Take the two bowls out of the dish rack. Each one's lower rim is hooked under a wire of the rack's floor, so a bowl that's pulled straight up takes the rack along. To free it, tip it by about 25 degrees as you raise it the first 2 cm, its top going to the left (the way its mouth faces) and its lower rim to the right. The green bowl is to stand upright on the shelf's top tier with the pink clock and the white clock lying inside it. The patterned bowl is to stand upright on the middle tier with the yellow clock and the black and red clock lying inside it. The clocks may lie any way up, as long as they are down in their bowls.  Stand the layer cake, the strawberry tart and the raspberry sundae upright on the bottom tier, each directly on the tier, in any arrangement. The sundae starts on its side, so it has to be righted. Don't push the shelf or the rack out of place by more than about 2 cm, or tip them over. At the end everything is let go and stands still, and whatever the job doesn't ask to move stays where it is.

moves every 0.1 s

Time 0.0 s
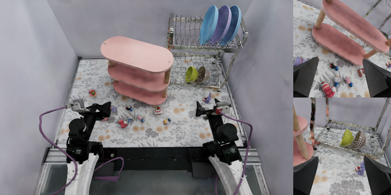C559 R574675348489487598599491510086 L442678347516503599587453487086

R499497510501501496460 L497500509502502505492
R498494520501502492460 L494500518504503510492
R498499534498503488462 L479511534503501516494
R498502542496503486488 L470518545501501519500
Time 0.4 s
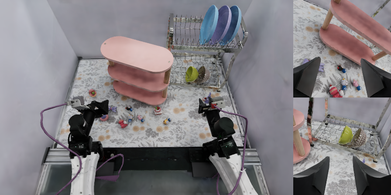C559 R573679355489495599598484510040 L436683353511508599590458493078

R499502545497503485493 L463521547501501519500
R501498545498503486500 L462518545502502519500
R500491546501503486500 L464512541505504519500
R500485548503502486500 L464507539506504519500
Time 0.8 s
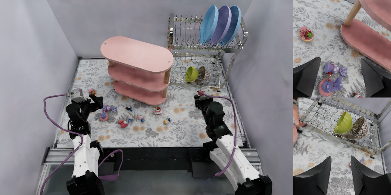C559 R573690369492514599594470512037 L423698366506522597595468501078

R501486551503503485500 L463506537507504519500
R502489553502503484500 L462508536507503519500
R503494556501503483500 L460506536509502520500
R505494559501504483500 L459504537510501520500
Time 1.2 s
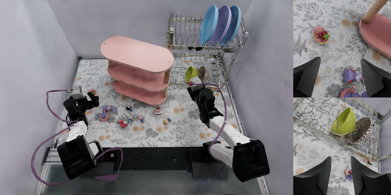C559 R571696382494526596589457517037 L413710374504530595597476503078

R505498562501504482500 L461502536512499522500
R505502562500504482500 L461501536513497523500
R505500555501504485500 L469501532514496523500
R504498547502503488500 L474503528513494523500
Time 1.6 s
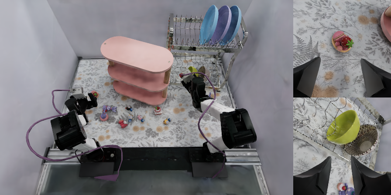C559 R570706401500537593579443522037 L404724382498532595599489506078

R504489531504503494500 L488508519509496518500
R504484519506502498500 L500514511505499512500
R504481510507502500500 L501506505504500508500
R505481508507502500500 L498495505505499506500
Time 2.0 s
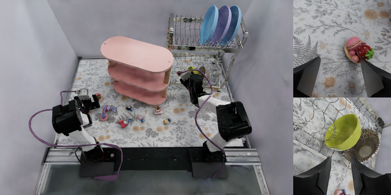C559 R570707405502538593577440523037 L405732384495532595600497506078

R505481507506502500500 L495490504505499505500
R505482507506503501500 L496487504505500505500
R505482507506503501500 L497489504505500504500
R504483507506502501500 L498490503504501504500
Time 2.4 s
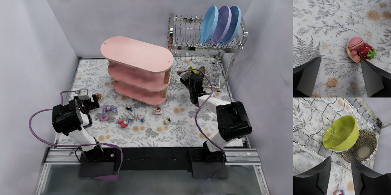C559 R570705406503536593577440521037 L404731384493530595600499507078

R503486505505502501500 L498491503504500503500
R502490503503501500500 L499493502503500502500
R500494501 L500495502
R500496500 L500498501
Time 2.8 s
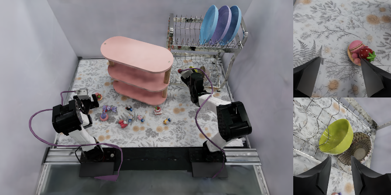C559 R571703407504533594577439518037 L403729385493527596600501507078

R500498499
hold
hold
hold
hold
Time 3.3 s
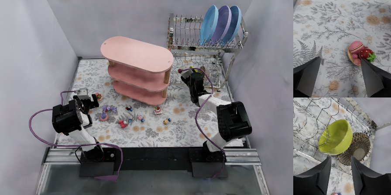C559 R571702407504532594577439518037 L403729385493527596600501507078

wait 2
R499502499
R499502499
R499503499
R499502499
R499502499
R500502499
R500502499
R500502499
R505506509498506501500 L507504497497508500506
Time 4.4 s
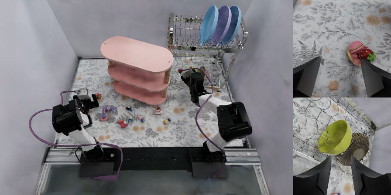C559 R571702407504532595577439517037 L403729385493527596600501507079

R510510518496513502500 L514507495495516500506
R512512529495517501500 L517507493495523500505
R512518535493518501500 L514503493496526500500
R512525533490516497500 L512496496499529500500
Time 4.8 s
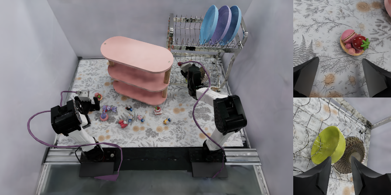C559 R574701417516533593579439508037 L407733382509533594600500491084

R513527530488514495500 L512492498501531500500
R515528529486511490500 L513493498502532500500
R517530528484509486500 L513495497502532499500
R517529526484506484500 L514497498502532498500
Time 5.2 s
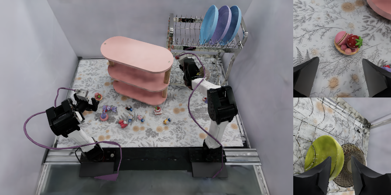C559 R575704428526539588575434507037 L407731383532531589594502466084

R516527524484503482500 L514501498502531497500
R512522516486498481500 L514505502502529496500
R507517511488495481500 L513506505503526496500
R505515506488493480500 L510505511503518496500
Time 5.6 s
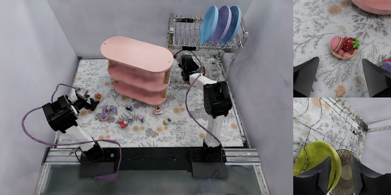C559 R577707434531543585564424515037 L409732386552530580583503445084

R504514505489492480500 L507504516503510497500
R503515505489493482500 L510504517502505497500
R501517504490494485500 L513503519502503498500
R502517504492497490500 L515503518502504497500
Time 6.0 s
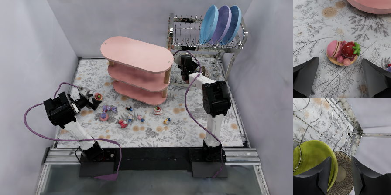C559 R577707435530544585551418524037 L412735390557529577580502440084

R502517502495499495500 L513504516501503497500
R502516501496501497500 L507503511
R502516501496501498500 L502500508
R502516501496501498500 L498498506
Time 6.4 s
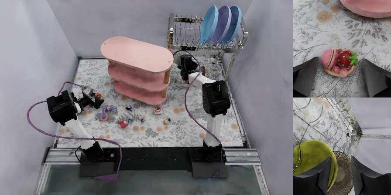C559 R577707435530544584549417526037 L416737392559527576578502438084

R502516501496501498500 L498498505
R502515500497501498500 L499499504
R502510499 L499499504
R501502500 L499499503
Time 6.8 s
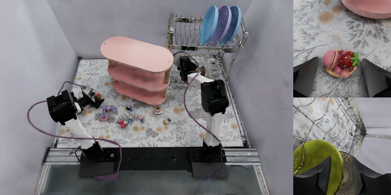C559 R578711436532546583548417528037 L415737393559527576579502438084

R501498500 L500499502
R500498500
R500498500
hold
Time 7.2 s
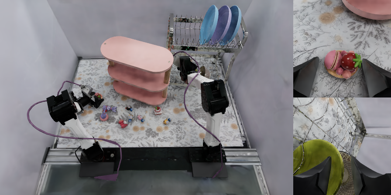C559 R578711435532546583548417528037 L415736394559527576579501439084

hold
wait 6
R501499501500500500463 L501500499499501500460
R502499501500500500463 L500500499499501500460
R502499501500500500477 L500499499500501500460
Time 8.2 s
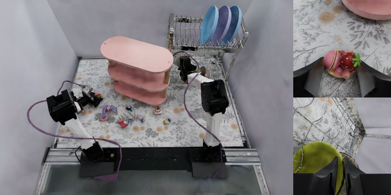C559 R578711436532546583548416527012 L415737394559527576579500438062

R502501500499500500489 L500499499501500501460
R502501500499500500489 L501499499501500501460
R502501500499500500489 L501499499501500501460
R503500500499500498490 L501501498500500500490
R505498500499501497490 L501502497499500500490
R506495500499501491490 L502495496498500499490
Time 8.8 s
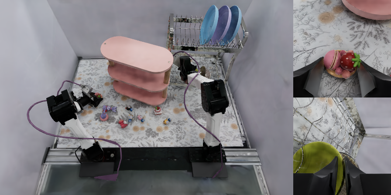C559 R578711436532546583548416527012 L415737394560527576579500438062

R507492499499502485490 L503489495497500499490
R507490499498502480490 L502480496
R506489499499503478490 L501473499500500500490
R504489500499503477490 L498474503503500502490
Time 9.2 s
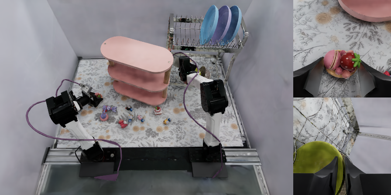C559 R579709436538543582536411530012 L416733392560529574578496438062

R502489501500503477490 L497479506505500503490
R502490500499503477490 L497486506504500503490
R502491500499503477490 L497489505503500502490
R502490499499503481490 L497489505503500502490
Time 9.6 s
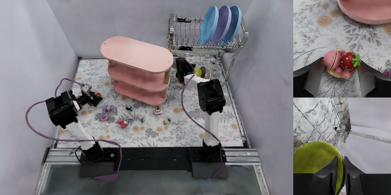C559 R579708436544537582519407532012 L416732392560529575578497438062

R502490499499503485490 L496488505504500502490
R501484498503502494490 L497488506504500503490
R500479498506502501490 L497488506504500502490
R499480499507502503490 L498490505503500502490
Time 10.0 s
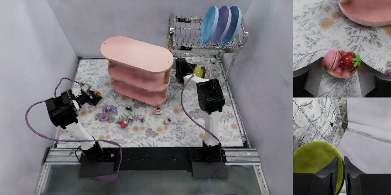C559 R580708435548535580513407533011 L415730393560528575578499438062

R499480499507501502490 L498495503
R499480499506501502490
R499480499506501501490
R499480499506501501490
R499480499506501501490
R499480499506501501490
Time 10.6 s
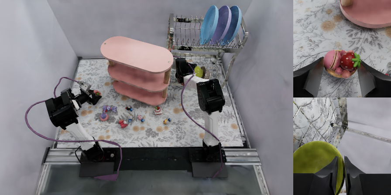C559 R580707435548535581514406532011 L415729394560527575578501438062

R499481499506501501490
R499485499505501501490
R499492499
hold
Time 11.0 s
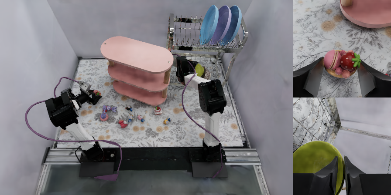C559 R580701435548530582515405526011 L415729394560527575578501438062

R498506499
R499506500
R499505500
R500504501
R499505501
R500504501
R499504501
R499504501
R499504501
R500504500
R500504501
R500504501
R499504500
R499504501
R499502501503499507490 L509492508497493500490
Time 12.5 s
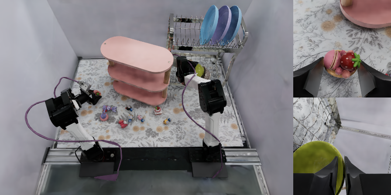C559 R581702435549530582516405526011 L415729394559527576579501438062

R500501502508499515490 L518484517494487500490
R501499501511498520490 L536468522496484500490
R503496499513498521490 L548454523500483500490
R508489498515499522490 L551451514505480499490
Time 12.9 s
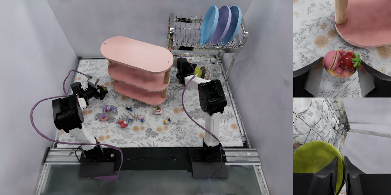C559 R580707435543534583529407523011 L429720400553530579583502444062

R511477498518500522490 L550456507507479497490
R512470499519499523490 L549465492509478495490
R510468500520499523490 L548468485512478493490
R505467500521496522490 L547472478515479491490
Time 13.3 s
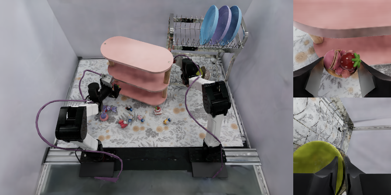C559 R583706433539533586546412513011 L452712395546524586588504452062

R499466499522494521490 L545471477519481488490
R496467498522492520490 L539480477519484487490
R496466498523491520490 L532486478519486486490
R496464498524491521490 L522495484515489488490
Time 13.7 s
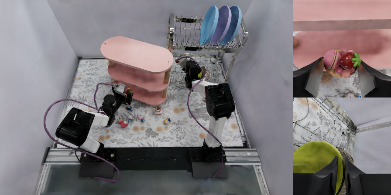C559 R583705431530529591559419506011 L471712385543511589590503456062

R497462497524491521490 L516502488510491490490
R497463497523492521490 L510502499507493493490
R496464496523492521490 L509500507505496495490
R494465492520493522490 L506500518504496496490
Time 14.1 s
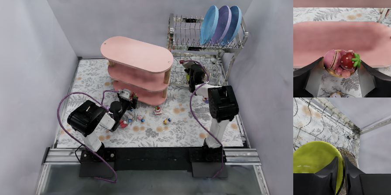C559 R583704428522522595572430500011 L476718382542509590591502458062

R493466487517493523490 L507498526504497496490
R491462485516493524490 L510492531506497495490
R490458485517493525490 L509491531506497495490
R490457485517493525490 L505494528506497495490
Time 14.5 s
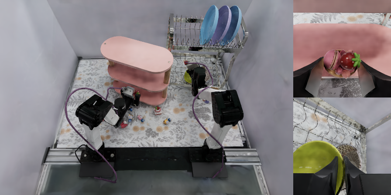C559 R582701423515520597584445498011 L480720390542509590591502458062

R489460484516493525490 L503498525506496495490
R489464483515493525490 L499509518503496497490
R489466482514493524490 L497518513500496498490
R488470478511494524490 L494515508499496499490
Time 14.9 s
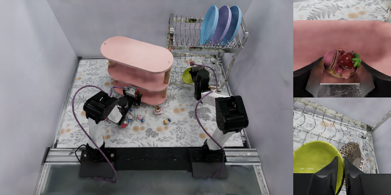C559 R580698417509516598593464498011 L482727393541511590591502458062

R487474473508494523490 L493509506499496499490
R482481459503493521490 L493500506500496499490
R476490446498492518490 L493499506500497499490
R470500436493491514490 L493499506500497499490
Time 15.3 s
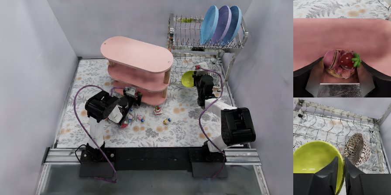C559 R577695404504517598598480499011 L482728393541511590591502458062

R465507433491490511490 L493499506500496499490
R461513435490489510490 L493500506500496499490
R465519437489491509490 L493499506500497499490
R466521440488493509490 L494500505500497499490
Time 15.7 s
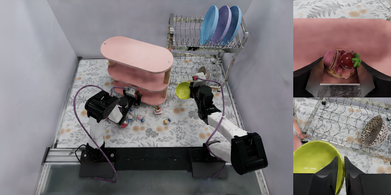C559 R565696384491525596598488512011 L481728394541511591591502459062

R466520442488494510490 L495500504
R462517444490495511490 L498500501
R461516445490495512490
R458515449491495514490
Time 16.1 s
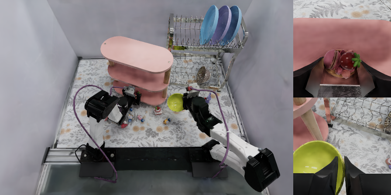C559 R551699366478531592597498524011 L481728394539511591592501460062

R458513453492496515490
R456512460494497517490
R452511464495498518490
R449515467496499518490
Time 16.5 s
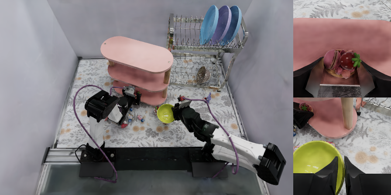C559 R534703352464534587593510534011 L480728395539511591592501461062

R445519469495499518490
R446524472496499517490
R450525475496499516490
R463522484498500514490
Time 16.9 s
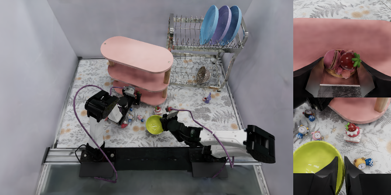C559 R518715340456539581590516541011 L480728395539511591592501461062

R473518490499500512490
R484513498501501511490
R491511501502502510490
R497515501501502506490
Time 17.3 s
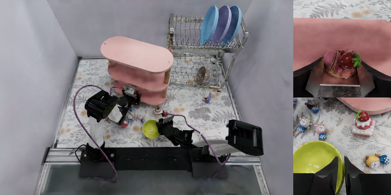C559 R514723338455539580589518541011 L480728395539511591592501461062

R501519501500502503490
R500512500500501503490
R499504501500501505490
R500500500500501504490
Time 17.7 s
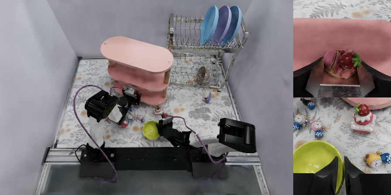C559 R514727338455539581589518541011 L480728395539511591592501461062

R500500500500501503490
R500500499500501503490
R500500500500501503490
R500500500500501503522 L500500500500500500520
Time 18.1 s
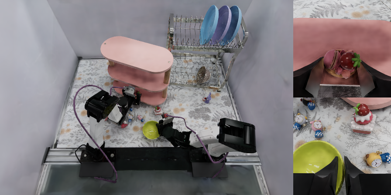C559 R514727338455538581589520541011 L480728395539511591592501461062

R500500500500501502522 L500500500500500500520
R500500500500501501520 L500500500500500500519
R503505499
R505508498499499496500
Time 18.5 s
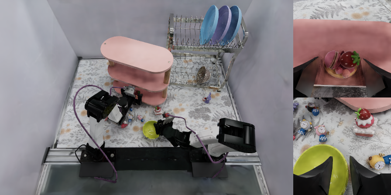C559 R513725339454535582589524540031 L480728395539510592592501461081

R505508498499499495500 L500502499
R505508498499499496500 L500502499
R506509498499499494500 L500503499
R508511498498500493500 L500504499
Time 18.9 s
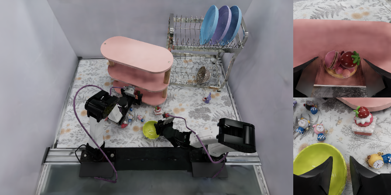C559 R514726339454536582589523539031 L480728395539510592592501461081

R510506496498500493500 L497497492
R511500494498501493500 L493490485
R510490493499501496500 L490485476
R508481493 L489477472502500499500
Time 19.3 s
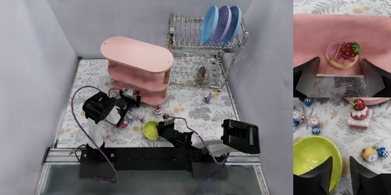C559 R517727336457540580590518540031 L478727390539512592592501461081

R507478494 L488483469500500500500
R505476495 L488496465496500502500
R504475495 L490504466491501505500
R505474494 L492508468487503507500
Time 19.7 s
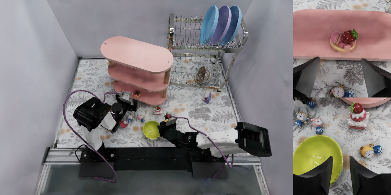C559 R518722334456540580590518540031 L474725381538514591592502461081

R507475495501500497500 L493506470485503508500
R509476496501499495500 L493508469482504510500
R519477511502502489500 L493513467480505511500
R528477525503505484500 L493517466478505512500
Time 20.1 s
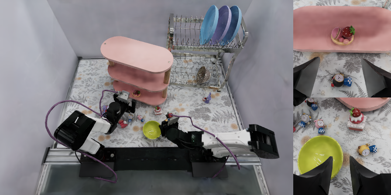C559 R520716333456541580590516541031 L472719375538522590592503460081

R538477543504508480500 L494519465477506513500
R544478556505511479500 L496517466476507513500
R546481560504510478500 L497511467477507512500
R545481561504509478500 L497508467476507512500
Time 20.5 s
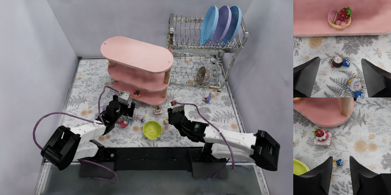C559 R536710351481544588597495523031 L469720367538542582590505456081

R545482562503508478500 L495510462474508513500
R545482562503507478500 L494511459472508514500
R545478563504507479500 L492513454470508515500
R545474565505506480500 L491513451468509516500
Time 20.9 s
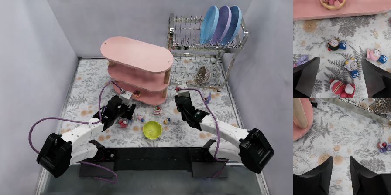C559 R554709369506547588596472508031 L468721359536563569587504450081

R546471565505506480500 L491513451468509516500
R548469566506506479500 L491512454469508515500
R548468566505506476500 L493512461474508513500
R548469567505506473500 L494510468478507511500
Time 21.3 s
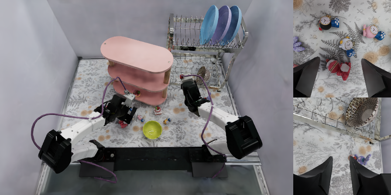C559 R571706387526544586587451499031 L466723349530582549584502445081

R547470567503507472500 L498503479487505507500
R547470565502508471500 L502497490494504503500
R539474556502507477500 L503495494497503501500
R531479547503505483500 L503495497498502500500
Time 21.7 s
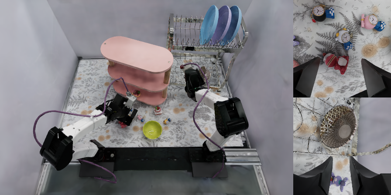C559 R584704405543539582572430496031 L466724346528586543582502443081

R520481529504503490500 L503495497
R511482518504502494500 L502495497
R506480510505501497500 L502495497
R504480509506501499500 L502495497
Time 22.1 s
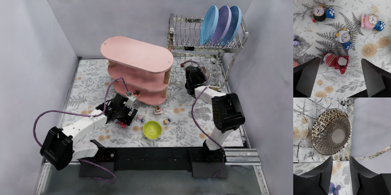C559 R587704408546537580567425496031 L466724346528586543582502443081

R503482509506501500500 L502496497
R503483509506501500500 L502498496
R503484508505501501500 L501500497
R503490505504501501500
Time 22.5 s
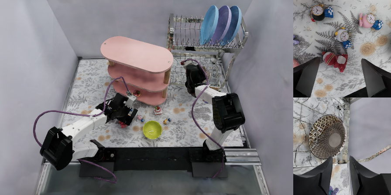C559 R587701410547534582566425493031 L467723346528587541582501442081

R503496502
hold
hold
hold
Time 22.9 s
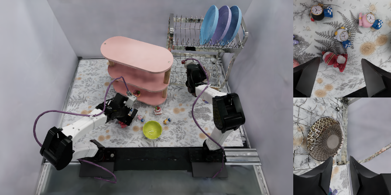C559 R588699411547532582567426491031 L467723346528587541581501442081

hold
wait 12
R505503509497498495505 L508507509503500498476
R509504520495496490505 L517515517506499496476
R514509530494495487500 L518522518505500497482
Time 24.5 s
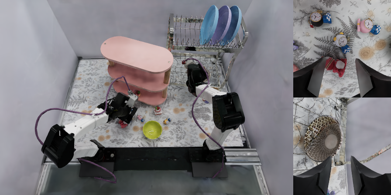C559 R590701413548533581563423494036 L470724349530585543581501441058

R514511537494495487500 L513527513503499498500
R513509539497495492500 L505528508
R512506540500496497500 L502527506500498500500
R513503537502497499500 L499527503498498501500
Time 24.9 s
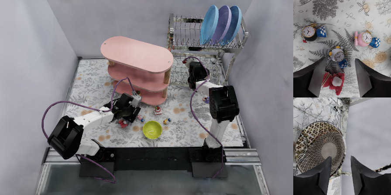C559 R596706422550534580557418499036 L474731352532584543580501439056

R514503534503499500500 L496529499496497503500
R507502524 L494523496496497503500
R501499516 L492517494497497502500
R496496511502497500500 L492511494498497501500
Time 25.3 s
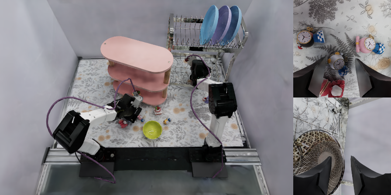C559 R600709427551534579558418499036 L475735353531586542580501439056

R495494510502497500500 L492509493499498501500
R495494509502498500500 L492509492498498502500
R496494509502498499500 L491509492498498502500
R496495507 L492507494498498501500
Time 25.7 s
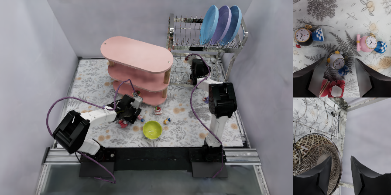C559 R600707428550533580557418498036 L474737352530586541580501439056

R496500504 L495504496
R497502502 L498501499
R497502501 L499498502
R498500501 L499497502
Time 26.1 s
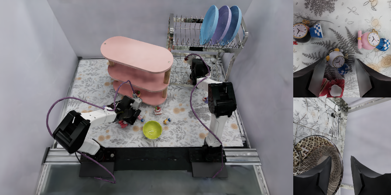C559 R599707429550533580557418499036 L473738351529587540580501440056

R498498501 L500498502
L500498501
hold
hold
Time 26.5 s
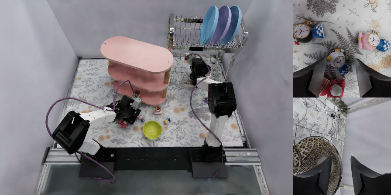C559 R599707429550532581557418498036 L473737351530586541581500441056

hold
hold
R499500499500500500464 L500500500500500501460
R498500499500501500464 L500500500500500501460
R499500499500500500478 L500500500500500500460
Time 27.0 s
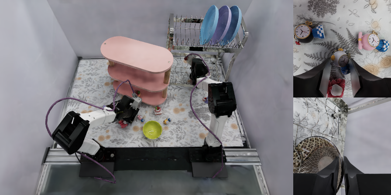C559 R599707429549533581557418498009 L473737351530586541581500441035

R500499499500501500492 L500502499500500501466
R501499499500501500492 L498503497498500502467
R501499499500501500492 L496504495497500502467
R502496500501501498492 L495497493497500503490
R504494500501502497492 L494491491496500504490
R504490499501502490492 L495483493497500503490
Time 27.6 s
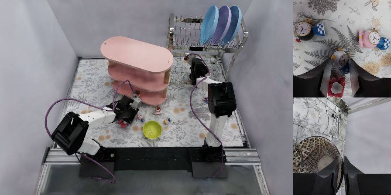C559 R599707429549533581557418499009 L472736350528587540581501441033

R504486499501503484492 L499475497
R503483499501503480492 L504476504501501499490
R504482498501504478492 L507480508503501498490
R505482497501504478492 L505488505
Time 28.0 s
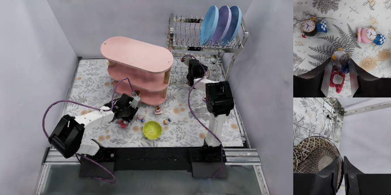C559 R597706430553527581543410501009 L472732350528587541581501441032

R504481496502504478492 L504492504
R503484495501504478492 L504492504
R501486494501503478492 L504492504
R499488494499502481492 L504492504
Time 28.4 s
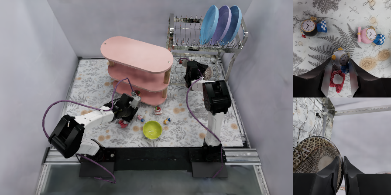C559 R597704431557517580526403502009 L472732350528587541581501441032

R499489494497502485492 L504492504
R502480494499502492492 L504493503
R503472495502502499492 L503494503
R503473496504502501492 L502497501
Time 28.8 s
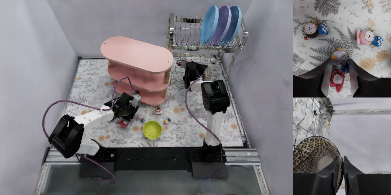C559 R596704430558516580518402506009 L472730351529586541581501441032

R503473496504502501492
R502472496505502501492
R502472496505502501492
R502472496506502501492
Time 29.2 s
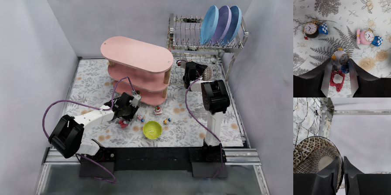C559 R596704430558517580518402508009 L472730351529587541581501441032

R503471496506502501492
R502472497506502501492
R502477498505501500492
R501487499504501500492
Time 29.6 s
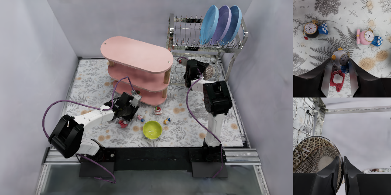C559 R597697429559514579519402503009 L472730351529586541581501441032

R501497500
R500503501
R500504502
R499503502
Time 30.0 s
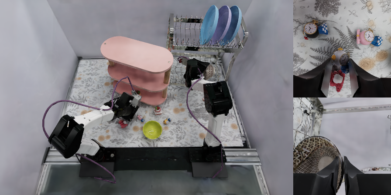C559 R597696429560513579519402502009 L472730351529586541581501441032

R499503502
R499504501
R500505501
R500506501
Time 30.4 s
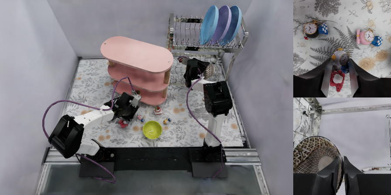C559 R597695429559512579520402500009 L472730351529586541581501441032

R500506501
R499507501
R499507501
R499507501
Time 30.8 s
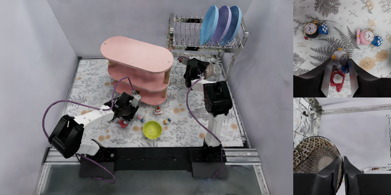C559 R597695429559512580519402500009 L472730351529586541581501441032

R500506500
R500503500
hold
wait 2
R497493502504495502492 L501492488495494503490
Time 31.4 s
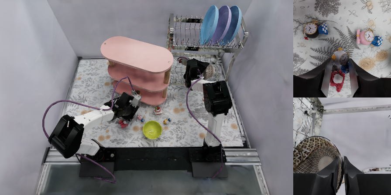C559 R597697429559513579519402501009 L472730351528587541581501441032

R494486505509491503492 L501484476491489506490
R491480504513488504492 L513470467490486506490
R490475500516486505492 L519463461490484506490
R490468495519484507492 L529466459490483505490
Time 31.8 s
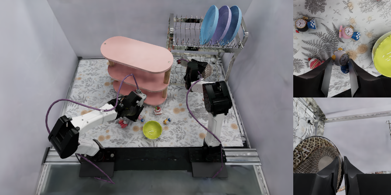C559 R594697431551509586522402498009 L482718345526588540583500445032

R491458491522482510492 L535472458490482505490
R492451484524481514492 L540493459490483506490
R493449479526481519492 L544512461489483506490
R493458473521484524492 L537529470491486506490
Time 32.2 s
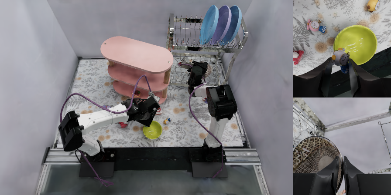C559 R592692426537502593533406489009 L500711332524590535586497450032

R493469470516487528492 L532536479493489504490
R492479468511490532492 L518541494497492503490
R493486467507492534492 L513543504500495501490
R493494466503494536492 L505545508500496501490
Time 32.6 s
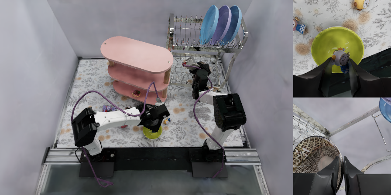C559 R589685417529500596557420483009 L508720328522592533588496452032

R493502465500495537492 L495552506499496504490
R492509464497496537492 L487544502498496507490
R491514464496497537492 L484532500498496507490
R491519464494498537492 L485520501498496506490
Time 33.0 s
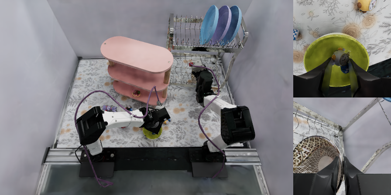C559 R587685407525509596579441485009 L508728328520593532588498453032

R490523465494498537492 L486515501499496505490
R490526465493499537492 L485516501499496506490
R490528466493499537492 L485515501498496506490
R489531467493500538492 L485515501498496506490
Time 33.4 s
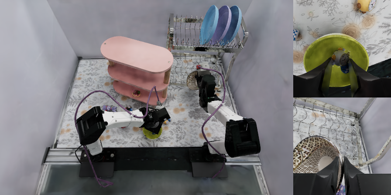C559 R585690398519521596594467488009 L508729328520592532588497453032

R488532468493500538492 L485515501498496506490
R486536469493501540492 L486515500499496505490
R485537470493501541492 L488512499499497504490
R485538471493501541492 L494506499499498502490
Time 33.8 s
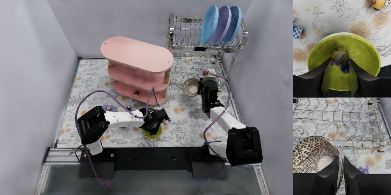C559 R582701389512533594599498488009 L504732328515594532589501455032

R485538472493502541492
R487536476495502538492
R488534479496502534492
R491529487499502525492
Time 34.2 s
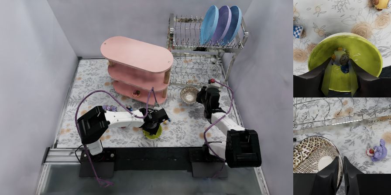C559 R581714381504544590595525483009 L504733328514594532590501456032

R494522494502502518492
R496518501504501511492
R498518502504501508492
R499521499502501506492
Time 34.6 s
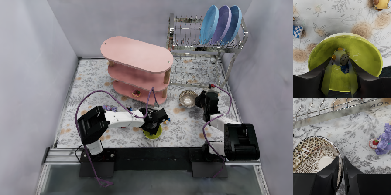C559 R580723380502546589593532481009 L504733328514594532590501456032

R498523496500501505492
R498515497500501505492
R498506498501501505492
R499504497501501505492
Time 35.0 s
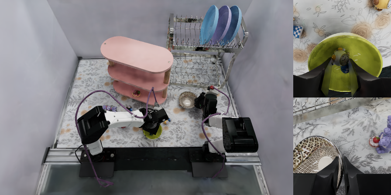C559 R580727380502546589593532481009 L504733328514594532590501456032

R499504496500501505492
R498504496500501504492
R499504496500501504492
R499504496500500504492
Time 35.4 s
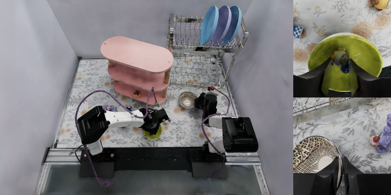C559 R580727380502545589592534481009 L504732328514594532590501456032

R499503497500500503492
R499503498
R498502498
R498502499
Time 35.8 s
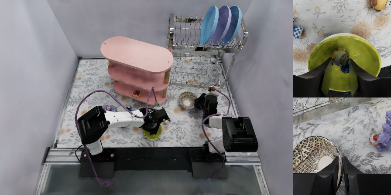C559 R580728379501545589591536480009 L505732329515594532590501456032

R499501499
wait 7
R500501499499500500524 L500500500500500500514
R500501499499500500524 L500500500500500500514
R500501499499500500522 L500500500500500500513
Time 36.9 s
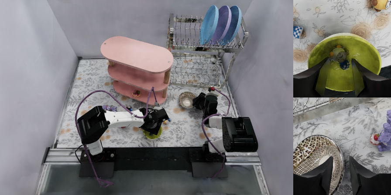C559 R580728379501545589591536481031 L504732329515594532590501456044

hold
hold
hold
hold
R501504497497500500500 L497501499500500502500
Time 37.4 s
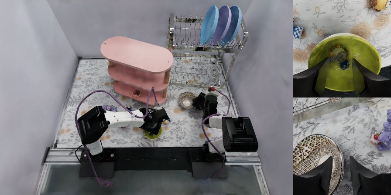C559 R580728379501546589591536481032 L504732329515594532590501456044

R501506495496500500500 L494502497499500503500
R500502492495500500500 L491492495499500504500
R500495489496500500500 L489482493499500504500
R500487488 L491471493499500503500
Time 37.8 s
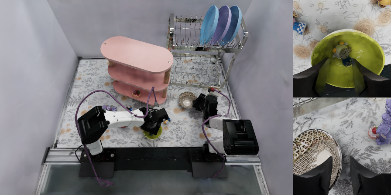C559 R580728376501549587591536479032 L503731328511595530590504456044

R500482489 L492464492
R500483488497500500500 L494459493501498500500
R500484487496500500500 L495459493502497499500
R501483487495500500500 L492465500504489499500
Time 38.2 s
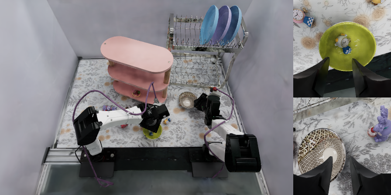C559 R580721373501548588591536480032 L503720328511595531591503458044

R501483486495501500500 L488471508506481498500
R501479486495501500500 L483478516508473498500
R500476486495502499500 L480481522510467497500
R497466490497501500500 L479486528511464497500
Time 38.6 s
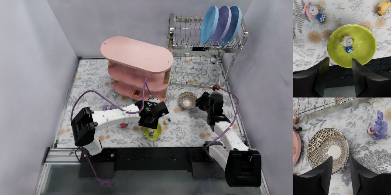C559 R580712370501549587591536479032 L500715331505593537598503478044

R495460493499501500500 L480489530511462496500
R496469498500501500500 L482495529511464497500
R498481501501501499500 L483500527510466497500
R501496501 L485506523509469498500
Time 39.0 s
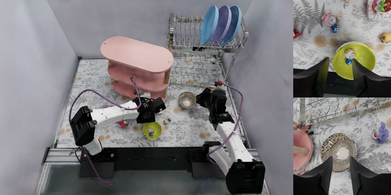C559 R578702370499546589591537482032 L495714338495590544599500511044

R502501501 L486512520508471499500
R502500502 L487519517507474501500
R502499502 L486523514506476503500
R502499502 L485524510504481505500
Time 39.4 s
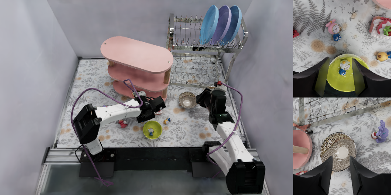C559 R578702370500546589591536481032 L494717342486588546594497534044

R503499502 L485525506503485506500
R502499502 L486519503502491506500
R502498502 L486514501502494505500
R501498502 L487510501502496504500
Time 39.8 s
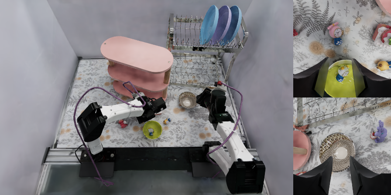C559 R578702370501547588591536480032 L494721343481588544591499541044

R500498502 L488508501502497504500
L488507501502498504500
L489507501502498504500
L490506501502498504500
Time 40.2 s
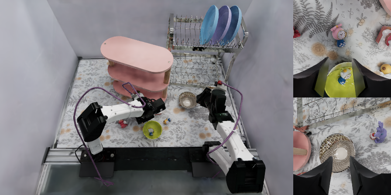C559 R578702370501547588591535480032 L492723343479587545591501542044

L494503501
L497501501
hold
hold
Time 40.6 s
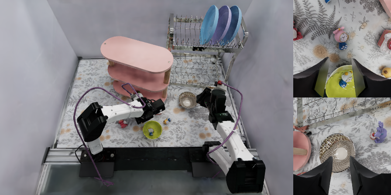C559 R578702370501547588591536480032 L490723344477586546590501544044

hold
hold
L503510508500504498512
L505520517501507497512
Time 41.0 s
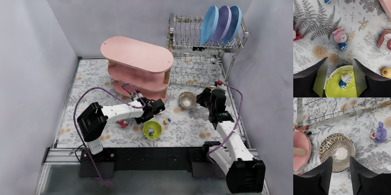C559 R578702370501547588591536480032 L490724344477586546590500543052

L502525520501506497509
L501524519501506498500
L503521515500505498500
L503519512500504498500
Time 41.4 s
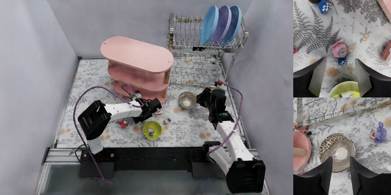C559 R578702370501547588591536480032 L488731349478585547591500542056

L500518509499503500500
L496518506498502501500
L498513503498502501500
L500507502498502500500
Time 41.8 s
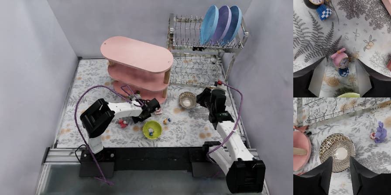C559 R578702370501547588591536480032 L486737351477585547590502543056

L503502501499503499500
L503501501499503499500
L503501500499503499500
L502500500498503500500
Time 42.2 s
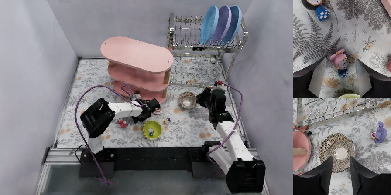C559 R578702370501547588591536480032 L486737352477585547591501542056

L502500499
L502500499
L503500499
L503500499
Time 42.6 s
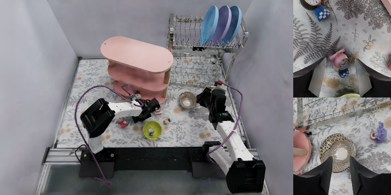C559 R578702370501547588591536480032 L486737351478586546592502540056

L502500500
L502499500
L502498501
L502498501
L502498501
L502498501
L501498501
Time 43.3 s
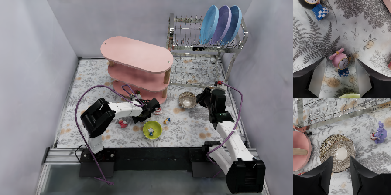C559 R578702370501547588591536480032 L487737351478586546592502540056

L501498501
hold
hold
hold
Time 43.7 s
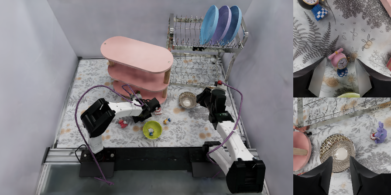C559 R578702370501547588591536480032 L487737351478586546592502540056

hold
hold
L500500500501500500460
L500500500501500499460
L500500500501500499460
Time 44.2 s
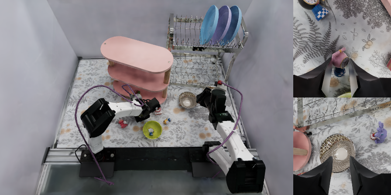C559 R578702370501547588591536480032 L487737351478586546592502540031

L500500500501500500470
L500500500501500500470
L500500500501500500470
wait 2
L496500498499500501490
L493501495498500503490
L490487493497499503490
L488474490496498504490
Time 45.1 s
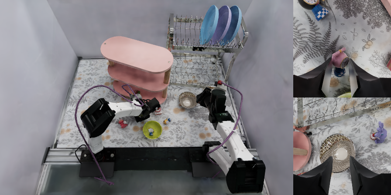C559 R578702370501547588591536480032 L486737351477586545592503540031

L491460487496496502490
L497447487497493498490
L506443480496490495490
L509446470493489495490
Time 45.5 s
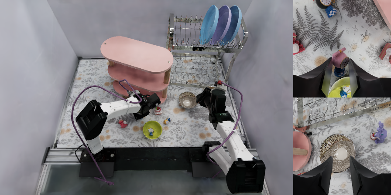C559 R578702370501547588591536480032 L487723349476587543589501546031

L520456456490488495490
L527465446489487495490
L536479440489488496490
L540493438488488497490
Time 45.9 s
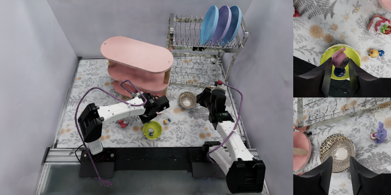C559 R578702370501547588591536480032 L499711336482591538586496551031

L538508450489491498490
L534514462492493497490
L522521481495496497490
L515527493498498497490
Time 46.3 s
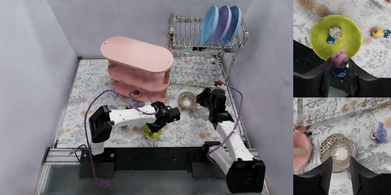C559 R578702370501547588591536480032 L510716325484593532584496554031

L503535497498499500490
L491543495496499505490
L489534494496499506490
L494521496497499504490
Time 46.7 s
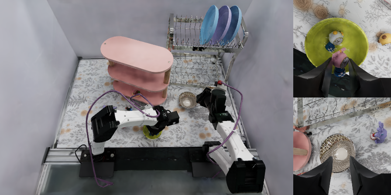C559 R578702370501547588591536480032 L509725325481593531584499554031

L498509497
L497506497
L496506496497499502490
L495506496497499502490
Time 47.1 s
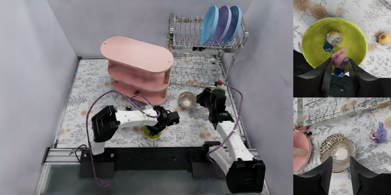C559 R578702370501547588591536480032 L509726325482593531584498554031

L495506496497499502490
L495505497498499502490
L496504498
L497501499
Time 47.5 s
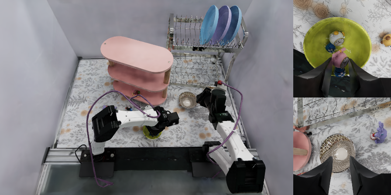C559 R578702370501547588591536480032 L508727324481594530584500555031

hold
hold
hold
R500500500500500500524 L499499500500500501514
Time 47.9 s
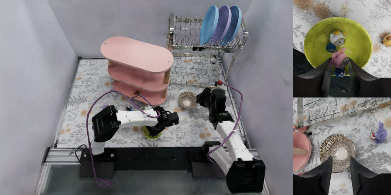C559 R578702370501547588591536480035 L508727324481594529584500555031

R500500500500500500524 L499499500500500501514
R500500500500500500517 L499499500500500501514
hold
hold
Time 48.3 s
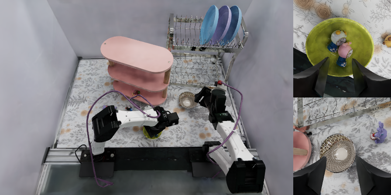C559 R578702370501547588591536480055 L508727324480593529584501555044

hold
L502499501
R502505497498502501500 L499499500500500500500
R504509494495504502500 L496498499499500502500
R497516485487508505500 L494486498
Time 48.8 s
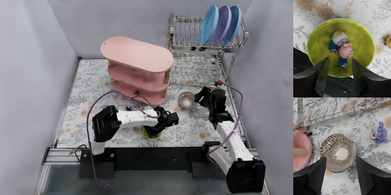C559 R578702370502547588591537479055 L507727323478593529584503555044

R489523476478512507500 L492474497499500503500
R476524469470514509500 L496463498
R469522466465516510500 L499456500
R465522462463517509500 L504455504505503497500
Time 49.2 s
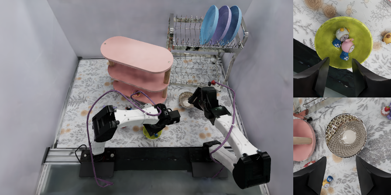C559 R566706365499567574586539466055 L507719323476593528583505555044

R464523459461518509500 L508457509508505495500
R463524456460519507500 L506463512518513492500
R463523456460520506500 L505466513526520489500
R462523456460520504500 L498471510533526489500
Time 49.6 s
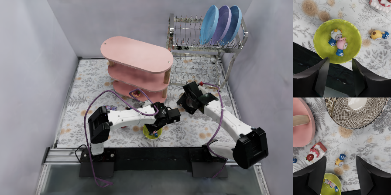C559 R550711357498588547577531445055 L507712326483590541588494547044

R461522455460520504500 L496477507535528489500
R461523457461519503500 L496483508537527490500
R461522459463518502500 L497486510537526490500
R469520466469514500500 L497486510537525490500
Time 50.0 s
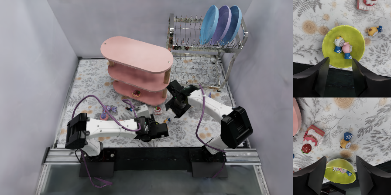C559 R534718349497599516568514428055 L500711324503575567596481518044

R476517471474511499500 L497483508537524489500
R490509480484507497500 L496483505536522490500
R501504486490503496500 L494483503536520490500
R508500488494501495500 L491489501530516493500
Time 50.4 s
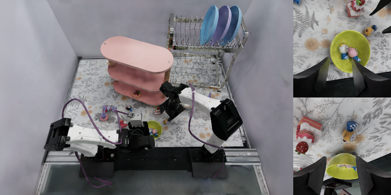C559 R527722346495600505564507423055 L493713323524553582596475487044

R510499489495501495500 L488494501525513496500
R511500489495501495500 L492494501516508498500
R511500489495501495500 L495496502509504499500
R511500489495501495500 L500494502506501498500
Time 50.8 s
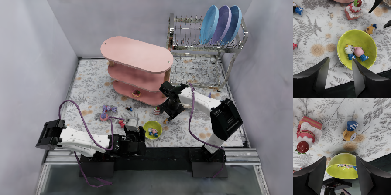C559 R527722347495600505564507423055 L490714323532542585594478475044

R511500489495501495500 L501495502504500498500
R510500490495501495500 L501495502504500498500
R508500492496501496500 L502495501504500497500
R506500495497500497500 L502495501504501498500
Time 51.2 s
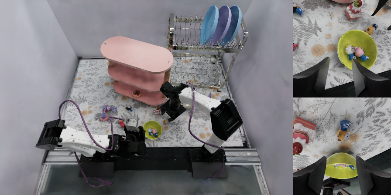C559 R529722344499600501563502423055 L489714323532542585595479475044

R503500497 L502495501504501498500
R502500499 L502495502503500498500
L502495501502500498500
R500502501 L502496501
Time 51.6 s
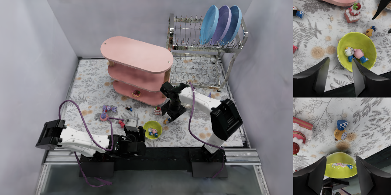C559 R530721343500600499563500423055 L490713324532539586594478475044

R500502502 L501498500
hold
hold
hold
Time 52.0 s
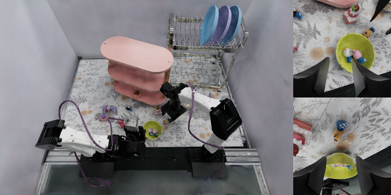C559 R530722343500600499563499423055 L490712324532538586594477475044

hold
hold
hold
hold
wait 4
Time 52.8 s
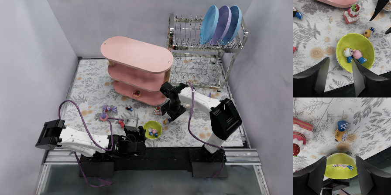C559 R530722344500600500563500423055 L490712324532538586594477475044

hold
R499511504502498502500 L509505504500502497488
R499522509504495503500 L519510508500504494488
R501530506503496502500 L523516513500505494491
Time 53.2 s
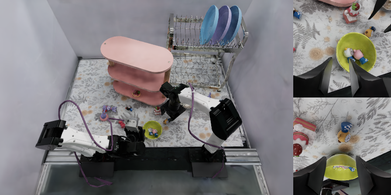C559 R529724345498600502566503425055 L491715325534538586594477473033

R504534502501497501500 L525518518500504494500
R505532500 L525517520500504494500
R505529501500501500500 L524516521500504494500
R506526498498501499500 L517518521499502496500
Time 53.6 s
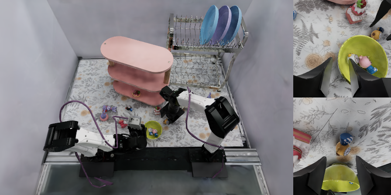C559 R529732345498600502567503426055 L493725331532539586594479474033

R508525495497502498500 L510520521499500498500
R509519494497502498500 L509512514
R508513495498502498500 L509503508500501497500
R507507496 L510497503500502496500
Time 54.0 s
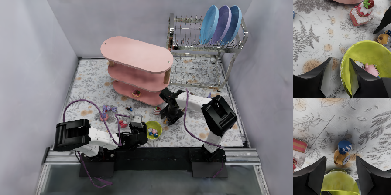C559 R530736344499600502567502426055 L493729335531539587595479476033

R507506497 L507498502499502497500
R507506496498502498500 L506499501
R507506495498501498500 L505499501
R507505495498501498500 L504499501
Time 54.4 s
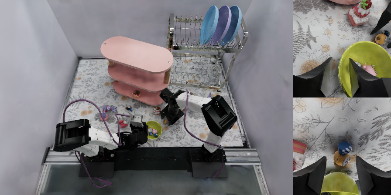C559 R530737344499600502567502426055 L494729336532539586594478475033

R505504497 L503500501
R503502499 L502500501
hold
hold
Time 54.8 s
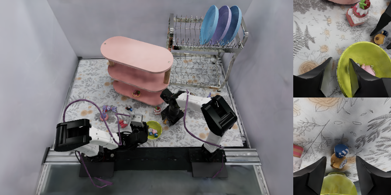C559 R531738344500600501567501426055 L495729336533539586594477474033

hold
hold
R500500500499500500460 L500499500501500500468
R500500499499500500460 L500499500501500500468
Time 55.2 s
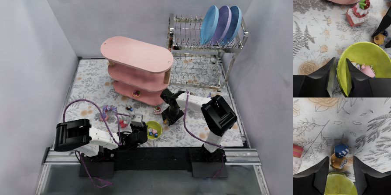C559 R531738344500600501567501426044 L495729336533539586594477474020

R500500499499500500460 L500499500501499500481
R500499499500500500470 L499499500500499500491
R500499500500500500470 L499499500500499500491
R500499499500500500470 L499499500500499500491
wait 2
R502499497498500499490
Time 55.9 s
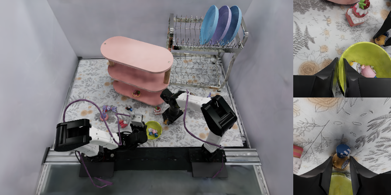C559 R531738344500600501567500426031 L495729336534539586594477474010

R505499493497500498490
R506487492496500498490 L497502500500499502491
R508474491496499497490 L495503500500499504491
R512465497498498498490 L497491500500499503491
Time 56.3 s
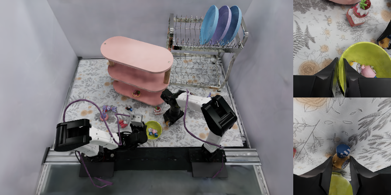C559 R533737341503600496567495426031 L495729336533539586594477475010

R512456508503497501490 L499479501500499501491
R521451520507496503490 L501467500499502501491
R531449526508495502490 L507455501498503498491
R539450534508495501490 L510439505495506497491
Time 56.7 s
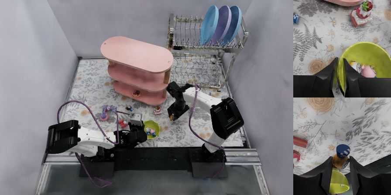C559 R540725347502600500566499425031 L492723335531543585595482475010

R544453539507495499490 L509430509491508497491
R545461545506495498490 L505424513489509498491
R545468549506495497490 L503423512488510498491
R542486552504495496490 L502426510488511499491
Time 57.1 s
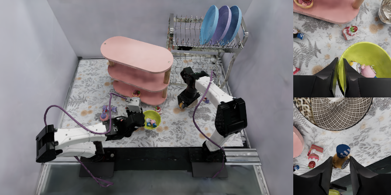C559 R554714363502600507565504424031 L492700341533549581594477475010

R539502553502495495490 L501428508487513499491
R529514546502496496490 L500427508488513498491
R521517541504497497490 L500425509489513497491
R510522531506497499490 L502426510491513496491
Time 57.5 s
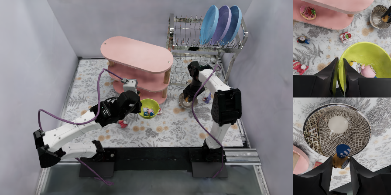C559 R564719374506600503565498424031 L489677347536557573593474474010

R502526527508498500490 L502426511493514495491
R499530520507499500490 L502424515498513493491
R500535510504499500490 L502421518502512492491
R501525504502499500490 L502419524508510490491
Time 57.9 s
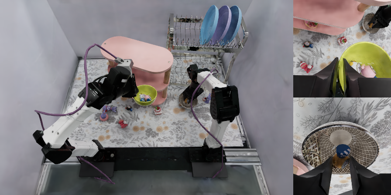C559 R565729376506600504566499424031 L486656354540559570592471472010

R501513503501499500490 L502417530513508490491
R500502506 L499420540518504490491
R500499507503499500490 L497421547522501492491
R500499507503499500490 L496425554524498493491
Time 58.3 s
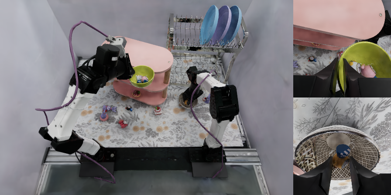C559 R565731375506600503566498425031 L483637367540549577591471471010

R500499507503499500490 L496427557525496494491
R500499507503499500490 L500434554524497494491
R500499507503499500490 L503440550523497493491
R500499507503499500490 L510452541520499492491
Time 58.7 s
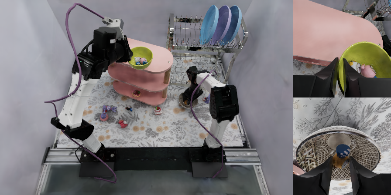C559 R565731375506600503566498425031 L482627383535539585593475474010

R500499506 L516458535519501491491
R500499504 L520462530517502490491
R500499503 L522462529517503490491
L524461529517503489491
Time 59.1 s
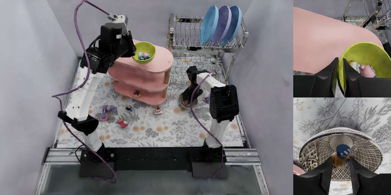C559 R565731376506600505566499425031 L485628390533538586594476474010

L525462528517503490491
L524468525515504490491
L523473521513504491491
L520479516511504492491
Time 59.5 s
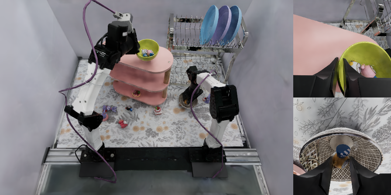C559 R565731376507600505566499425031 L489631398533537587594476475010

L519484514509504493491
L516497511506504495491
L514511509502504498491
L512513507501504499491
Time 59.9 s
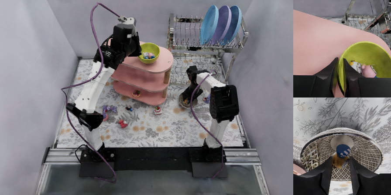C559 R565731377506600505566500425031 L491638401531541585594477476010

L510500503503504498491
L508499500502505499492
L508499500502505499491
L508499500502505499491
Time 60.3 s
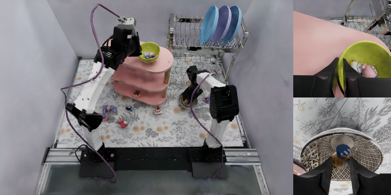C559 R565731377506600506566500425031 L491638401531540586594477476010

L509499500502505499492
L509499500502505499491
L509499500501505499491
L508499500501504500492
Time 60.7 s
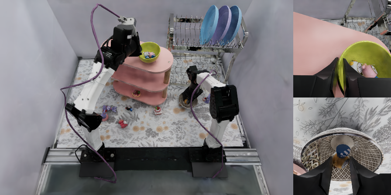C559 R565731377506600506566500425031 L491638401532540586594477476010

L507499500501504500491
L507499500501503499491
L506499500
L505499500
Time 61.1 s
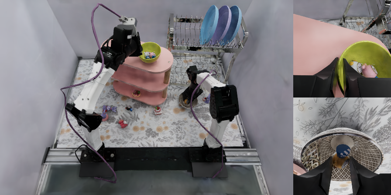C559 R565731377506600506566500425031 L492638401534539585594477473010

L503499500
hold
hold
hold
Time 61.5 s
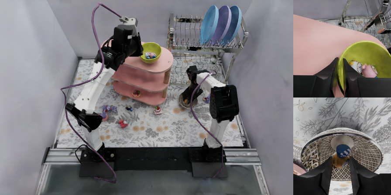C559 R565731377506600506566500425031 L493638401535539585593477472010

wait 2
R500500500500500500514 L500499501500500500524
R500500500500500500514 L500499501500500500523
R500500500500500500513 L499500501500499500521
hold
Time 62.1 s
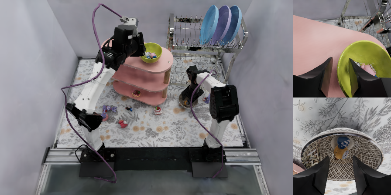C559 R565731377506600506566500425043 L493638401536539585593477471032

L497499501
L497499501
L497499500
R501500496499500500500 L497499500
R501500493497500499500 L497500499499499501500
R501489490496501499500 L494491494501499500500
R501477488495501499500 L493482489
R501467490496500499500 L491472485504499499500
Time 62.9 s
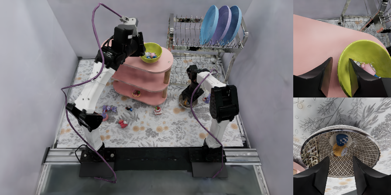C559 R565728376507600504566498425043 L493636400535539585593477472032

R501461491 L490462482506499498500
R501459496503501498500 L489465479507499497500
R501458501507502496500 L487466476507499496500
R492460496518500492500 L481473464506498497500
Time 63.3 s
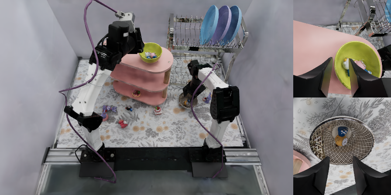C559 R566719378509599506566498425043 L491628396536533587593476471032

R481462491527498489500 L474476451505498496500
R470470477532494486500 L471489443504498497500
R463477472534492485500 L472496442504498497500
R464486473535493484500 L477506451503499499500
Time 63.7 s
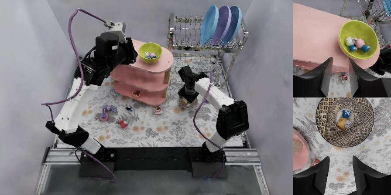C559 R556711368519593532574507433043 L483627379536532588592476471032

R466492474535494484500 L483513461502500500500
R466495475536495485500 L491512480
R466495477537494486500 L496510492500500500500
R465496479538494488500 L498502500
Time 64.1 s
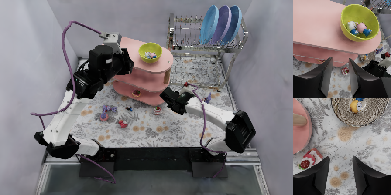C559 R542712356526576560586511449043 L481630370537532587592476469032

R465497479539493489500
R465501481539492490500
R466506483538491490500
R467513488537491489500
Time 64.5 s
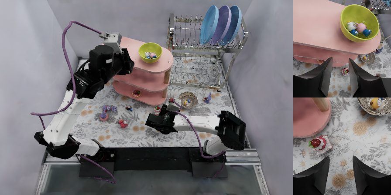C559 R528715347522550584594512468043 L481630371537532587592476469032

R467514491537491489500
R469515499535492490500 L498499500
R470515503534492490500 L498497499
R475512507527494492500 L498496499
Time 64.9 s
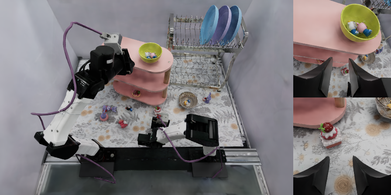C559 R520724345519526595598503479043 L481631371537532587592476469032

R478512508521495493500 L498497499
R486503505514497496500
R492496502510497499500
R495490501507498501500
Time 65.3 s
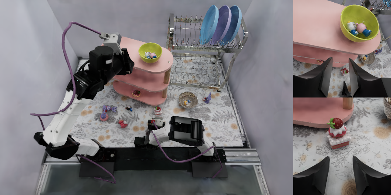C559 R515730347518512598598499482043 L481630370537531587592476469032

R497489500506498500500
R498490499505498500500
R498491498505498500500
R500493499504498499500
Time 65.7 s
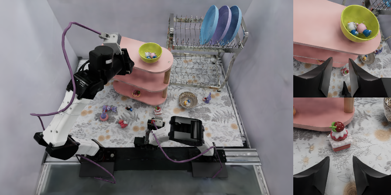C559 R515728347518509598598501482043 L481630371537531587592476469032

R501495499502499499500
R501498499
hold
hold
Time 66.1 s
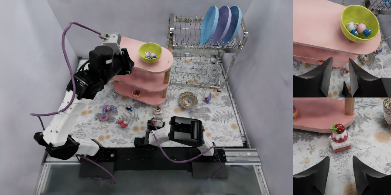C559 R514727347517507598599501483043 L481630371537531587592476469032

hold
hold
hold
R499501500500500500535
R497501500500499501535
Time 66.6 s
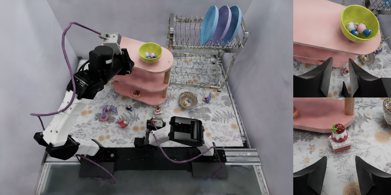C559 R514727347517507598599501483065 L481630371537531587592476469032

R495502501500499501524
R493503503
R493501504500499502500
R494498505500499503500
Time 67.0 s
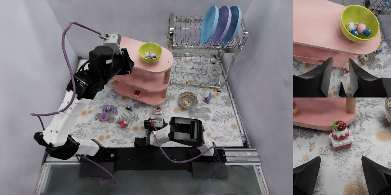C559 R514729347516507598599499484078 L481630371537531587592476469032

R495495505500498504500
R493492505501498505500
R491492506501498506500
R488493508501498506500
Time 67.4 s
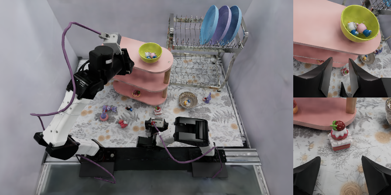C559 R515729347513507599599498487078 L481630371537531588592476470032

R490494509500498506500
R492492510500498506500
R492490511500498507500
R490490511500497508500
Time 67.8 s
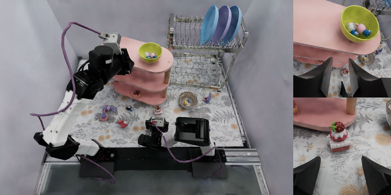C559 R516729348512506599599497488078 L481630371537531588592476469032

R490492512500495508500
R490494513499494507500
R492498514499492506500
R492502515499491504500
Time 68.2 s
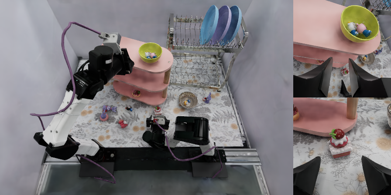C559 R516727351510506599599501490078 L481630371537531588592476469032

R493506517499491502500
R493507520499492502500
R492506523500493503500
R493507524500494503500
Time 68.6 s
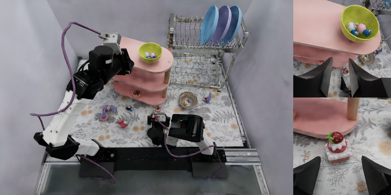C559 R518730356509506599600499491078 L481630370537531588592476470032

R495509523500495502500
R496509522500497502500
R493505517500496503500
R489502512500496504500
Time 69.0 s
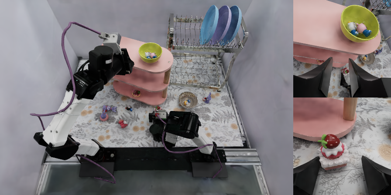C559 R520733361510507599599497490078 L481630370537531588592476470032

R487499507500495504500
R487499506501495504500
R488499505500495504500
R489499505500495504500
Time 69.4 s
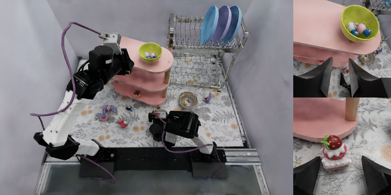C559 R519733361509507599600498491078 L481630370537531588592476470032

R491499505500496503500
R494499504501497503500
R496500502
hold
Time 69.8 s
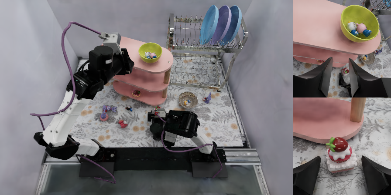C559 R517733363505507600600501495078 L481630370537531588592476470032

hold
hold
hold
hold
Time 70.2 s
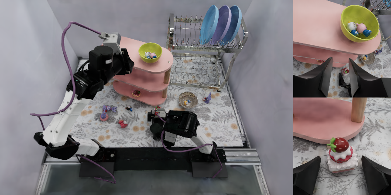C559 R517733363505507600600501495078 L481630370537531588592476470032

hold
R501500500500501499460
R501500500500501499460
R501500500500501499460
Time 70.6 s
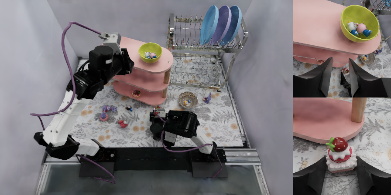C559 R517733363505507600600501495053 L481630371537531588592476470032

R501500500500501499460
R501500500500501500460
R501500500500501500460
hold
hold
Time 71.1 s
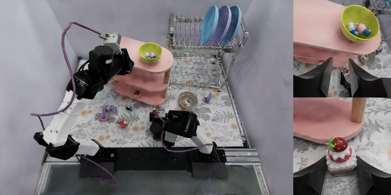C559 R517733363505507600600501495053 L481630371537531588592476470032

R502502499499501498490
R502503499499500497490
R503495499498500496490
R504487498498500495490
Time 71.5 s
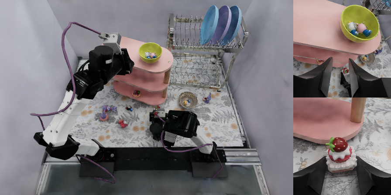C559 R517733363506507600600499494053 L481630371537531588592476470032

R503475499499501495490
R501465499502502498490
R494459502505503500490
R486456504507504501490
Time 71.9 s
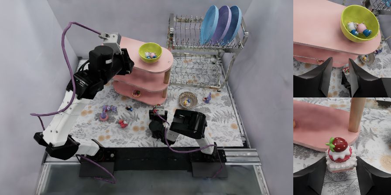C559 R517725363509505599600496491053 L481630371537531588592476470032

R475461511507503502490
R469463517508502504490
R473477521506501504490
R479493523504499501490
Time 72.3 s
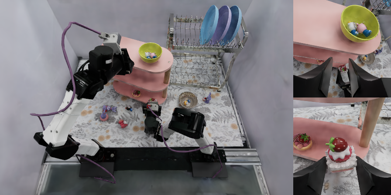C559 R507715368512499599599501488053 L481630371537531588592476470032

R491505526
R497507529501497500490
R497504530501496502490
R495502529502495503490
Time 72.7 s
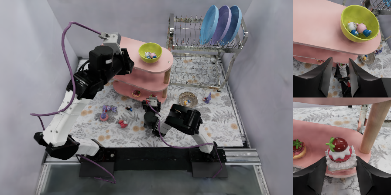C559 R509717377515499599599499485053 L481630371537531588592476470032

R494506527502496504490
R494511525502496504490
R496518518501496503490
R496521513501497502490
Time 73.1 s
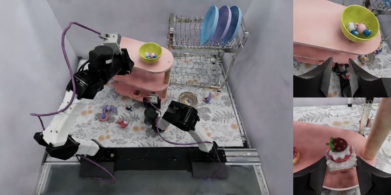C559 R510723383516499599599497484053 L481630371537531588592476470032

R495514507502496503490
R492505504502496504490
R493500502502496503490
R494500502501496502490
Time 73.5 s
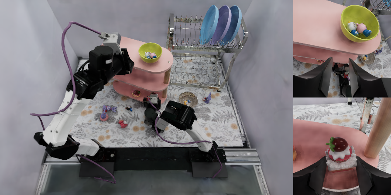C559 R510725384517499599599498483053 L481630371537531588592476470032

R494500502501496502490
R494500502501496502490
R495500502501496502490
R496500502501497502490
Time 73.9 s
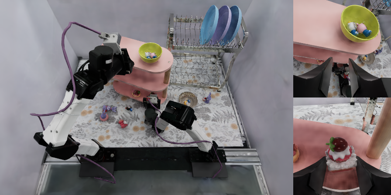C559 R509725385514498599599499486053 L481630371537531588592476470032

R498500501
hold
hold
hold
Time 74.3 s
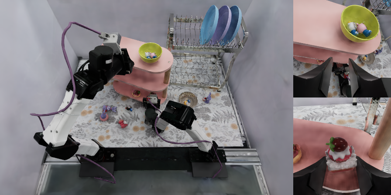C559 R508725385512498599599500488053 L481630371537531588592476470032

hold
hold
R502500500500501500520
R502500500500501500520
R502500500500501500519
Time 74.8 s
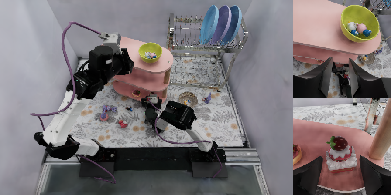C559 R508725385512498599599501488071 L481630371537531588592476470032

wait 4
R502502499499501498500
R503502499
R503495490499503498500
R503488482499503498500
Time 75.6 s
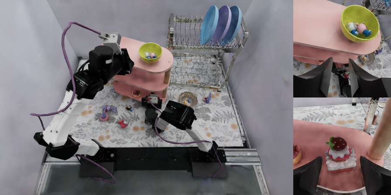C559 R509725385514498599599501486071 L481630371537531588592476470032

R502485471499503498500
R499480464
R492479461500499500500
R490482462499498498500
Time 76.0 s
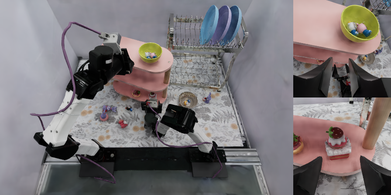C559 R508723375514499599599500486071 L481630371537531588592476470032

R486487468495492495500
R481490473492487492500
R477490478489483490500
R473492479486479490500
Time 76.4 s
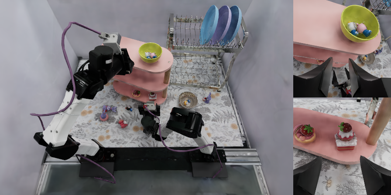C559 R503719369504504600600494496071 L481630371537531588592476470032

R471500479482476488500
R470504478479475487500
R468507478476474487500
R465507477473473488500
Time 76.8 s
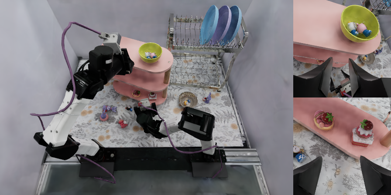C559 R495720365484523596597485520071 L481630371537531588592476470032

R464509477470472489500
R465510476468472489500
R470511481469474490500
R475510483469476491500
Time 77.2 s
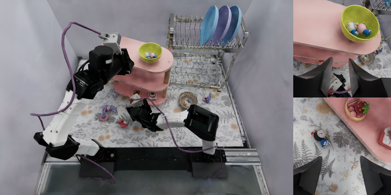C559 R484722361465549580587487547071 L481630371537531588592476470032

R478510486471478492500
R480512487473480493500
R482512494479485495500
R486510500485489496500
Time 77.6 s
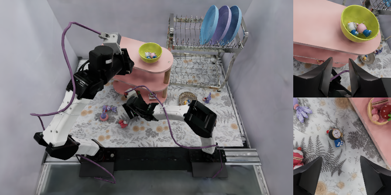C559 R477723362456566561579497561071 L481630371537531588592476470032

R491505500491493498500
R494500498495495499500
R496497496498496499500
R496496497499496499500
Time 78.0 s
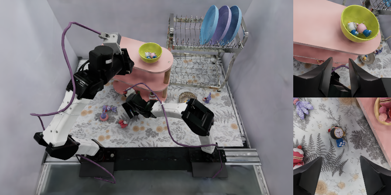C559 R476725362455571555578500563071 L481630371537531588592476470032

R496495499
R495494499
R496495500
R498497500
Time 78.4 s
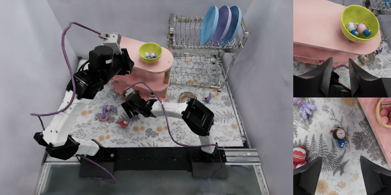C559 R475724362454571554576500565071 L481630371537531588592476470032

hold
hold
hold
hold
hold
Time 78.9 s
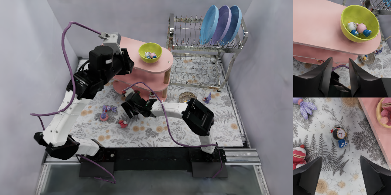C559 R475724362454571554576500565071 L481630371537531588592476470032

R492507508500502501485
R484514516501504502485
R480519520501504502488
R483520521501504501500
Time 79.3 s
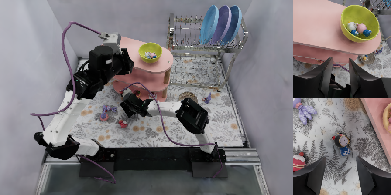C559 R471730364455572553576499565057 L481630371537531588592476470032

R486514520501503502500
R486508521502503504500
R488506519502503504500
R489508517502502503500
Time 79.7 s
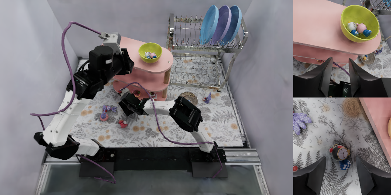C559 R468735369456572554577499564056 L481630371537531588592476470032

R492505513502502503500
R495500509502502503500
R497496507502502503500
R497494507502501503500
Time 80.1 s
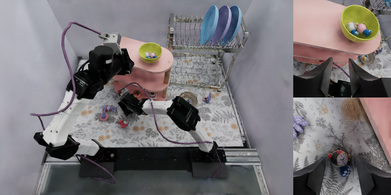C559 R467737370457573554577499564056 L481630371537531588592476470032

R497494506502501503500
R497494506502501503500
R497494506502501503500
R498495504
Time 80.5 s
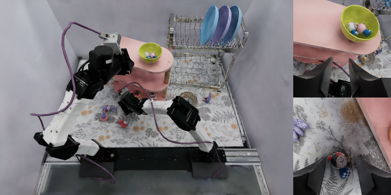C559 R467736371456571555577500563056 L481630371537531588592476470032

R499497502
R500498501
hold
hold
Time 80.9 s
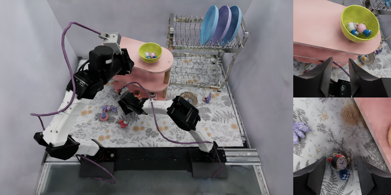C559 R466736372455570555577500563056 L481630371537531588592476470032

hold
R501500499500501499460
R501500499500501499460
R501500499500501499460
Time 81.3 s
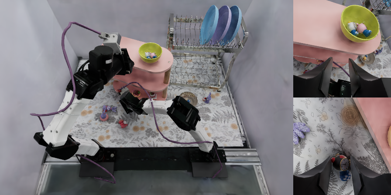C559 R466736372455570556578500563034 L481630371537531588592476470032

R501500499499500499466
R501500499499500499467
R501500499499500499467
hold
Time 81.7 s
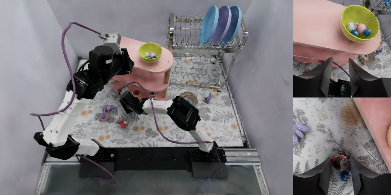C559 R466736372455570555578500563034 L481630371537531588592476470032

hold
R502502498
R504503497499500498490
R505492498
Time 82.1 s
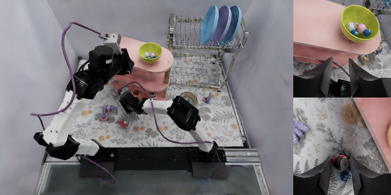C559 R466736372456571555578499563034 L481630371537531588592476470032

R506481499500501498490
R506470502505504499490
R504458506510506502490
R511446504519510505490
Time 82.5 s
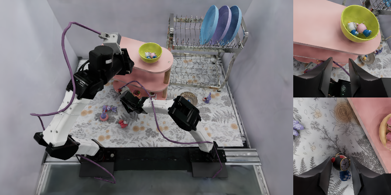C559 R469733373461571559580495560034 L481630371537531588592476470032

R519438499525513507490
R539440491529516507490
R551444486531518508490
R565455486529519508490
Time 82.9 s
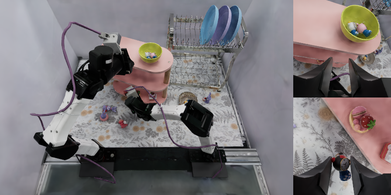C559 R482720368468555578587484547034 L481630371537531588592476470032

R574463487526520508490
R576477489521517506490
R577488489517514505490
R572496494511508501490
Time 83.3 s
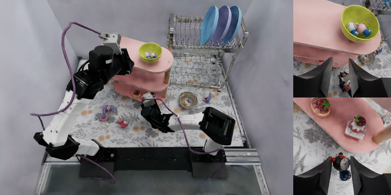C559 R503716363479541589592479532034 L481630371537531588592476470032

R568501498508502499490
R563491513506496496490
R561484522505490493490
R556480524501484491490
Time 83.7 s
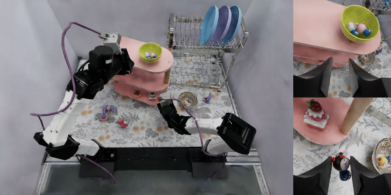C559 R530714366484537592592472527034 L481630371537531588592476470032

R553483521498479489490
R546498513490476488490
R542516505482474486490
R534528496473471487490
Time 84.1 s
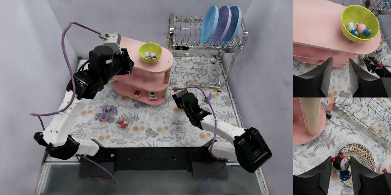C559 R551709375480544587587468537034 L481630371537531588592476470032

R528524491468470491490
R522513488467470497490
R519512484465470500490
R516516480464470502490
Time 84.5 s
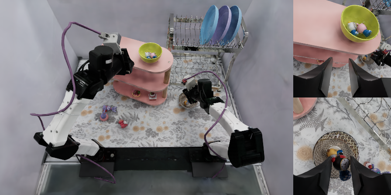C559 R564709378470567568578476558034 L481630371537531588592476470032

R514517479465471503490
R509516486472476504490
R506514494479481505490
R497522502489487505490
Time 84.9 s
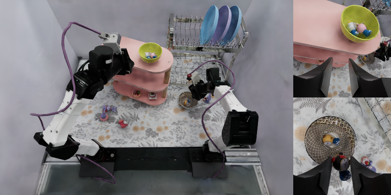C559 R571712379462581544568492573034 L481630371537531588592476470032

R491529510496493504490
R485538503497495504490
R482544498496495504490
R485536493496496504490
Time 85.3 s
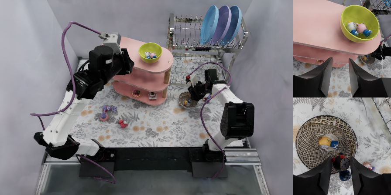C559 R571721381460583540566496575034 L481630371537531588592476470032

R486524494497496504490
R489511497499497504490
R490510495498497504490
R490511493497497504490
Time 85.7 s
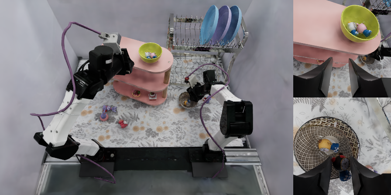C559 R570723381460583540566495575033 L481630371537531588592476470032

R490511493497497504490
R490510492497497504490
R492509492496498504490
R496503496498499502490
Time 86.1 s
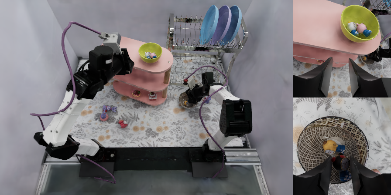C559 R568727379457583536564499577033 L481630371537531588592476470032

R498497501
R499496502
R500497502
R500497502
R500497502
R501497502
R501497502
R501497502
R501497502
R501497502
R501497502
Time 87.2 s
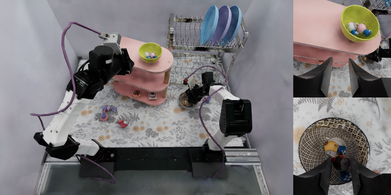C559 R568726379456582536564500577033 L481630371537531588592476470032

R501498501
hold
hold
hold
R500499500500500500514 L493523493490494501536
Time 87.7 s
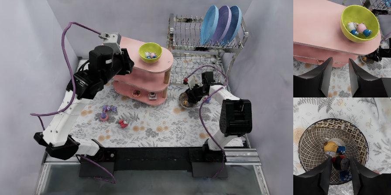C559 R568726380456582537564500577033 L480630371537531588592476470037

R500499499500500500514 L487545487479488501536
R500500496499500500514 L483569479470484502525
R500502493497500500500 L483585473464482503500
R503491488496499500500 L485594470461482504500
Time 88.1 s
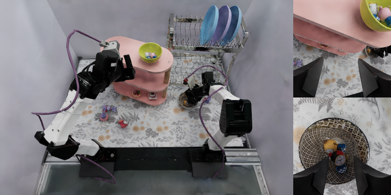C559 R568726379456583535564501577046 L476646366525552582595471489068

R505480485496499500500 L485591467461481504500
R507468486 L486588468462481504500
R508461489 L487588468462481505500
R511461498504503499500 L488585468463481506500
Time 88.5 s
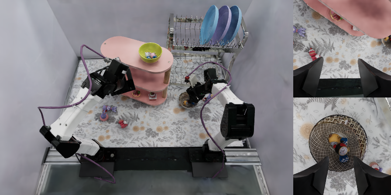C559 R569717377456583535564501577046 L473669359510577563596476514068

R513464505507507498500 L488581468464481505500
R504470504517513496500 L487577469465481505500
R497472504526520495500 L486576469465480505500
R485478494534524495500 L487574468465480506500
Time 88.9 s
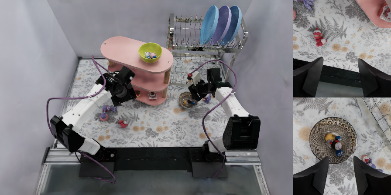C559 R569707376463577552571487570046 L470691353497593536592489537068

R476482489539526497500 L488574467465480507500
R475490488538525499500 L487571467465481508500
R479494488536524502500 L485567466465482508500
R486501490528520501500 L485556469470485508500
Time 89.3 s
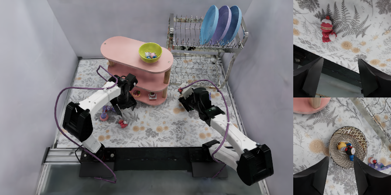C559 R556707366471558577576465555046 L467712347486599504585510553068

R492506490520516500500 L485545472474487508500
R500506495511511499500 L489527478482492506500
R505507499505507499500 L490513482489496505500
R508505503503506500500 L491505483492498504500
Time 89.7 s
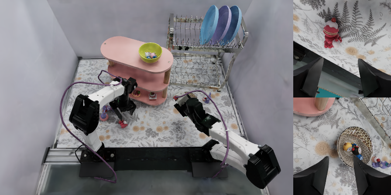C559 R552709362475551582577459549046 L466721345483598491580519556068

R507504503502505500500 L492502483493499503500
R506504503502505500500 L492502483493499503500
R506503503503504500500 L492502483493499503500
R506503503503504500500 L491502483493499504500
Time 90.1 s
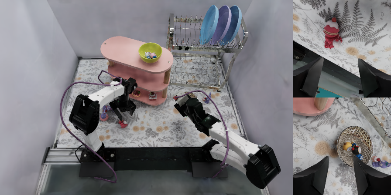C559 R552710362476551583577459548046 L466721344483598490580520556068

R506503503503504500500 L492501485494499503500
R505502503502504500500 L494499488495499503500
R503500503502503500500 L496498492497499502500
R501499503 L497498495
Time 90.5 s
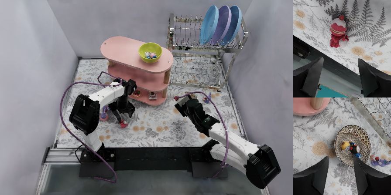C559 R554710362478550584578458545046 L464721341481597486579524556068

L499499498
R500502500
R500503499
R500504498
R500504498
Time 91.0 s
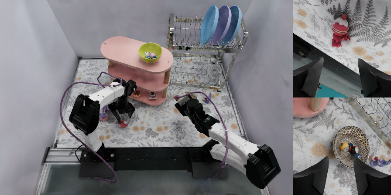C559 R554709363479548585579457544046 L464721340480597484579525556068

R500503499
hold
hold
hold
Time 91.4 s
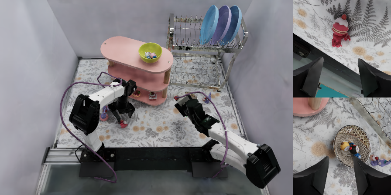C559 R554710363479549585579457544046 L464721340480597484579525556068

hold
R494502509503498503486 L500510505507506502500
R489503519506497505486 L499521509513511504500
R489512526507497504490 L498528505513513504500
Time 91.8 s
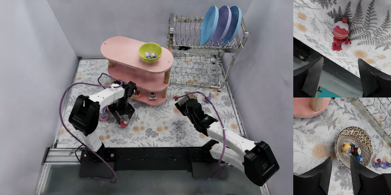C559 R553713365478549584579458545033 L463725340477597488580525554068

R491516528507498504500 L499529504512513503500
R491515529507498503500 L499526506509509501500
R491513530507498503500 L498525507507506500500
R493515526505499502500 L496522505504505500500
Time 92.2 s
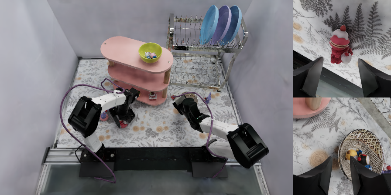C559 R552724371479550584579459545033 L462733338475597495583524550068

R497521521501500500500 L493521501501504501500
R498511514 L494515502501503501500
R498501510503499500500 L496510504501503501500
R497490509505499502500 L497506506501503501500
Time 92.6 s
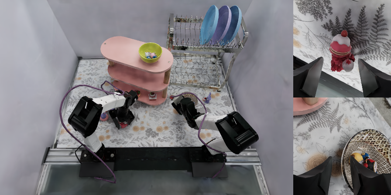C559 R552730373480553583579459545033 L461736337475597495583524550068

R497490508505498501500 L498505506501503501500
R498491506504498501500 L497505505500503502500
R498492506503499501500 L497505505500502502500
R499494505 L497504504
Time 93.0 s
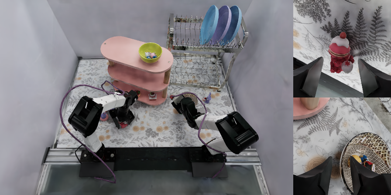C559 R551729374479551584579458545033 L460736337474597495584525549068

R499495504 L498503503
R499495503 L500501503
R499496503 L501500502
R499497502
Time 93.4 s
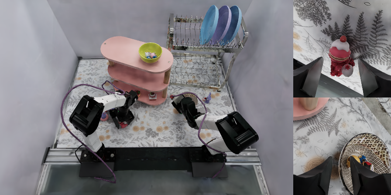C559 R552728375479550584579458545033 L460737338473596495584526548068

R499497502 L501499501
R499497502 L501499501
R499497502 L501499501
R499498501 L501499501
L501499501
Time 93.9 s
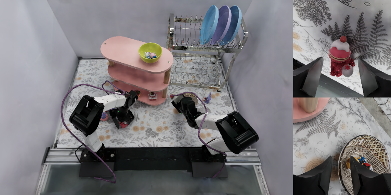C559 R551728375479550584579458544033 L460737338473596495584526548068

L501499501
L501499501
L501499501
L501499501
L501499501
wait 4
R500500500500499500467 L500500500500500500460
R500500500500499500467 L500500500500500500460
R500500500500500500480 L500500500500500500460
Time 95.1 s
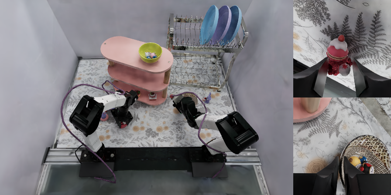C559 R551728375478550584579459545009 L460737338473596496584525548046

R501499500501500499492 L500500500500500500460
R502499500501500499492 L500500500500500500460
R502499500501500499492 L500500500500500500460
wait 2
L498499497499500501490
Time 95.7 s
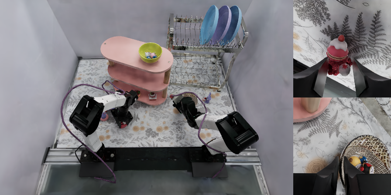C559 R551728375478550584579459546009 L460737338473596496584525548046

L496498494498500502490
R503502499499501499492 L496486493497500501490
R504504497498501498492 L497474492497500501490
R505491499499502498492 L506466499502498495490
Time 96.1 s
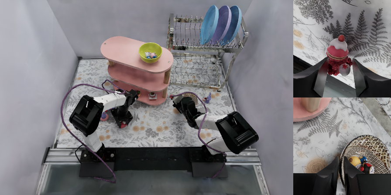C559 R551728375478550584578458546009 L460734338473596495584526548046

R506478501501503498492 L514463506508497488490
R506465500501506498492 L524462515512494479490
R504455502503509499492 L532463522514491472490
R495448492501511498492 L537464533514489466490
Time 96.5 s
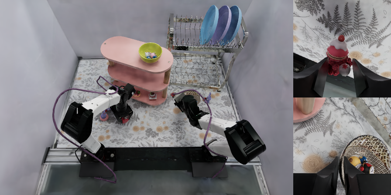C559 R553719374482549585579456542009 L465724342490599505584506554046

R488449478499512497492 L541465540514488462490
R478451466496511496492 L541467547514489459490
R477452462496512496492 L540468550514489458490
R478455463496512495492 L536470550514491457490
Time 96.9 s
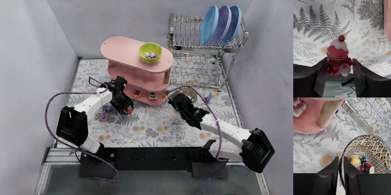C559 R541701366483549586580456541009 L472717355521596517572473564046

R479456464497512494492 L531472549514493458490
R476457468498510494492 L523478543513495460490
R471459472499508493492 L517483538512498462490
R464464478499505492492 L510488535513501463490
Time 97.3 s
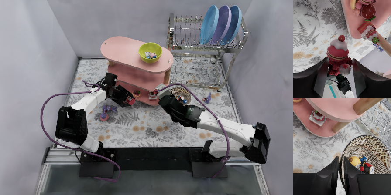C559 R528687357483549585580457541009 L475713367545584529554448566046

R458467482499502492492 L504491534515503465490
R452469489499499493492 L495494532518505468490
R448471495499497494492 L489492532522507470490
R445472501500495495492 L485490531527510474490
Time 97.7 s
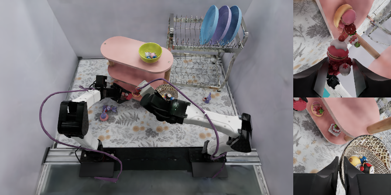C559 R507674353477551583577456547009 L470715380565564540533428561046

R442474503500494496492 L482490528531513478490
R438474506501491498492 L481490522535515484490
R434474507501488499492 L480489517538516489490
R439476509502487501492 L480488511541517495490
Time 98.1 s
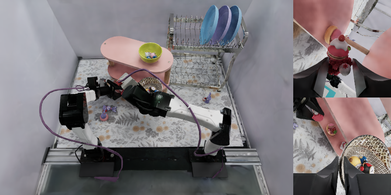C559 R486664356468548582574459553009 L461716389575544550524412541046

R445476511503487503492 L479487507543517499490
R465484514504490501492 L480486503544516503490
R477486516504492502492 L481486502544516505490
R492492522503496501492 L484487500544515508490
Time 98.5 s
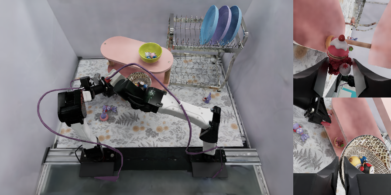C559 R475660359458546579568459560009 L452715394578528556529405507046

R500493529503499502492 L486489499543515509490
R504495532503500502492 L488490499544515511490
R504497531 L489491499544515513490
R504499529 L490492499545515515490
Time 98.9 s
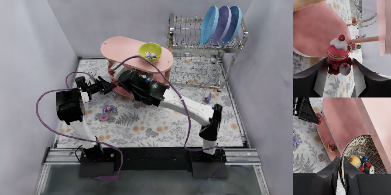C559 R478658368459544580569458559009 L446714396580517558538411473046

R505501528 L490493499545515516490
R504500528502499502492 L490494500545514516490
R503500529503499502492 L490495502545514517490
R501506525503499503492 L491495503544513517490
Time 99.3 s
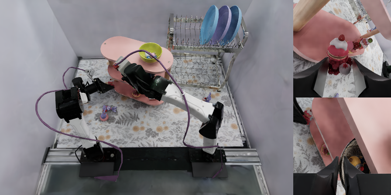C559 R481659376459544580570458558009 L442714398582510556545428447046

R499511522503499504492 L493494504544513517490
R497518517502499504492 L494494504544513518490
R498517513502500504492 L495495505543512518490
R499519508501500503492 L496496505542512518490
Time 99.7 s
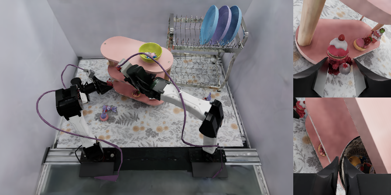C559 R483670382460546579569457559009 L439715401586503551548461422046

R499523504500500502492 L497496506542511518490
R501522500498500500492 L500498507539510517490
R502518497496500499492 L502499507537509516490
R501502500 L506500508530507512490
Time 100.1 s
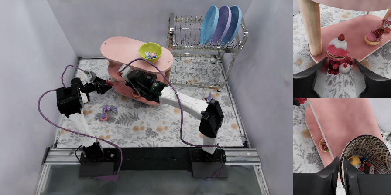C559 R484679381462550578566457561009 L438716404588500547547493412046

R500497501500501503492 L510501509524506510490
R500497501 L519501510516504506490
R500497501 L527500511510503503490
R500497501 L532500512508503502490
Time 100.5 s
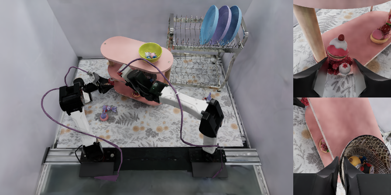C559 R484679382461550578566457561009 L442717407590499545545506411046

R500497501 L533502513506502501490
R500497501 L529507511505501500490
R500497501 L527510510505501500490
R501497500 L521521505501502500490
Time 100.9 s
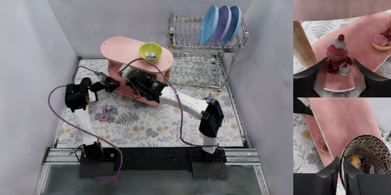C559 R484679382461550578567457561009 L451721410590498543543507410046

R501497500 L516528501496502499490
R501498500 L511522499495502499490
R501498499 L508515497496502499490
R501498499 L507505497
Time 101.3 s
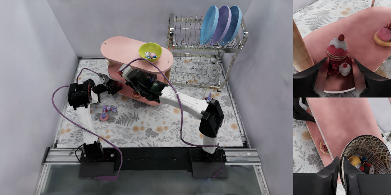C559 R484679382461549578568458560009 L453728411590500543543501410046

R501498499 L506500498
L506500498
R500498499 L507500498
L507500497
L507500497
L505500497
L504500498
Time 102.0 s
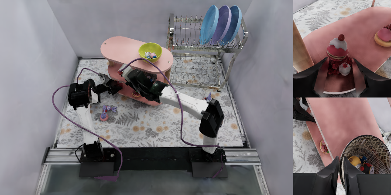C559 R484679382461549578568458560009 L453728411590500543543501410046

L503500498
L502500498
hold
hold
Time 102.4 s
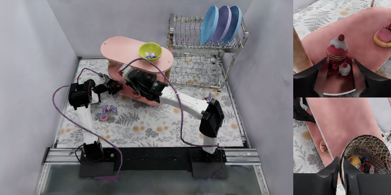C559 R484679382461549578568458560009 L454728411591500542542501409046

hold
hold
hold
hold
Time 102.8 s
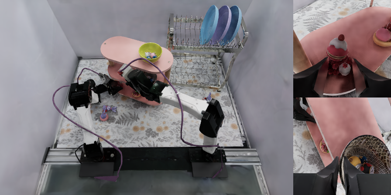C559 R484679382461549578568458560009 L454728410591500542542501409046

hold
R500499500500500500524 L500500500500500500520
R500498500500500500524 L500500500500500500520
R500499500500500500521 L500500500500500500519
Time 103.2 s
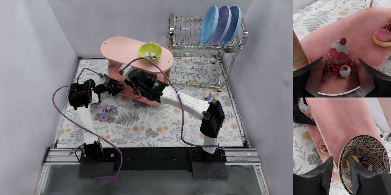C559 R484677382461548578568458560030 L454728410591499542542501409063

R499504500
R499510501
R499512501498500497500
R499512501498500497500
R500513500498500496500 L500501499499501500500
R502515499497500496500 L501501497
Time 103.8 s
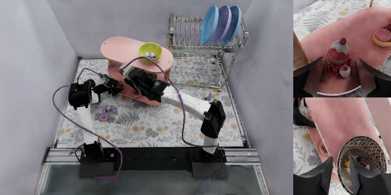C559 R484675382460547579569459560031 L454728410591499541541501409065

R506508494497500495500 L493495492498502500500
R509501488496501495500 L485488488498503500500
R511493484497501495500 L476485483498503500500
R511483482498501497500 L467481482
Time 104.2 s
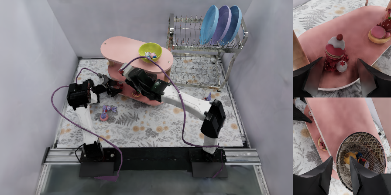C559 R486676381462550578567457560031 L453728408592500538538499408065

R512477482 L463479481499500500500
R513472480500502501500 L466481480498499499500
R515472474502503502500 L480473471493498498500
R517475468502503503500 L491464463489498496500
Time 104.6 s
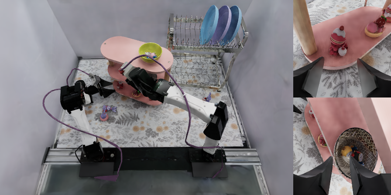C559 R488668375463549579568456559031 L442723402591500541541494409065

R525485458501502503500 L507452455488497496500
R535499453499501502500 L515444453490497497500
R540514458 L525451453494495498500
R537519466497501500500 L532460456497494500500
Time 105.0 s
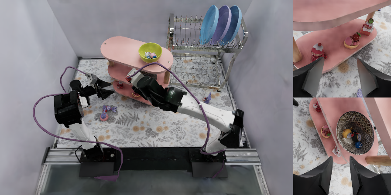C559 R496665363460547579568457560031 L445706390591500542542491410065

R524517480497501499500 L542475459504494501500
R512515490 L549484462509495503500
R503511496 L547499463508498503500
R501513497 L542507465507500502500
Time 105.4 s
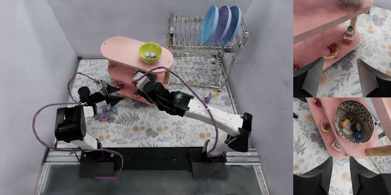C559 R501666359460548578568458560031 L461700375591500540540496409065

R501512497 L523507480506499502500
R501512497 L508505492505496501500
R501510497 L497498502505495501500
R501507498 L496498502504495501500
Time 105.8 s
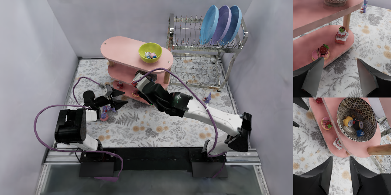C559 R501669358461549578568458560031 L468702370592500538538498408065

R501503499 L497500500503496501500
L497500500503497501500
L498500500503498501500
L498498500503499501500
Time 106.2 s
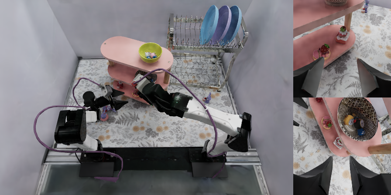C559 R502669358461550578568458560031 L468702370592500540540500408065

L498499500
hold
hold
hold
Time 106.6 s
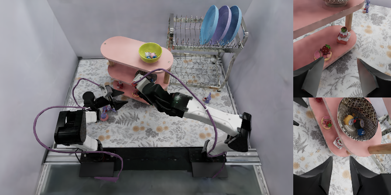C559 R502669358462550578568458560031 L467701370591499541541502409065

hold
hold
hold
hold
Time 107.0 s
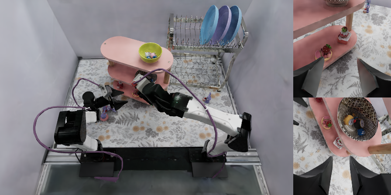C559 R502669358462550578568458560031 L467701370591499541541502409065

hold
hold
hold
hold
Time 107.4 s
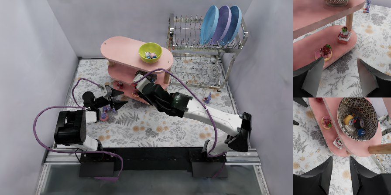C559 R502669358462550578568458560031 L467701370591499541541502409065

hold
hold
hold
hold
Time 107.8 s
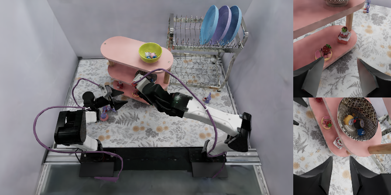C559 R502669358462550578568458560031 L467701370591499541541502409065

done
